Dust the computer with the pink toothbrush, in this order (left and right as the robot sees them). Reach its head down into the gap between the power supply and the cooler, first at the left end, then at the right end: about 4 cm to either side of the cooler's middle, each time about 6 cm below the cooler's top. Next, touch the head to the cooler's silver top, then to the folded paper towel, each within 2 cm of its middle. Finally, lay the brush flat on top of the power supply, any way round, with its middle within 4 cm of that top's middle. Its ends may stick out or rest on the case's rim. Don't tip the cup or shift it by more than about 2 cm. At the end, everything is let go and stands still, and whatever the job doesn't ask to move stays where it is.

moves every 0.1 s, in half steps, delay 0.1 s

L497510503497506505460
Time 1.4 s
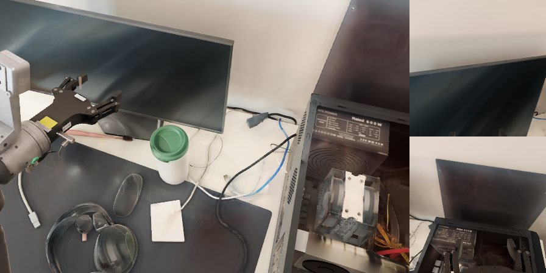C560 R590606316513556582599497486070e621565191 L461638353551526582585502447071e432666231

L491518506494512510460
L483528513493518519465
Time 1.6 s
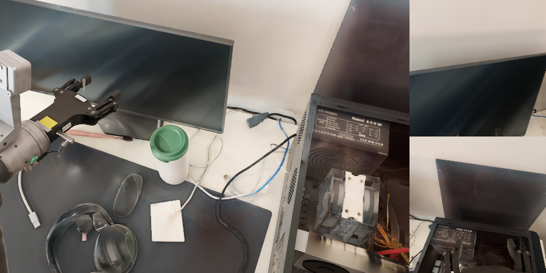C560 R590606316513556582599497486070e621565191 L461640353553528580583502444050e429665232

L476536517492522523484
L472542518490526525494
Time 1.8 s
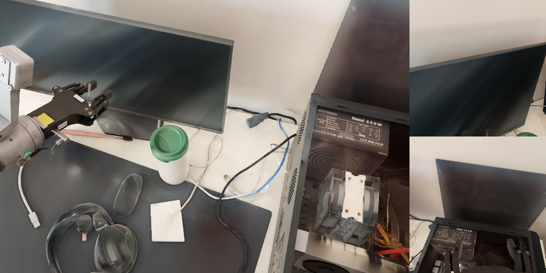C560 R590606316513556582599497486070e621565191 L459643354556534575579506438028e423662234

L471544516488526526500
L469544515489526528500
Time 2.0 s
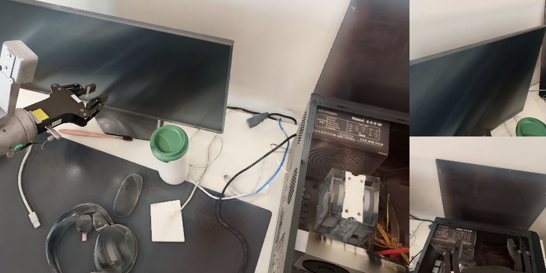C560 R590606316513556582599497486070e621565191 L457647356560542568571510431026e415658238

L469542515489526528500
L466542513489526528500
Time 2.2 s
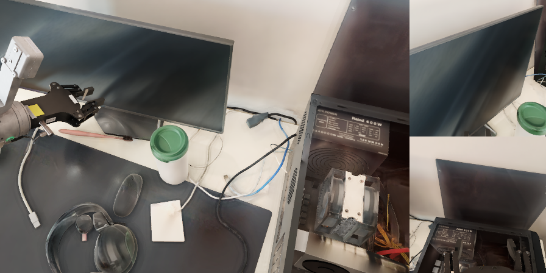C560 R590606316513556582599497486070e621565191 L454652357562550560563514423025e408652242

L466542511491524527500e433424537
L463544510491524527500e437416536
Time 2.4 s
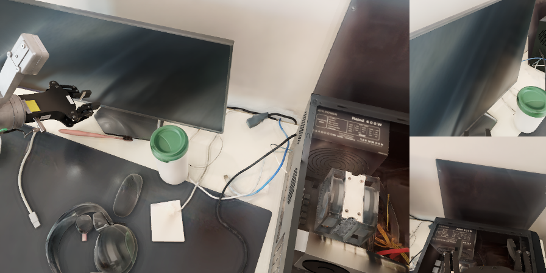C560 R590606316513556582599497486070e621565191 L451656358563558552554517417025e401646246

L458548507489526530500
L458548507489526530500
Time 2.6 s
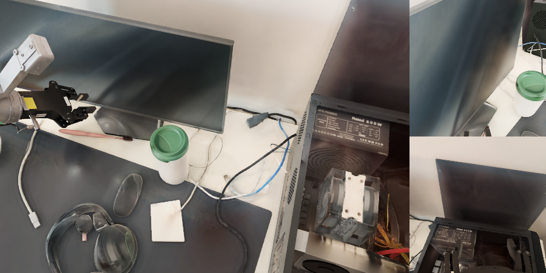C560 R590606316513556582599497486070e621565191 L448661358561565545544519412025e396638250

L459546511494524531500
L458550513495526528500e483438546
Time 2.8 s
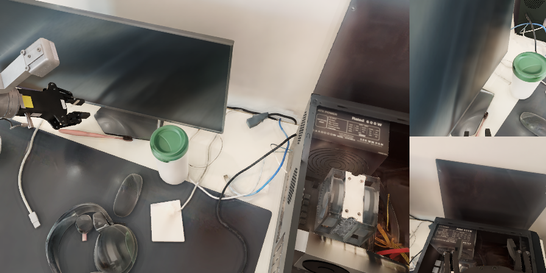C560 R590606316513556582599497486070e621565191 L444666359558573537533520408025e394632255

L456552514495526526500e492446548
L450556522496524530500
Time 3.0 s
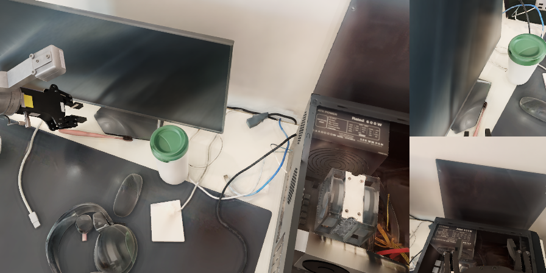C560 R590606316513556582599497486070e621565191 L440671359554579530522521405025e393627259

L464554528500524529500
L475552532500522523500
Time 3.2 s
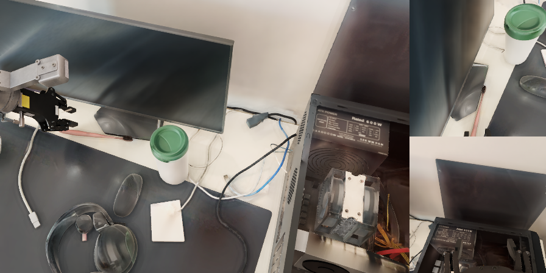C560 R590606316513556582599497486070e621565191 L435678361547585524511522403025e394625264

L478546527496520518500e529486552
L481538522495516512500e525480547
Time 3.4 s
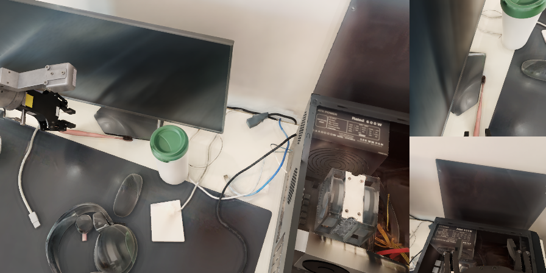C560 R590606316513556582599497486070e621565191 L433684364542589520501521402025e398626269

L480524518498510509500
L487520512498508509500
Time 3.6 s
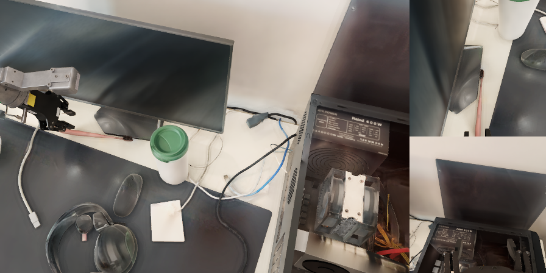C560 R590606316513556582599497486070e621565191 L431687366539591517495520402025e400624273

L488522509496508509500
L492518508498506507500e513484524
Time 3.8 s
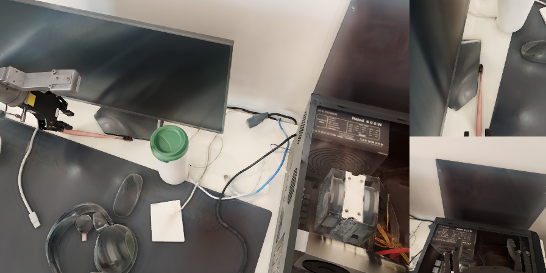C560 R590606316513556582599497486070e621565191 L429690367536592515491519402025e402624276

L494514508498504507500e505478517
L487512506498504509500
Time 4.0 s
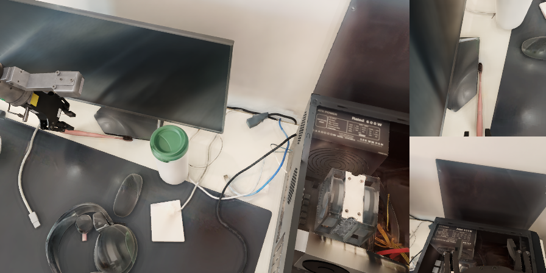C560 R590606316513556582599497486070e621565191 L429692367535593513489518402025e403623278

L491510506500504506500
L493510506499504504500
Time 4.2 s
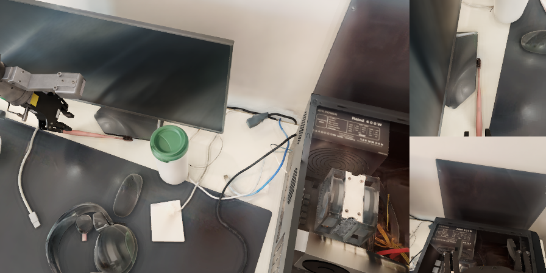C560 R590606316513556582599497486070e621565191 L428693368532594512487517402025e404621279

L495512505499504504500
L495508505499504504500e506484513
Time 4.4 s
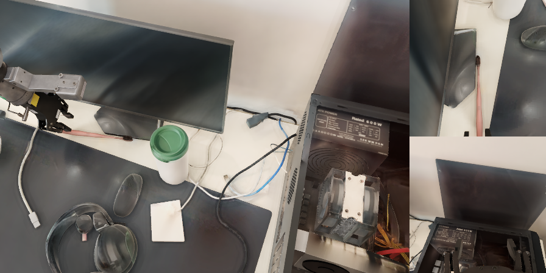C560 R590606316513556582599497486070e621565191 L427694368531594511485516402025e405621280

L499504502e501484510
L492500502
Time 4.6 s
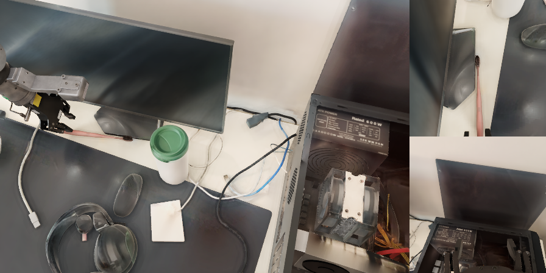C560 R590606316513556582599497486070e621565191 L427695368530595510484516403025e405620281

L496498501
hold
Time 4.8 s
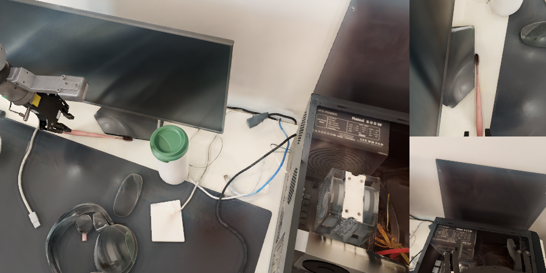C560 R590606316513556582599497486070e621565191 L427695368530595510484516403025e405620281

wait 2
L501514502
L501526502
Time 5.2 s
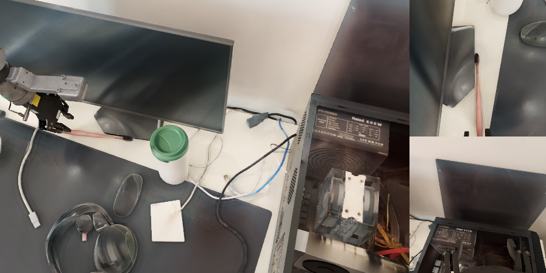C560 R590606316513556582599497486070e621565191 L427695369530595510484516403025e406620281

L502532499
L501528496
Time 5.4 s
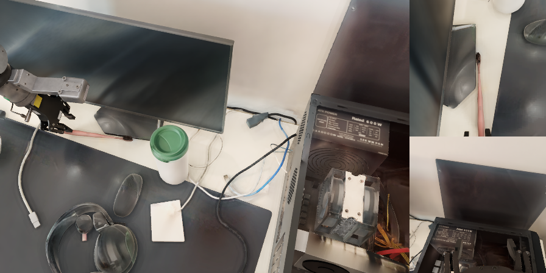C560 R590606316513556582599497486070e621565191 L427697369530595511484516403025e406620282

L501524496
L499520496e504494505
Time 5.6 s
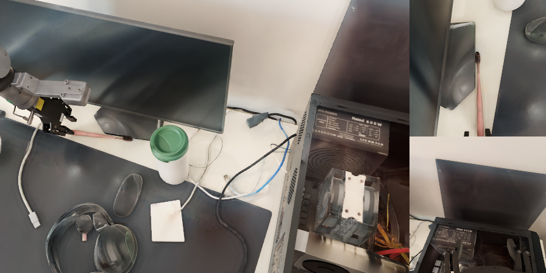C560 R590606316513556582599497486070e621565191 L427700369530595511484516403025e407621282

L501520498e502492508
L496516499
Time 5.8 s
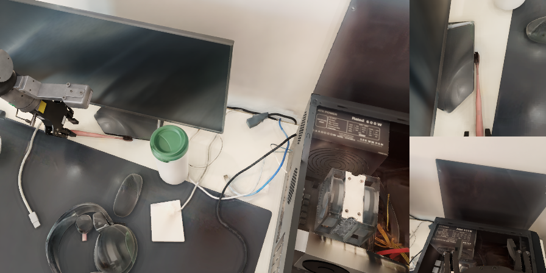C560 R590606316513556582599497486070e621565191 L427702369530595511484516403025e408621283

L498514501
L502510499
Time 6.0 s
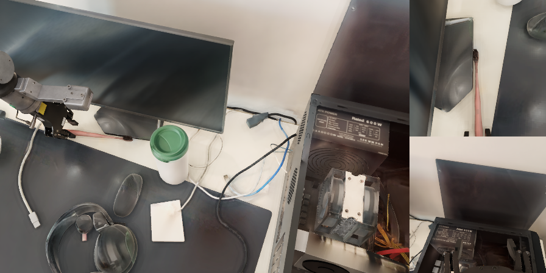C560 R590606316513556582599497486070e621565191 L427703369530595511484516403025e408620283

L502506499
L499504498
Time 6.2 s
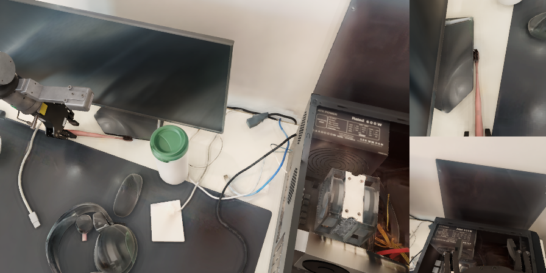C560 R590606316513556582599497486070e621565191 L427704369530595511484516403025e408621283

L499504498
hold
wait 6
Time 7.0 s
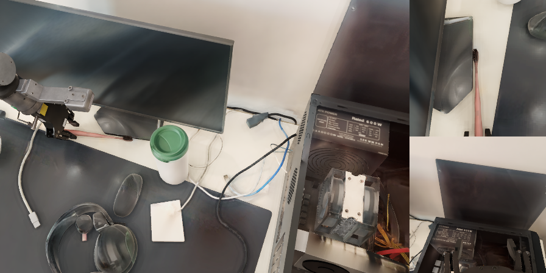C560 R590606316513556582599497486070e621565191 L427704369530595510484516403025e408621284

L499506498500500500475
L499512496500500500475
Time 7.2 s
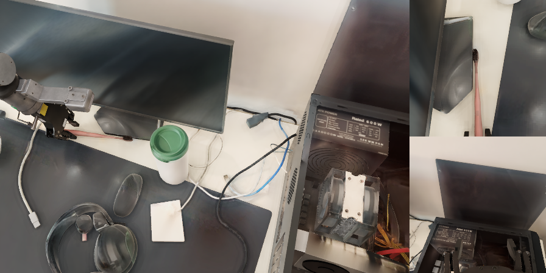C560 R590606316513556582599497486070e621565191 L427704369530595510484516403020e408621283

L499510496500500500485
L499506496500500500490
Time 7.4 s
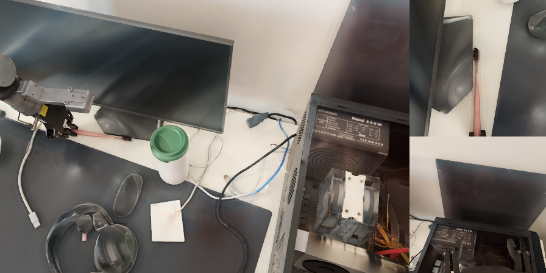C560 R590606316513556582599497486070e621565191 L427705369530595511484516403010e408621283

L499506496498500501490
L499506496498500501490
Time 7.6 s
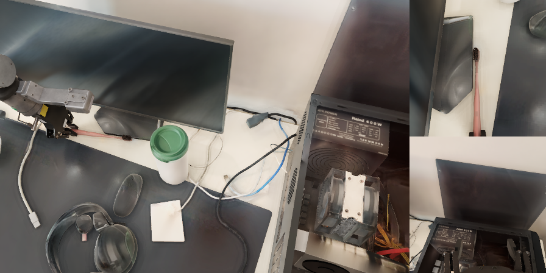C560 R590606316513556582599497486070e621565191 L427705369530595511484517403010e408621283

L498490494503506503490
L498476492507514504490
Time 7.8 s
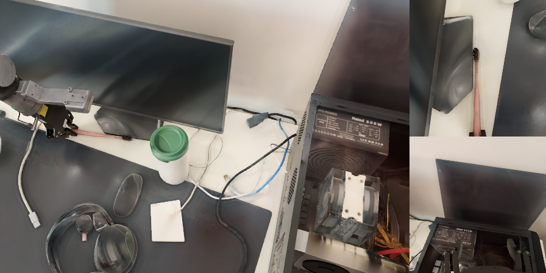C560 R590606316513556582599497486070e621565191 L427705369530595511483517403009e408621283

L497452488512524505494
L497436488514530507500
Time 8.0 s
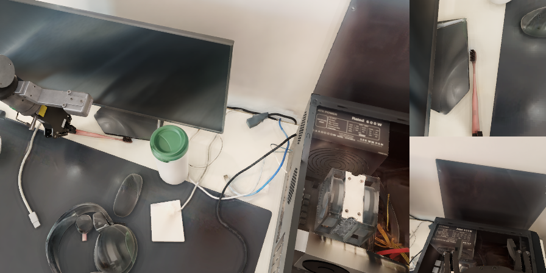C560 R590606316513556582599497486070e621565191 L427702368529595512476519405000e405619281

L500426485518532505500
L500500500500500500500
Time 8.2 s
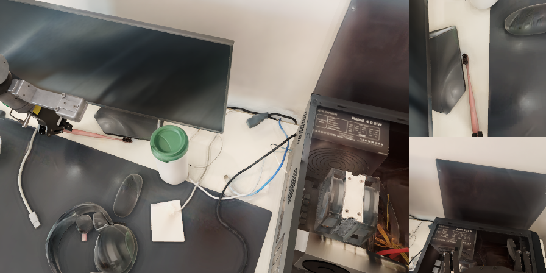C560 R590606316513556582599497486070e621565191 L427696366528595514465524409000e401617279

L500500500500500500500
L507494494502506499500
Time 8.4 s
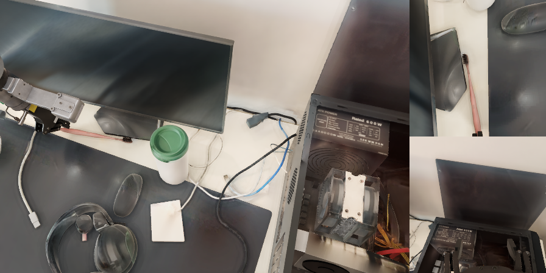C560 R590606316513556582599497486070e621565191 L427695366528595514465524410000e400616278

L500482500504504501500
hold
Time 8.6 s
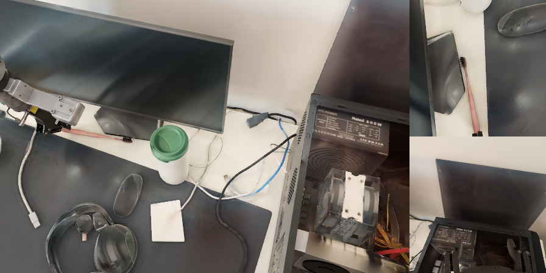C560 R590606316513556582599497486070e621565191 L427694366529595515463525411000e400616277

hold
hold
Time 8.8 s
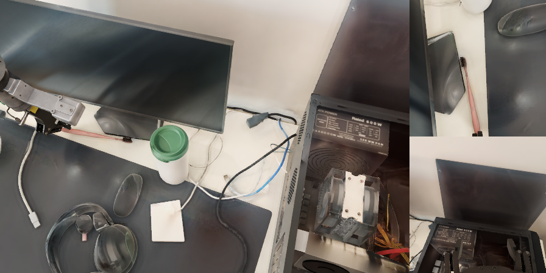C560 R590606316513556582599497486070e621565191 L427694366528595515463525411000e399616277

hold
L499502504494494500524
L498508509490488501524
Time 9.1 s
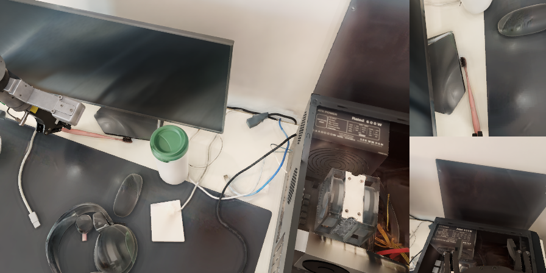C560 R590606316513556582599497486070e621565191 L427694366528595514463524410002e400616278

L504510514489484499519
L504512514487484499500
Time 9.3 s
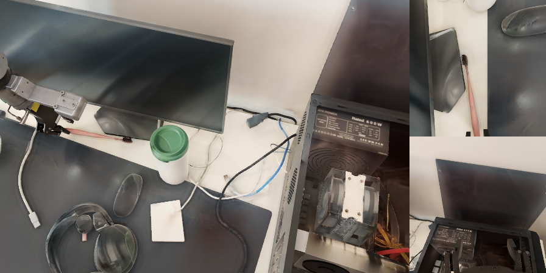C560 R590606316513556582599497486070e621565191 L427695366527596512468520408021e402617280

L502516514487484499500
L504518514488484501500e536494534
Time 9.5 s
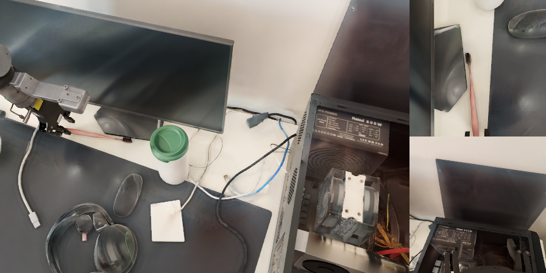C560 R590606316513556582599497486070e621565191 L427697367527596508473516405023e405617282

L502522508492488500500e527494524
L498520507
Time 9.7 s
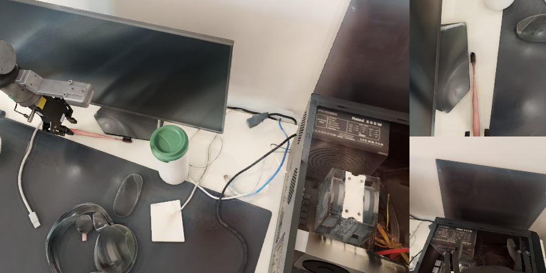C560 R590606316513556582599497486070e621565191 L427699368527596506478512403023e409617285

L499518504
L501516504
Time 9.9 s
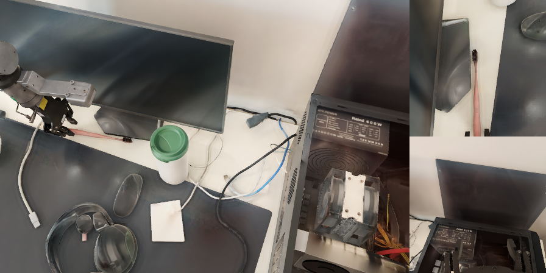C560 R590606316513556582599497486070e621565191 L427701369526596506479511403023e410618286

L501516502498498501500
L500516500
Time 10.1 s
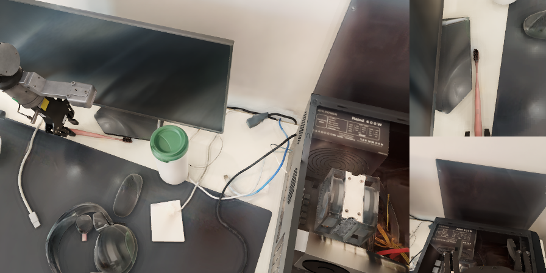C560 R590606316513556582599497486070e621565191 L427703369526596506480511403023e412618287

L502512499
L500510500
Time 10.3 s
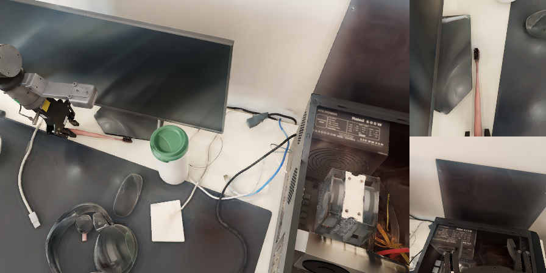C560 R590606316513556582599497486070e621565191 L427704369526596505480511403023e413619288

L499510498e504492505
L499508498e501490504
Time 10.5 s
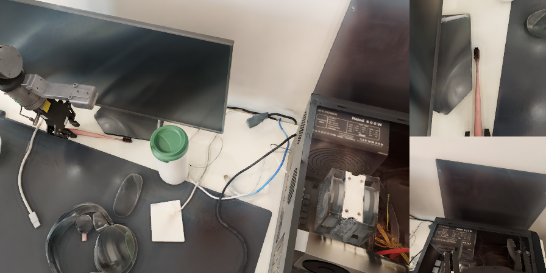C560 R590606316513556582599497486070e621565191 L427705369527596505481511402023e413619288

L494500500
L496500499
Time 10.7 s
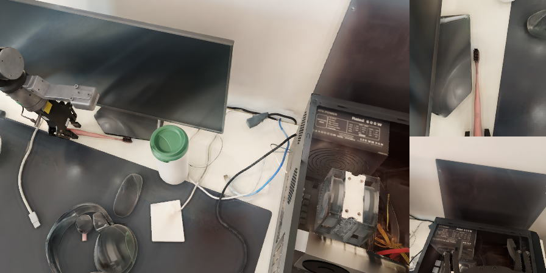C560 R590606316513556582599497486070e621565191 L428705369527596505480511403023e413618288

hold
hold
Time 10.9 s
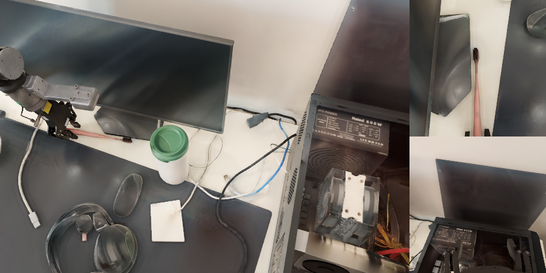C560 R590606316513556582599497486070e621565191 L427705369526596505480511403023e413618288

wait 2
L498502501500500500477
L498504501500500500477
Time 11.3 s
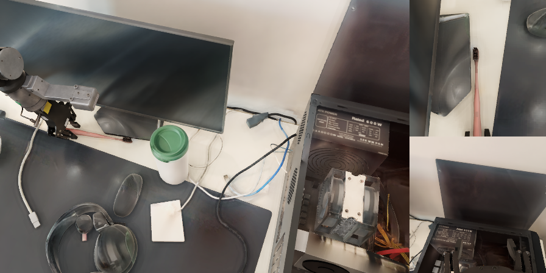C560 R590606316513556582599497486070e621565191 L427706369526596505480511403018e413618288

L502502501500500500487
L504502501500500500489
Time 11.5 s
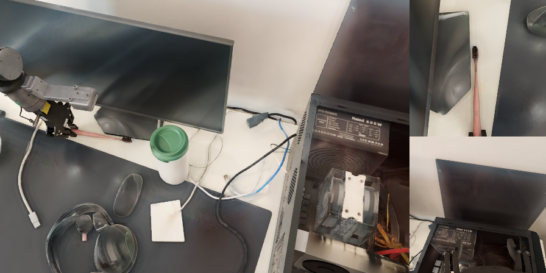C560 R590606316513556582599497486070e621565191 L427706369526596505481511402012e413618288

L504502501500500500489
L504502501500500500489
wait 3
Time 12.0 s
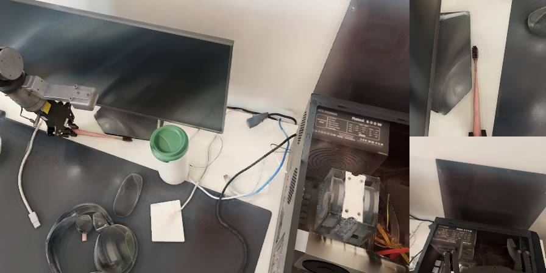C560 R590606316513556582599497486070e621565191 L427706369526596505481511402012e413618288

hold
L501490496504508501490
L498478494509514502490
L493458489513522503490
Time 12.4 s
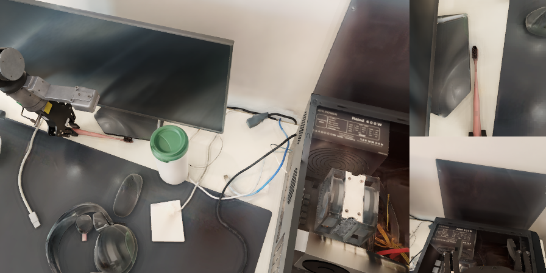C560 R590606316513556582599497486070e621565191 L427705369526596507477513403012e411617287

L492446488515528502490
L496434485518532499490
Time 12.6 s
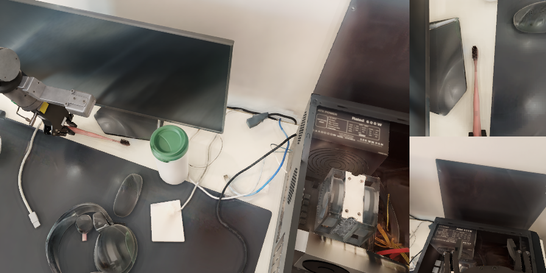C560 R590606316513556582599497486070e621565191 L427701368525596509469517406012e406615284

L500428485522532496490
L513424480522532498490
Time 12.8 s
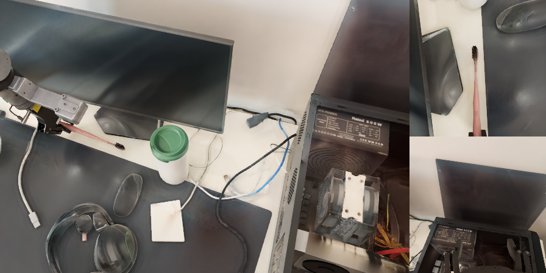C560 R590606316513556582599497486070e621565191 L427695366527596512458523412012e401612280

L529422476523532500490
L545420473523532500490
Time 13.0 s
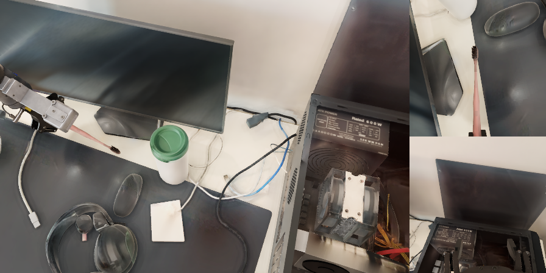C560 R590606316513556582599497486070e621565191 L428688364528595516449529419012e396609275

L547420473523532500490
L552420471525532499490
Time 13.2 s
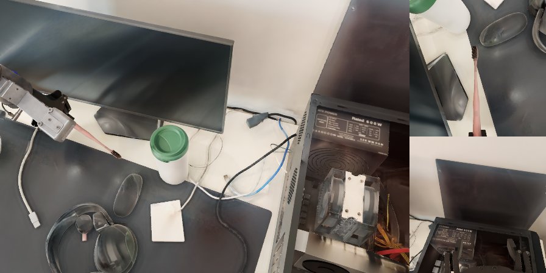C560 R590606316513556582599497486070e621565191 L433680361530593520440535428012e392606271

L554420469527530499490
L559420467527530499490
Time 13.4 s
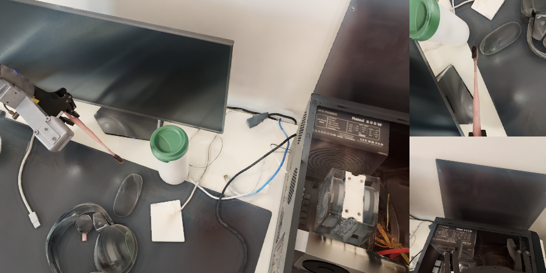C560 R590606316513556582599497486070e621565191 L438673358533591525433541438012e389603267

L562422469527530499490
L567424473527528499490
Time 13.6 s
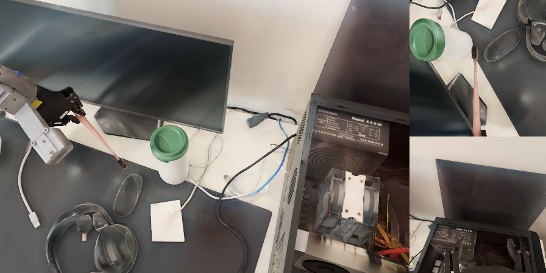C560 R590606316513556582599497486070e621565191 L444666355536589529427546450012e387601263

L570426477527528499490
L577424479529528498490
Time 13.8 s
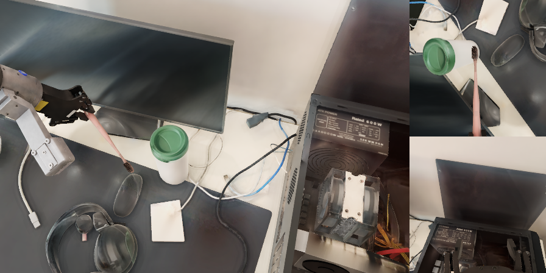C560 R590606316513556582599497486070e621565191 L451659352539586533422550462012e385599260

L582426480531526498490
L587428478531524498490
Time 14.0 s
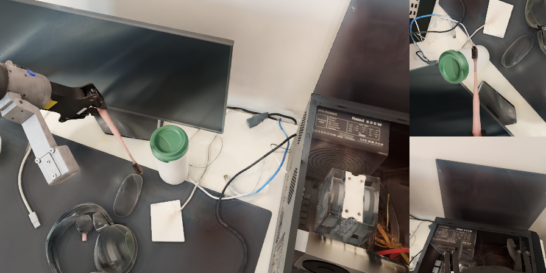C560 R590606316513556582599497486070e621565191 L459652350543582538420554475012e385598259

L589428478531524498490
L590430482532524497490
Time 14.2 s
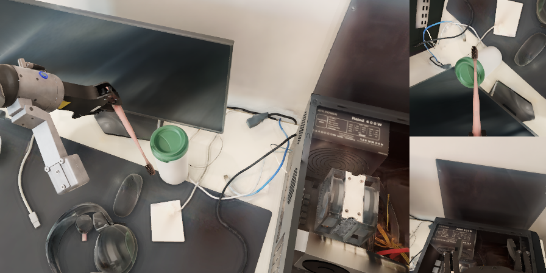C560 R590606316513556582599497486070e621565191 L468645348546578543418556487012e385598259

L591434484532524497490
L583446486528522497490
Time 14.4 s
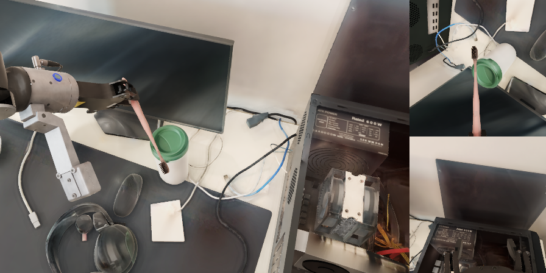C560 R590606316513556582599497486070e621565191 L477639346551572547418557501012e385598260

L574452488524518496490
L566458490520514497490
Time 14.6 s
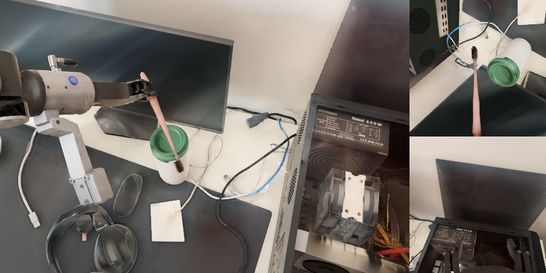C560 R590606316513556582599497486070e621565191 L485634345555567550419557512012e386599262

L565458488522514498490
L565458488522516498490
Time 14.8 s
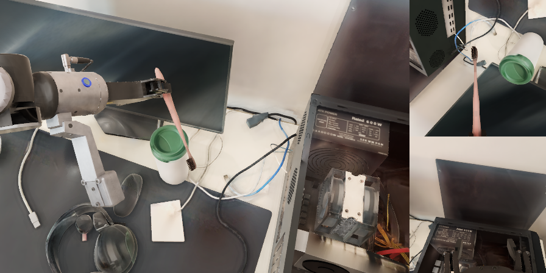C560 R590606316513556582599497486070e621565191 L491631344558563552420557520012e387599264

L565458488520516497490
L565458488522516496490
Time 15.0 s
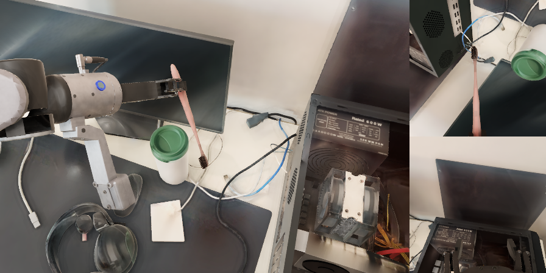C560 R590606316513556582599497486070e621565191 L498627343561559553422555529012e389600267

L567460488524516496490e520524530
L563464487522514496490e522524529
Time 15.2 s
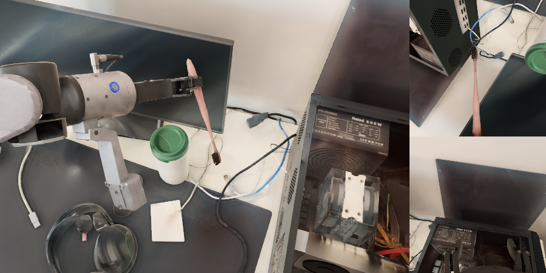C560 R590606316513556582599497486070e621565191 L504623343565553555424553537012e391602270

L562470485519514495490
L566470484522514496490
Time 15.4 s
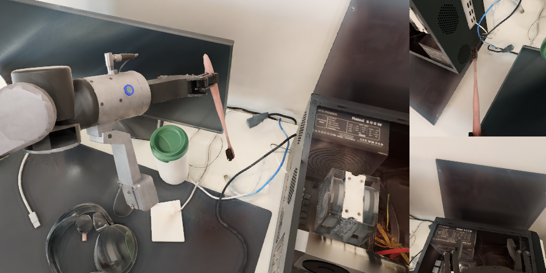C560 R590606316513556582599497486070e621565191 L510620342568548555427551545012e393604273

L566470484522512496490
L568472482522514496490
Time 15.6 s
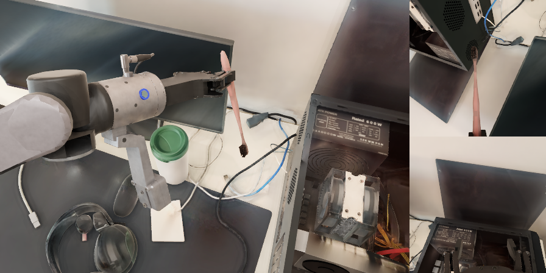C560 R590606316513556582599497486070e621565191 L517617340571543556430548552012e396605276

L568470484522514498490
L562472485520512497490
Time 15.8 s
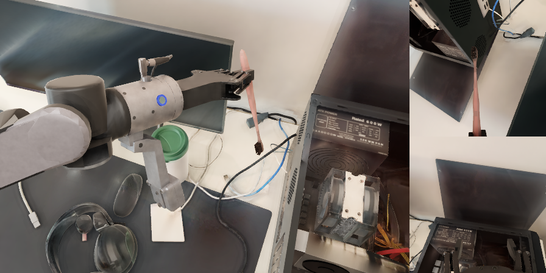C560 R590606316513556582599497486070e621565191 L524614339574537556433544559012e399607280

L564474485522514496490
L568480484524516496490
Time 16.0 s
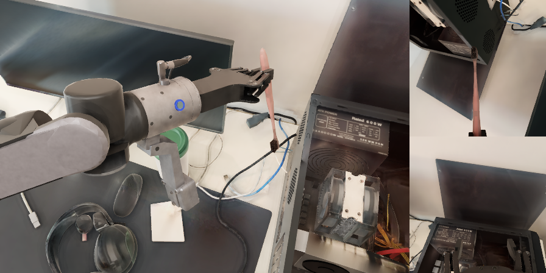C560 R590606316513556582599497486070e621565191 L530611337577532555436540566012e403608283

L558484484520514497490e535524524
L555488483518512497490e539526522
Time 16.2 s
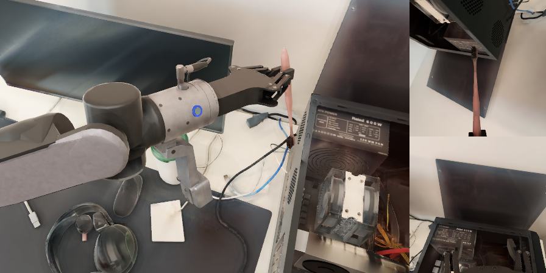C560 R590606316513556582599497486070e621565191 L537609336580526553440534573012e406610286

L560490484520512497490
L557492482518512497490
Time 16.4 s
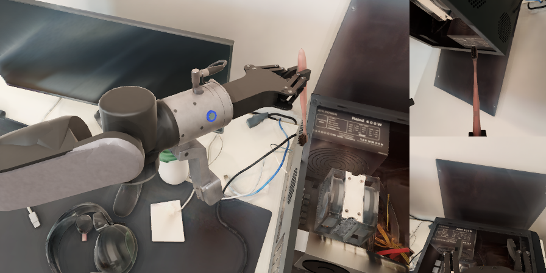C560 R590606316513556582599497486070e621565191 L542608334583522552444529577012e410612288

L535498491510506499490
L527498493508504500490
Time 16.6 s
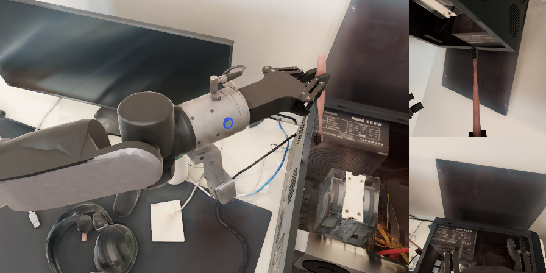C560 R590606316513556582599497486070e621565191 L548607332585518550447525581012e413614290

L528494495510504499490
L529496492510506499490
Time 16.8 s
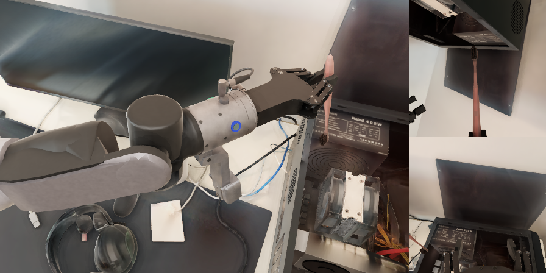C560 R590606316513556582599497486070e621565191 L550607332585517549448522582012e415614291

L523496494508504500490
L518496497506502498490
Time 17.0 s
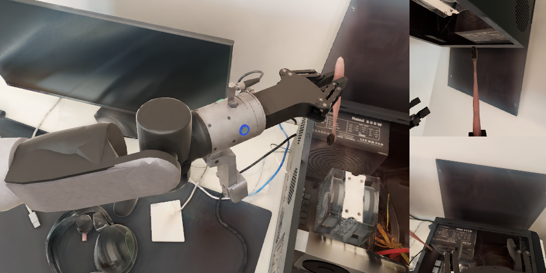C560 R590606316513556582599497486070e621565191 L553607331586515548450520584012e417615292

L514494498506502498490
L512496499504502501490
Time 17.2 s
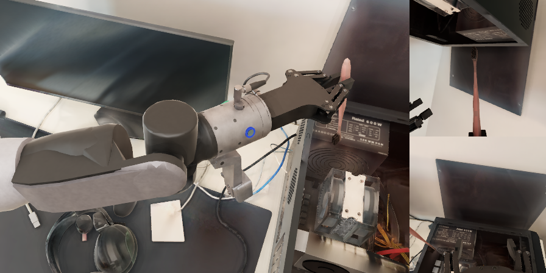C560 R590606316513556582599497486070e621565191 L555607330587513547451518585012e419615293

L512496499504502501490
L512496499506502500490
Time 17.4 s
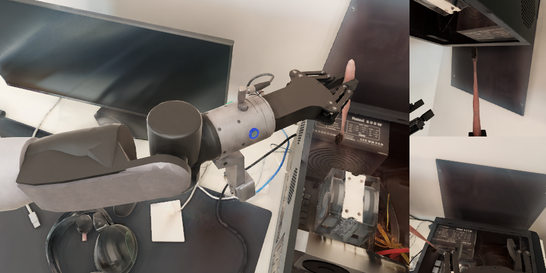C560 R590606316513556582599497486070e621565191 L556607330587513547451517586012e420615293

L510498497
L504496499
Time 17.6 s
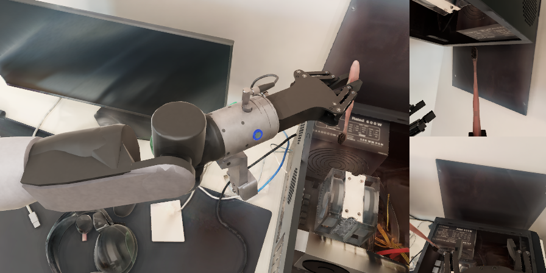C560 R590606316513556582599497486070e621565191 L558607329588512546452515586012e420615293

L501496502
L499496504
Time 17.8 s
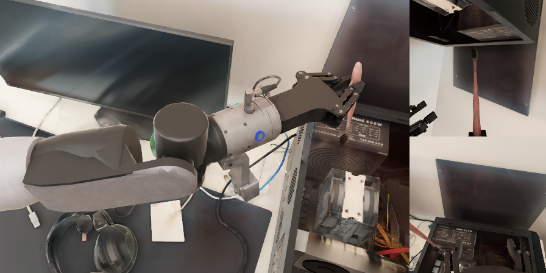C560 R590606316513556582599497486070e621565191 L558607329588512546452515587012e421615294

L499496504
L499496502
L499496502
L499498502
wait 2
L502522501503508503490
L508544500506514507490
L509570502505516511490
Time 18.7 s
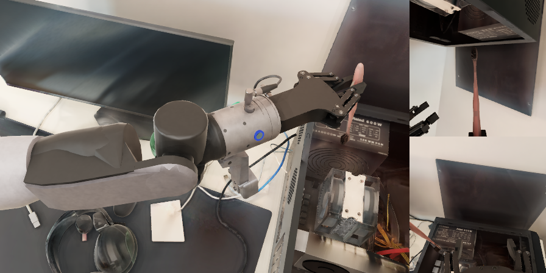C560 R590606316513556582599497486070e621565191 L559608329589512543456512589012e421615293

L512580497503518512490
L508566500503512510490
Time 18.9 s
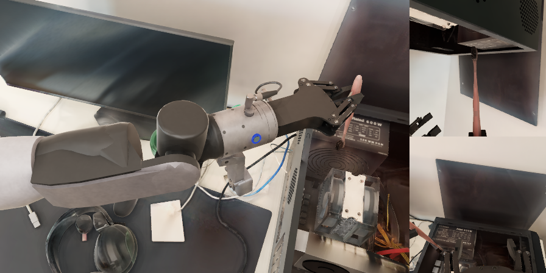C560 R590606316513556582599497486070e621565191 L560615329592514537461508592012e420615293

L508564500503512510490
L515570494503516510490
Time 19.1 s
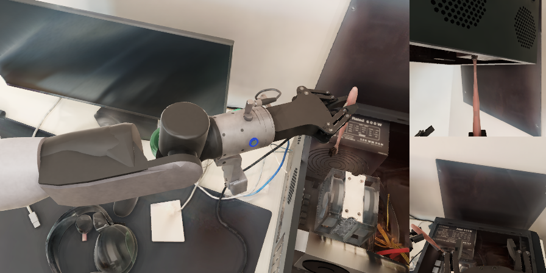C560 R590606316513556582599497486070e621565191 L561621329593517533465506594012e420616293

L510564499502512508490
L512564497503512510490
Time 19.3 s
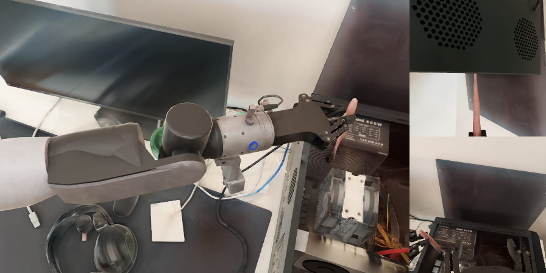C560 R590606316513556582599497486070e621565191 L562627328594519529470503595012e421617293

L515570494503514512490
L511554495500508508490
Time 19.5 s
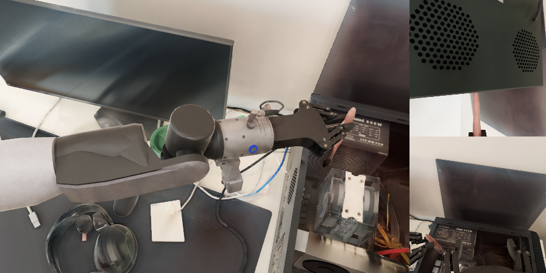C560 R590606316513556582599497486070e621565191 L563633328594522525475501597012e422617294

L508538498499506504490
L507536496501506504490
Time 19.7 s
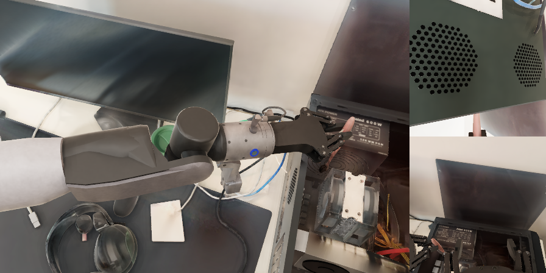C560 R590606316513556582599497486070e621565191 L564637328595524522477500597012e424618294

L509508495501506504490
L510472491500508500490
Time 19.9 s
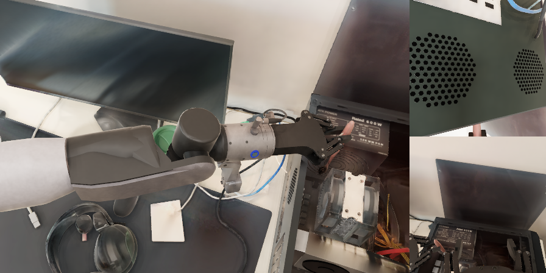C560 R590606316513556582599497486070e621565191 L565640327595525520479499598012e425618294

L517432493501512496490
L521416492503514495490
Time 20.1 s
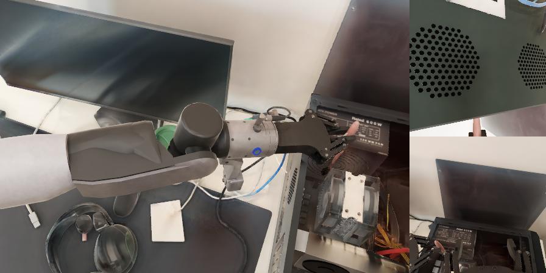C560 R590606316513556582599497486070e621565191 L566636326595525517483499599012e426616295

L536422494500520494490
L548436493496526495490e553486521
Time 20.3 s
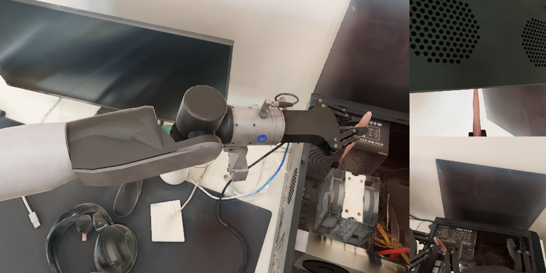C560 R590606316513556582599497486070e621565191 L569628325597523511489499599012e428614297

L549492497497520497490e556506514
L546536496499514496490
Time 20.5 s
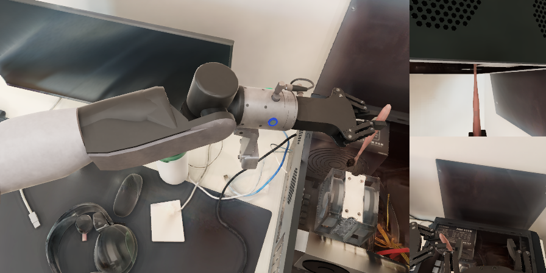C560 R590606316513556582599497486070e621565191 L573623324598521502498500600012e433613299

L533556491498512501490
L526562489499508502490
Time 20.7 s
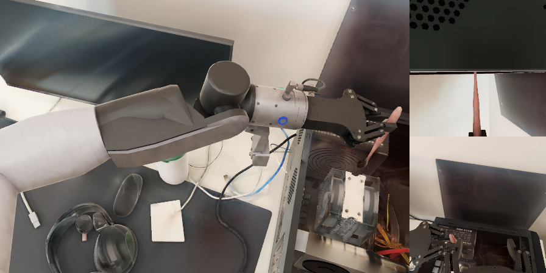C560 R590606316513556582599497486070e621565191 L578627324598520497503500600012e438614299

L525566491501508502490
L520558488499506502490
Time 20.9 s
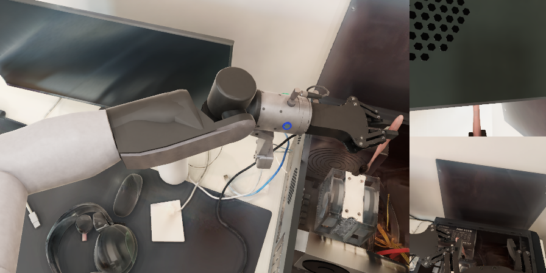C560 R590606316513556582599497486070e621565191 L580632323598520494506499600012e441616300

L513544494499504502490
L512538492
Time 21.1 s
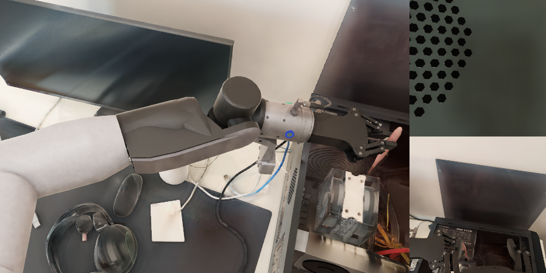C560 R590606316513556582599497486070e621565191 L582637322598521492508500600012e443618299

L503514495499502498490
L493482498
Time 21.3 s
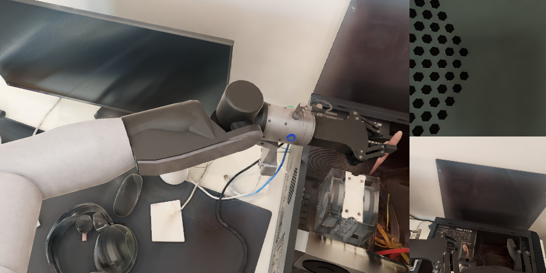C560 R590606316513556582599497486070e621565191 L583640322597521492509499600012e444618299

L480446503500500492490
L474428505499500490490
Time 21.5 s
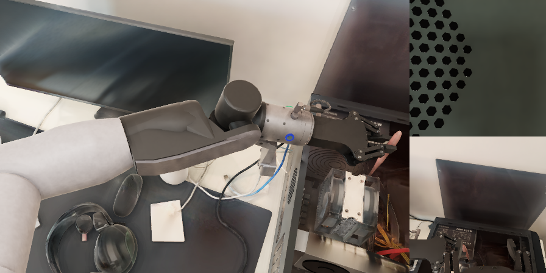C560 R590606316513556582599497486070e621565191 L582637322598519491509500600012e443618299

L471422506499502488490
L471420508497502490490
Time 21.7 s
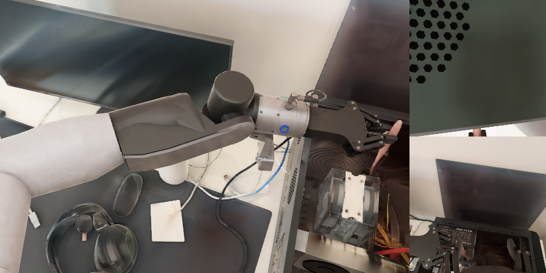C560 R590606316513556582599497486070e621565191 L579630323598515491509500600012e440617299

L462428506495502491490
L453436502493502489490
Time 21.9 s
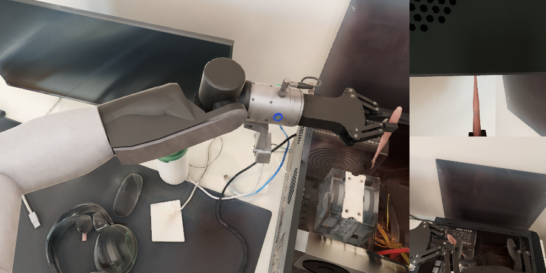C560 R590606316513556582599497486070e621565191 L576622323599512490510501599012e437615299

L451464478490504494490
L454484452491506498490
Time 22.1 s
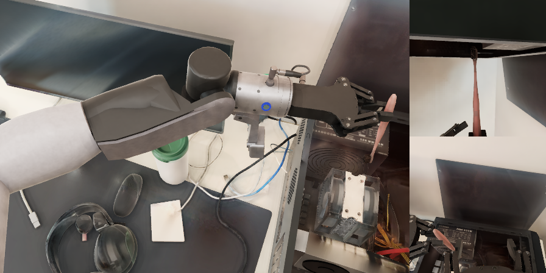C560 R590606316513556582599497486070e621565191 L571616323599508489511503599012e433614298

L472500458494506502490
L483514467496504501490
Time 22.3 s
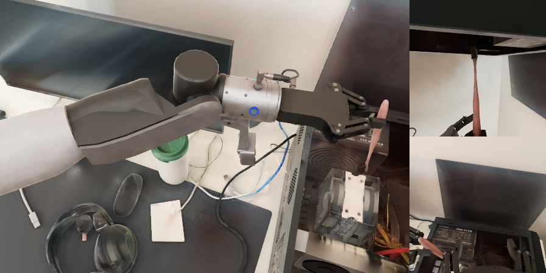C560 R590606316513556582599497486070e621565191 L567615318599508486513506599012e429614297

L486524464494502502490
L492536471
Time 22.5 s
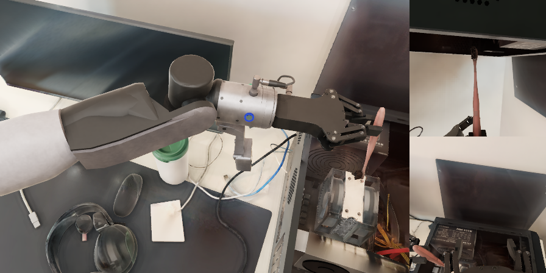C560 R590606316513556582599497486070e621565191 L566616315599508486514507599012e427615296

L497542482497500503490
L500536492
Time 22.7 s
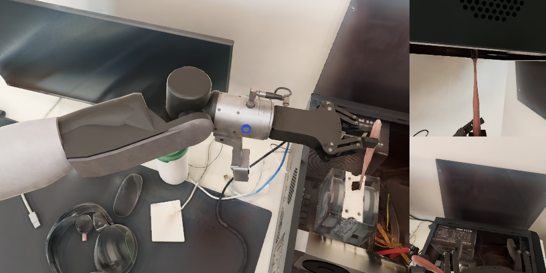C560 R590606316513556582599497486070e621565191 L565619313599508485514508599012e425616295

L500526494
L499514496
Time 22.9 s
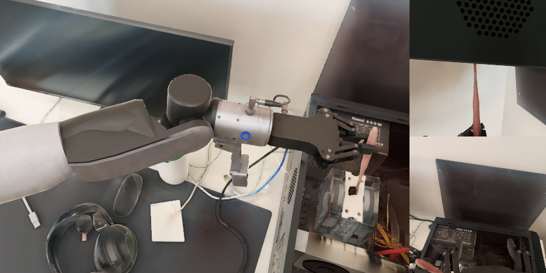C560 R590606316513556582599497486070e621565191 L565622312599509485514508599012e425617295

L499508498
L495484497501498502490
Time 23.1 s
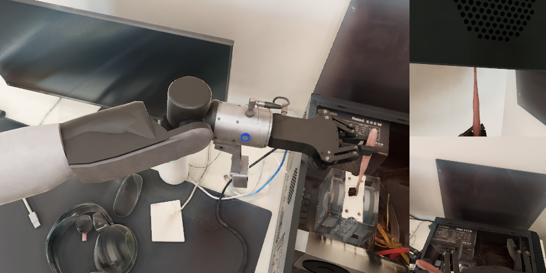C560 R590606316513556582599497486070e621565191 L565622312599508485514508599012e425617295

L493458496
L475424499507498502490
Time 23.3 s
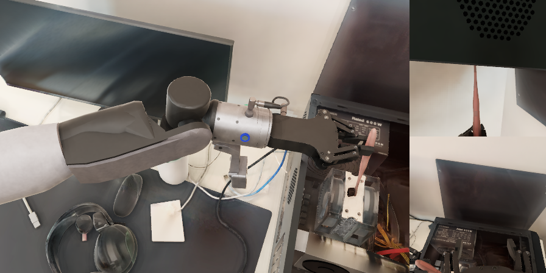C560 R590606316513556582599497486070e621565191 L565620312599509486513509599012e424616295

L457408501509498504490
L439428506510496508490
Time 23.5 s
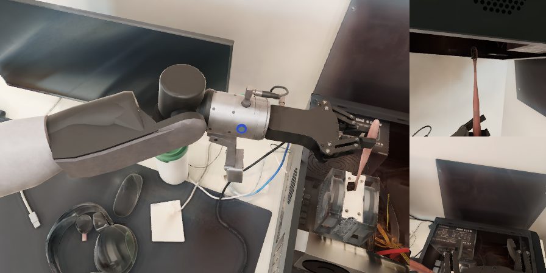C560 R590606316513556582599497486070e621565191 L562613312599511487512507599012e422613295

L433458506509494510490
L429476507505494511490e447482471
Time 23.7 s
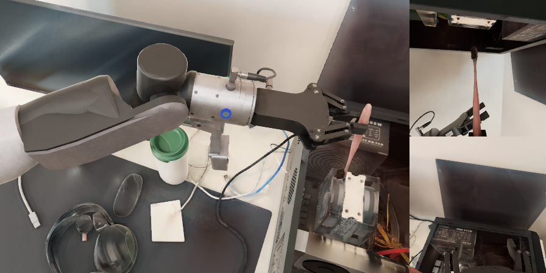C560 R590606316513556582599497486070e621565191 L555607313598514489510504599012e417609293

L454484504504496507490e468494480
L454502504504496507490
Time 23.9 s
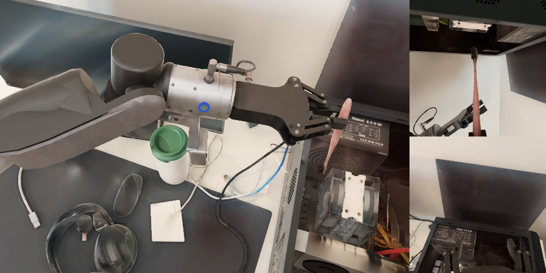C560 R590606316513556582599497486070e621565191 L549604313598518491508502600012e412607291

L440522502501496512490
L427526507502492516490
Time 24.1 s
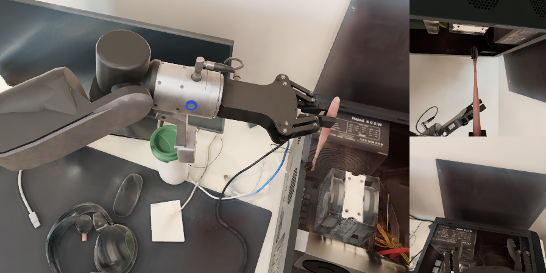C560 R590606316513556582599497486070e621565191 L544605313598521493507502600012e409606288

L454516504503494510490
L457520501504496507490
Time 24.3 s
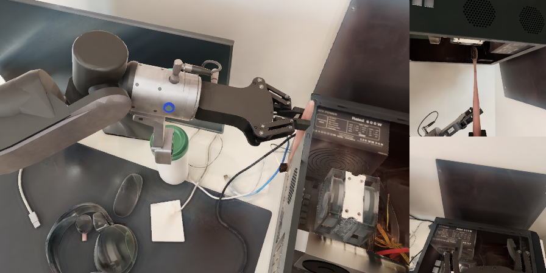C560 R590606316513556582599497486070e621565191 L538607314597526495505501600012e404605285

L448534498503496510490
L436546501503494512490
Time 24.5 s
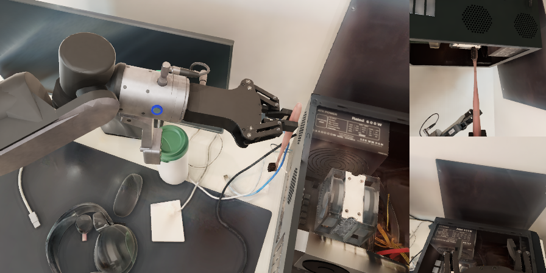C560 R590606316513556582599497486070e621565191 L533609314596528497503499600012e401604282

L458534499500496508490
L463540500498496509490
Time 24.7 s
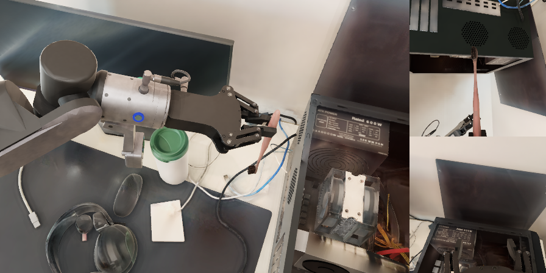C560 R590606316513556582599497486070e621565191 L528613315595531499501498600012e397603278

L458552499499494513490
L450562499500492515490
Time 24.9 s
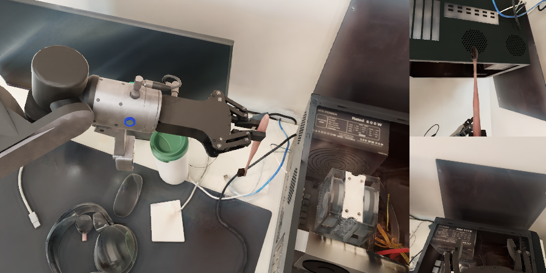C560 R590606316513556582599497486070e621565191 L524617315594534501500498600012e394603275

L466544497498494509490
L466546497498494509490
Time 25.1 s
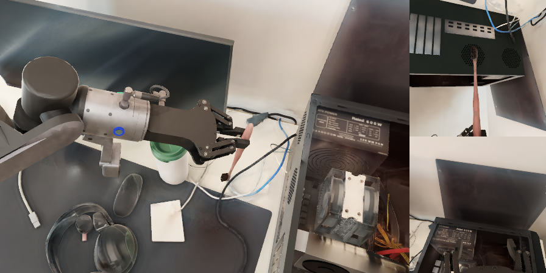C560 R590606316513556582599497486070e621565191 L520622315592538503497498600012e392602272

L460554496501494510490
L454564498501492512490
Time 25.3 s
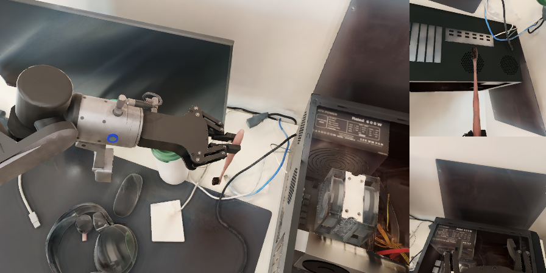C560 R590606316513556582599497486070e621565191 L516626315591541505495497600012e390601269

L468546496498494509490
L470546496498496507490
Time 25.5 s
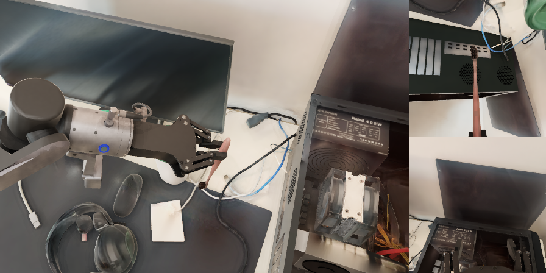C560 R590606316513556582599497486070e621565191 L512631315589544508493496600012e388601265

L464556495498496509490
L457570495497494511490
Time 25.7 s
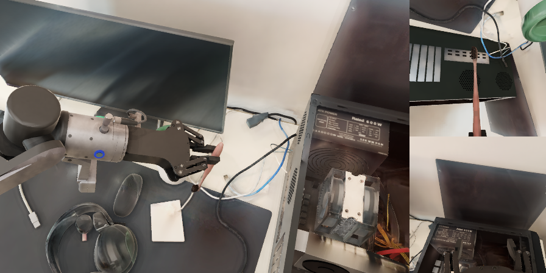C560 R590606316513556582599497486070e621565191 L509635315588546510491496600012e387600263

L472548495498496509490
L474550495500494508490
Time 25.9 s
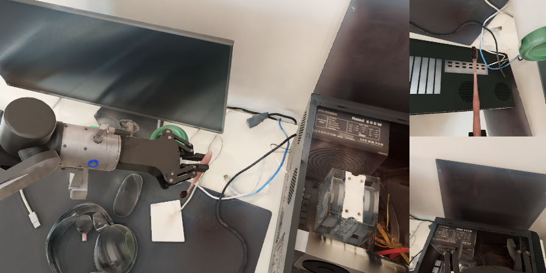C560 R590606316513556582599497486070e621565191 L505641315586549511490496599012e386600261

L467560494500492508490
L462572492498492509490
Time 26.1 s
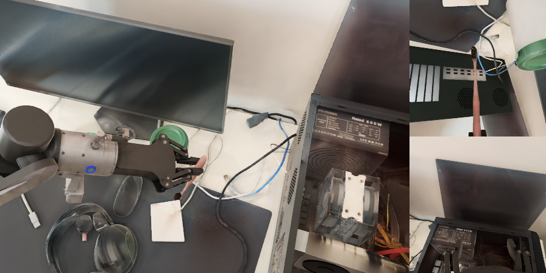C560 R590606316513556582599497486070e621565191 L503646315585551514487494599012e385599259

L475550492498494507490
L490552492497494505490
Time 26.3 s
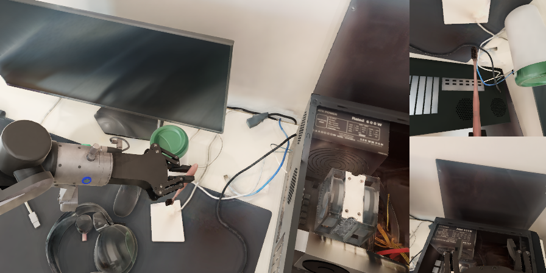C560 R590606316513556582599497486070e621565191 L499652315583554516485494599012e384599257

L497556497499494504490
L500560492499494504490
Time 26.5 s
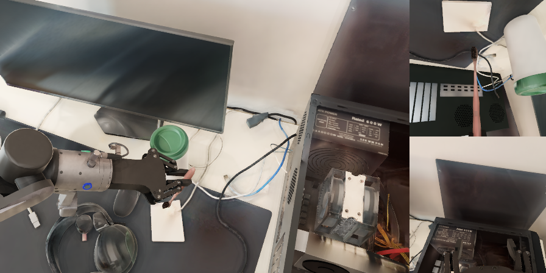C560 R590606316513556582599497486070e621565191 L499656315582555518483493598012e384599257

L501548496499494504490
L502534491
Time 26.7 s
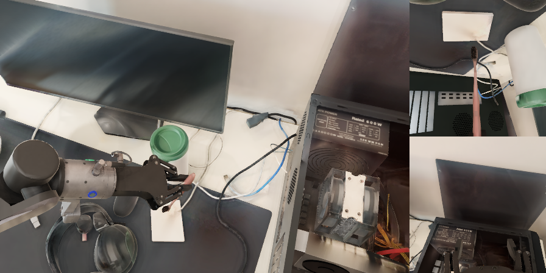C560 R590606316513556582599497486070e621565191 L498661315580556521480492598012e384599257

L500528494499498502490
L499526498501496502490
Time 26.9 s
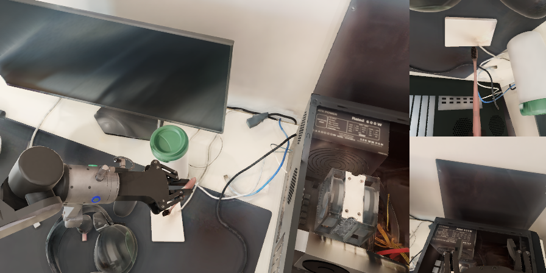C560 R590606316513556582599497486070e621565191 L499664315580557521479492598012e384600258

L501524496
L500522494498498501490
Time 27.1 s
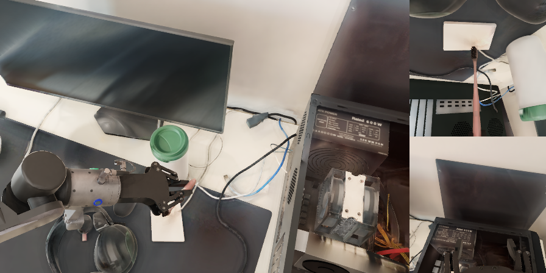C560 R590606316513556582599497486070e621565191 L498666315579557523478492597012e385600258

L501520496
L499520496500498500490
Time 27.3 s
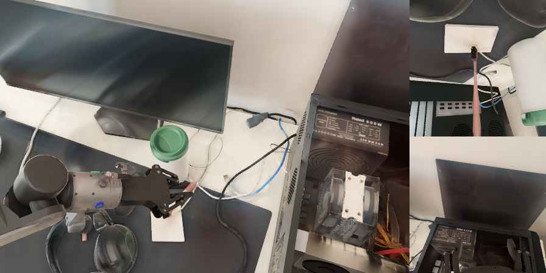C560 R590606316513556582599497486070e621565191 L499668315579557523477492597012e385601258

L499518498
L499518496498498501490
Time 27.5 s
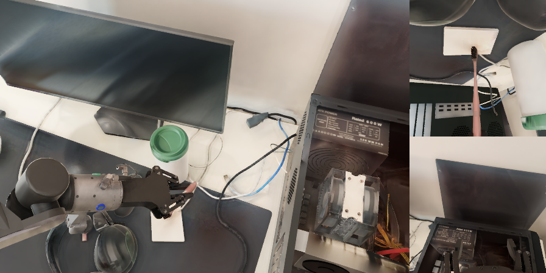C560 R590606316513556582599497486070e621565191 L499669315579557524477491597012e385601259

L499512496
L498510494
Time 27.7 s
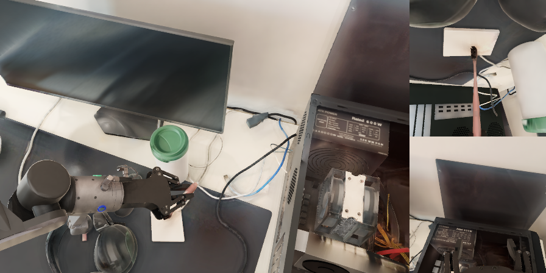C560 R590606316513556582599497486070e621565191 L499670315579556525476491597012e385601259

L496510495
L496510495
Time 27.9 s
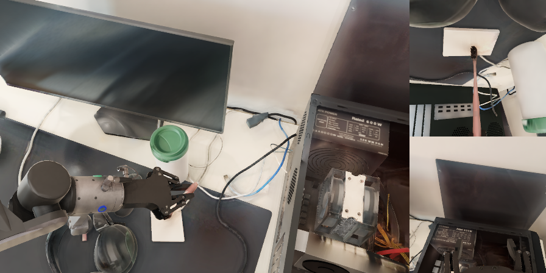C560 R590606316513556582599497486070e621565191 L499670315579556525476491597012e385601259

L496510495
L496510495
L496508495
L497508497
L497508497
L497508497
L497508497
L497508497
L497508497
L497508497
L497506497
L497506497
L497492497
L497476497
L499466513495490504490
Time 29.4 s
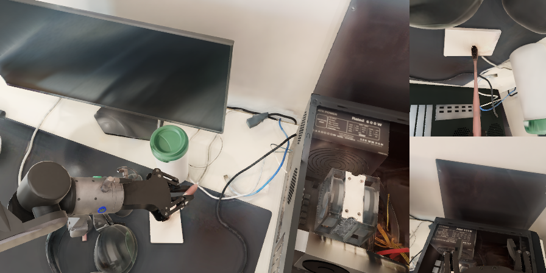C560 R590606316513556582599497486070e621565191 L498670314578557524476493597012e385601259

L506458529490482503490
L508450537485476500490
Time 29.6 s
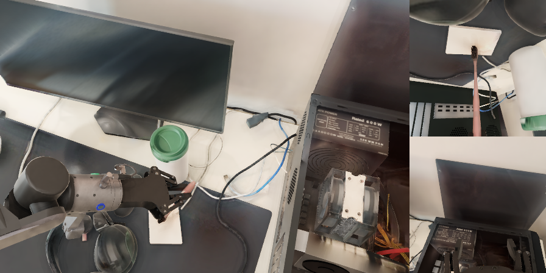C560 R590606316513556582599497486070e621565191 L498668315576560526471496596012e385601258

L507444542482472496490
L501440541483470492490
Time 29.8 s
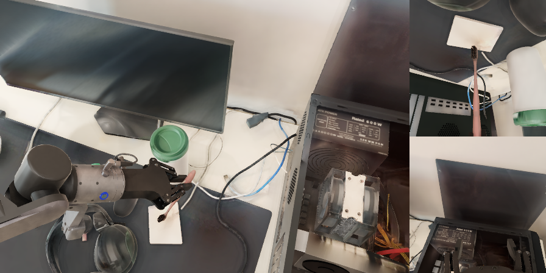C560 R590606316513556582599497486070e621565191 L498664318573563528461504592012e385601259

L496438540487470489490
L502444537485470490490
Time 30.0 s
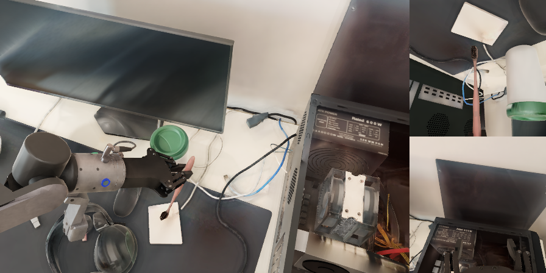C560 R590606316513556582599497486070e621565191 L498659322571563532451512587012e385600260

L512448530482472488490
L528452526480474489490
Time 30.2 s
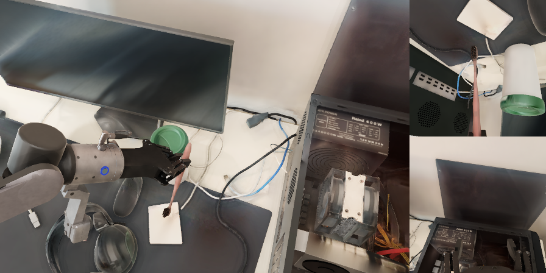C560 R590606316513556582599497486070e621565191 L498655325570563535442520579012e385600260

L534454526479474493490
L539452522479474493490
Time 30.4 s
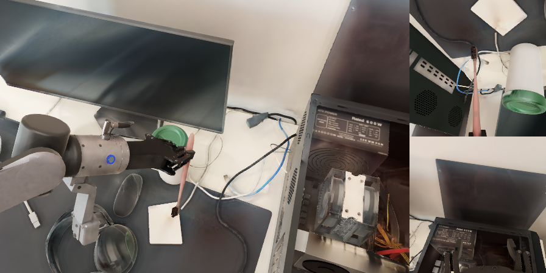C560 R590606316513556582599497486070e621565191 L500652327568564536435529571012e387601263

L539448522479474491490
L537452521478474489490
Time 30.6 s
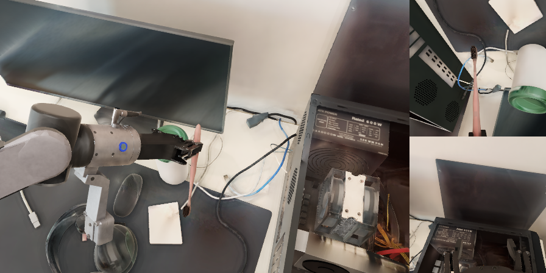C560 R590606316513556582599497486070e621565191 L503649328565567536429536561012e389602268

L532452520480474489490
L530458519481472491490
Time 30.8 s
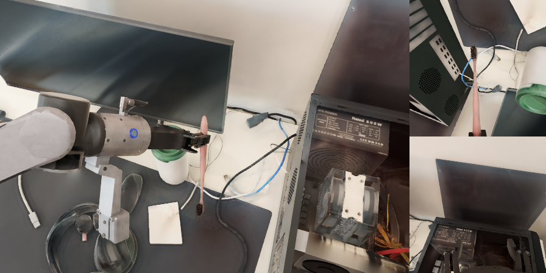C560 R590606316513556582599497486070e621565191 L506645330564568536425543550012e392603271

L532460518479472491490e533514539
L537460515478474494490e542516547
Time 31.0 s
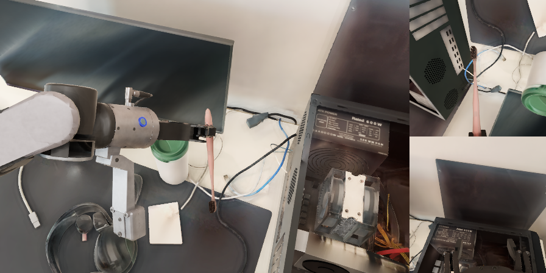C560 R590606316513556582599497486070e621565191 L509642331561570537421549538012e395604275

L541460514476474494490
L543458513476474494490
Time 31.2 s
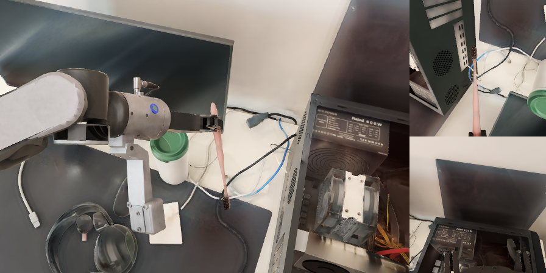C560 R590606316513556582599497486070e621565191 L512640332558573536419553525012e399606280

L539454514476474496490
L538456510476472496490
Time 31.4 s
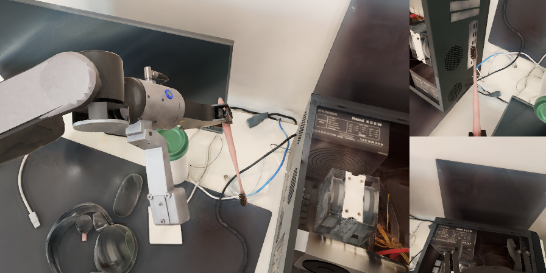C560 R590606316513556582599497486070e621565191 L515637333556576534418556511012e404606285

L536458511478472496490
L538468508478474494490e542466532
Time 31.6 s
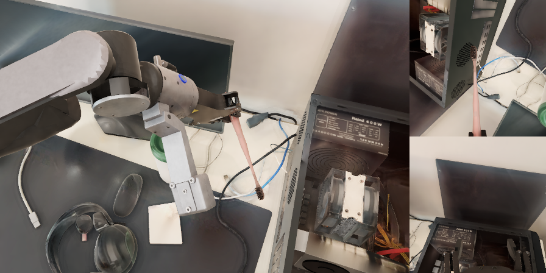C560 R590606316513556582599497486070e621565191 L519634334552579533417556497012e409605289

L539474508477474492490e536460527
L539480512478472494490
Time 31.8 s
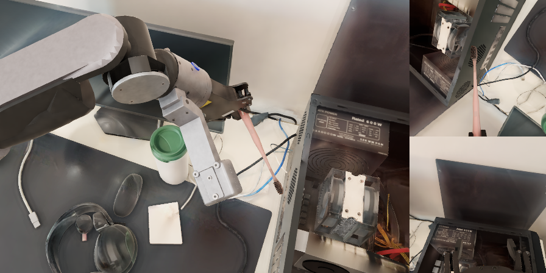C560 R590606316513556582599497486070e621565191 L522632334552580530420557484012e413602292

L541482514476472494490
L542484511476472496490
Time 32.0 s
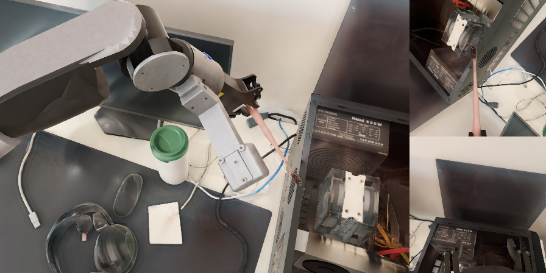C560 R590606316513556582599497486070e621565191 L526631336550582528423557470012e418600295

L543482513477470500490e556454524
L546484510478470502490e558442524
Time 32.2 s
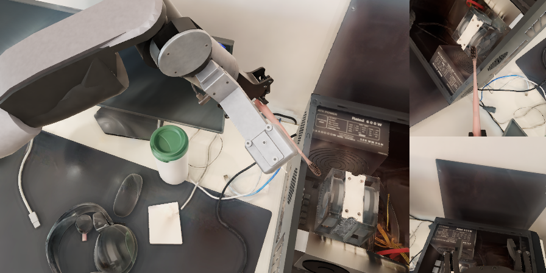C560 R590606316513556582599497486070e621565191 L530631336548584525427554457012e423598297

L542486516481470505490
L544494511478472504490
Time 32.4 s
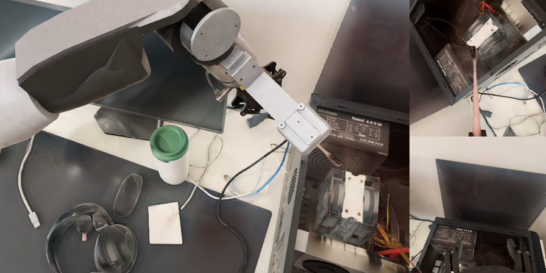C560 R590606316513556582599497486070e621565191 L534630338544587523432548445012e429593300

L546500508478470502490
L547504506478468502490e562464508
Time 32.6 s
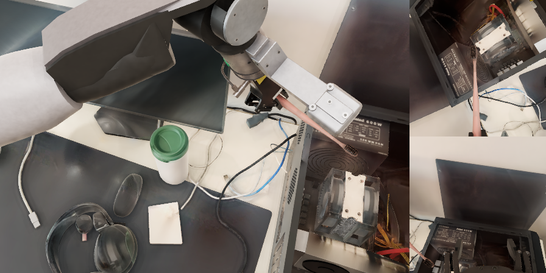C560 R590606316513556582599497486070e621565191 L538631339540590520438542434012e436591301

L549502505478468502490e564458505
L544496511483468505490
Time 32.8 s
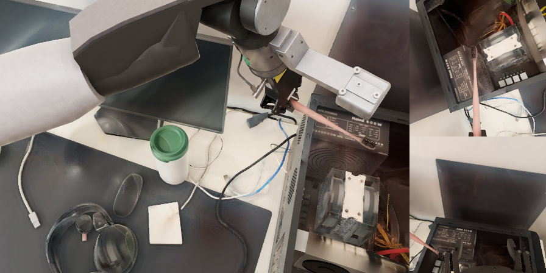C560 R590606316513556582599497486070e621565191 L543633338537591515446535424012e442589302

L545496506482468503490
L547498498480468503490
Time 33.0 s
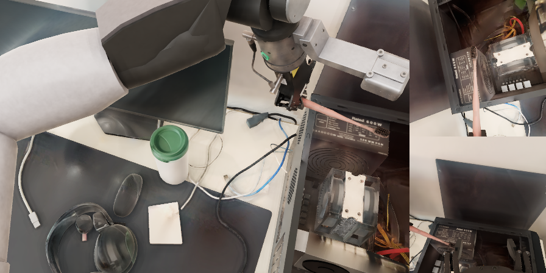C560 R590606316513556582599497486070e621565191 L547633340534593513455529416012e449586302

L546500496481468505490e574464490
L547508491481468507490e575464486
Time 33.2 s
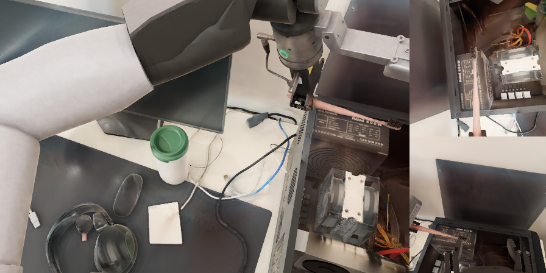C560 R590606316513556582599497486070e621565191 L552634339531595509465521409012e456585302

L543514499486466508490
L536532496489472507490
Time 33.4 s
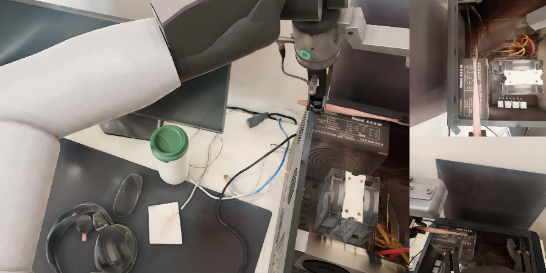C560 R590606316513556582599497486070e621565191 L556635338528596507475514404012e464582301

L526540497491482506490
L516542498493488506490e540498487
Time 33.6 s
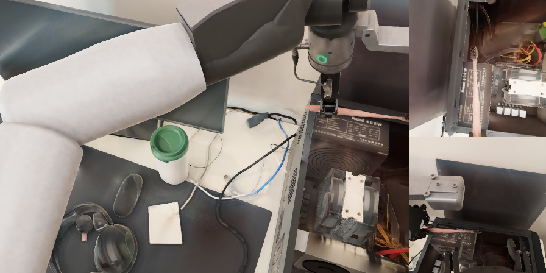C560 R590606316513556582599497486070e621565191 L559639338525597506483510402012e470583300

L512530499495490505490e530488488
L502518506502494506490
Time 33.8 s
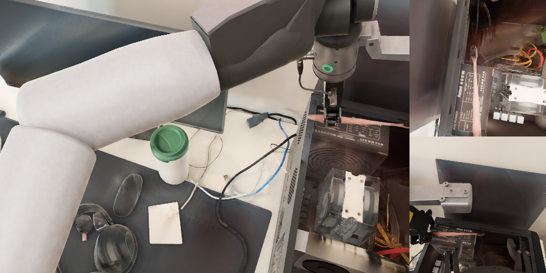C560 R590606316513556582599497486070e621565191 L561644337523597503487506401012e473583299

L502512501501496504490
L501514498
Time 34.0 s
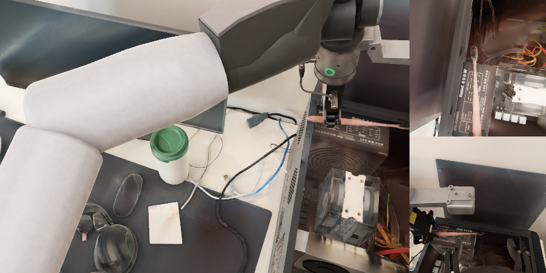C560 R590606316513556582599497486070e621565191 L561646338521598504489507401012e475583298

L503514495501498502490
L503512497e505486496
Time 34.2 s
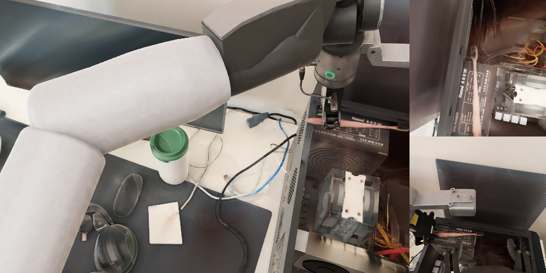C560 R590606316513556582599497486070e621565191 L561647338520598504489507401012e475583298

L503510497501498502490e507482494
L497506505505498503490
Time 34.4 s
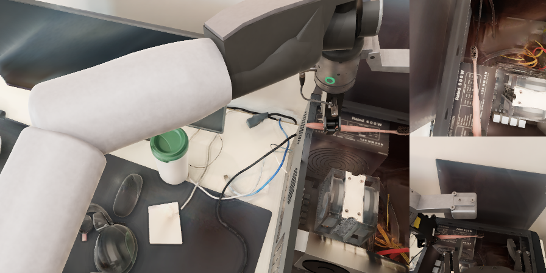C560 R590606316513556582599497486070e621565191 L561650337520598504490506401012e476583298

L502504499
L501502498
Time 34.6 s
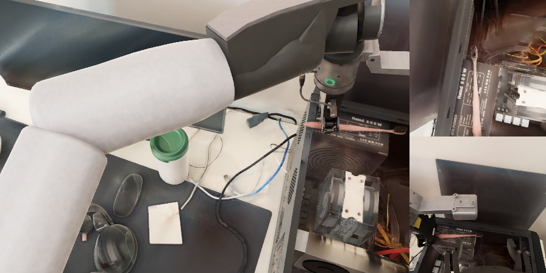C560 R590606316513556582599497486070e621565191 L561650338519598506490508401012e476582298

L501500496e503492497
Le503492497
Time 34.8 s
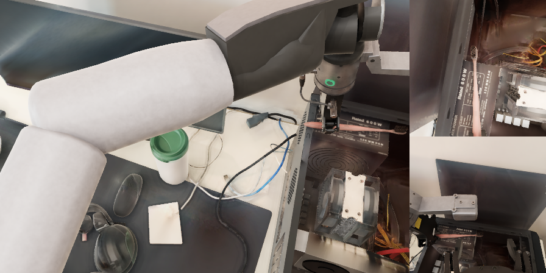C560 R590606316513556582599497486070e621565191 L561650338519598506491507401012e476582298

hold
hold
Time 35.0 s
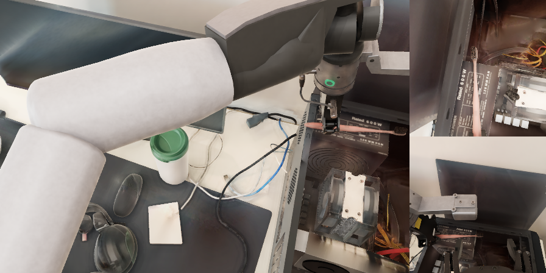C560 R590606316513556582599497486070e621565191 L561650338519598505491507401012e476581297

hold
hold
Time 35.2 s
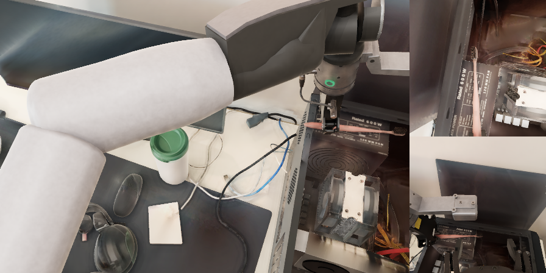C560 R590606316513556582599497486070e621565191 L561650338519598506491507401012e476581297

L501500498500500500519
L500500500501500502519
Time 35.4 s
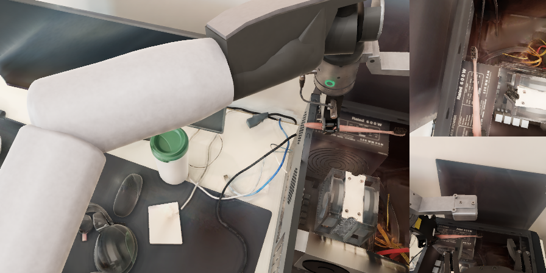C560 R590606316513556582599497486070e621565191 L561650338519598505491507401012e476581297

L500498500501500502516
L501494504
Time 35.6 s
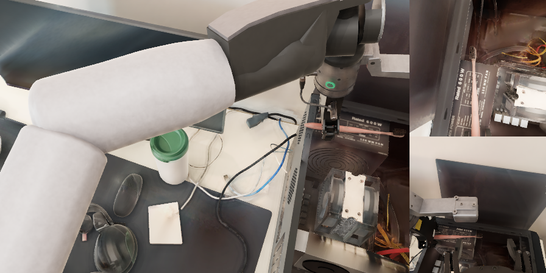C560 R590606316513556582599497486070e621565191 L561651337518598505490507401027e476581297

L499482502
L498470501
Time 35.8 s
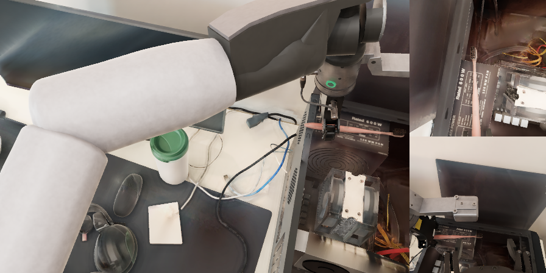C560 R590606316513556582599497486070e621565191 L561650337518598505491507401029e477581297

L496452501e497456488
L494442502e498450486
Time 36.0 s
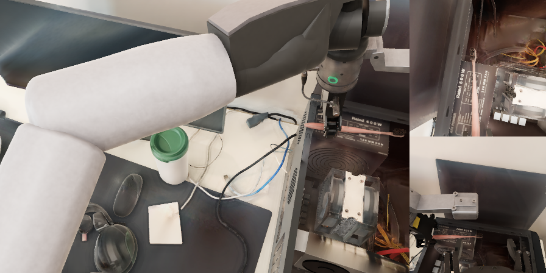C560 R590606316513556582599497486070e621565191 L561647337518598504490506401029e476578297

L489428507504500499500
L492422502
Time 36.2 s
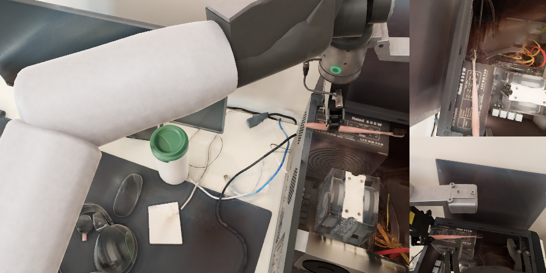C560 R590606316513556582599497486070e621565191 L560641337518598505491507401029e476574295

L495450504
L499480504
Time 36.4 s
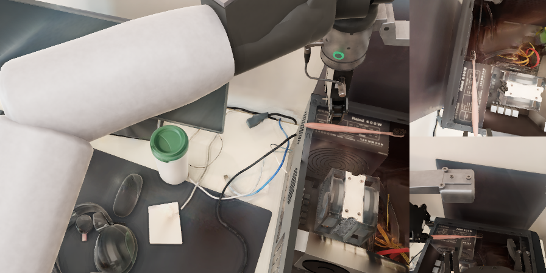C560 R590606316513556582599497486070e621565191 L559634337519598505491507401029e475570294

hold
hold
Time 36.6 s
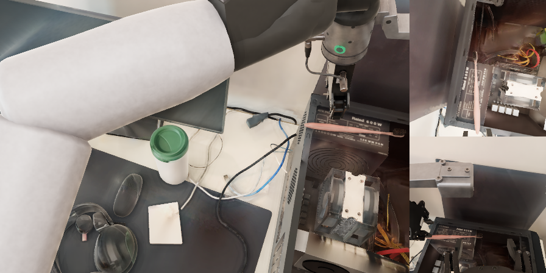C560 R590606316513556582599497486070e621565191 L559633337519598505491507401029e475570294

hold
hold
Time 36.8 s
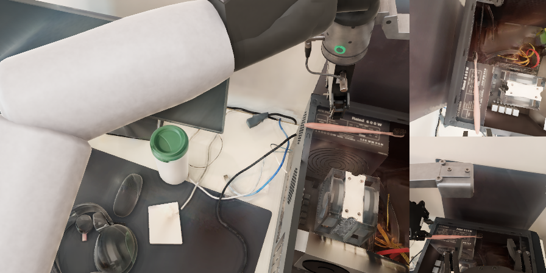C560 R590606316513556582599497486070e621565191 L559633337519598505491507401029e475570294

hold
hold
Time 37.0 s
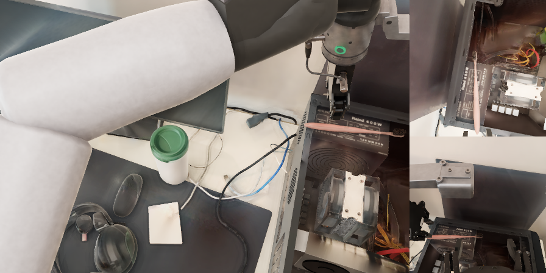C560 R590606316513556582599497486070e621565191 L559633337519598505491507401029e476569294

hold
hold
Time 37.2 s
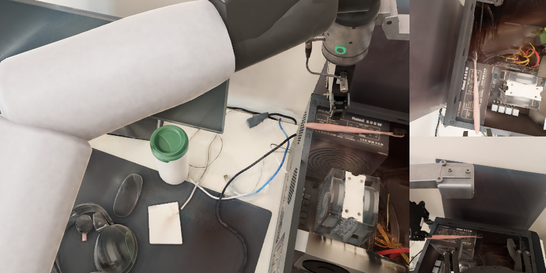C560 R590606316513556582599497486070e621565191 L559633337519598505491507401029e476569294

hold
hold
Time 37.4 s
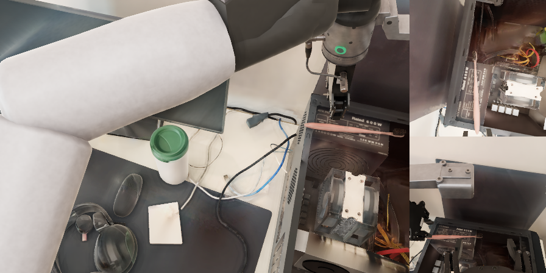C560 R590606316513556582599497486070e621565191 L559633337519598505491507401029e476569294

hold
hold
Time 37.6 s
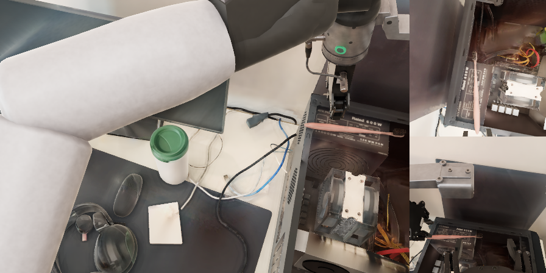C560 R590606316513556582599497486070e621565191 L559633337519598505491507401029e476569294

done
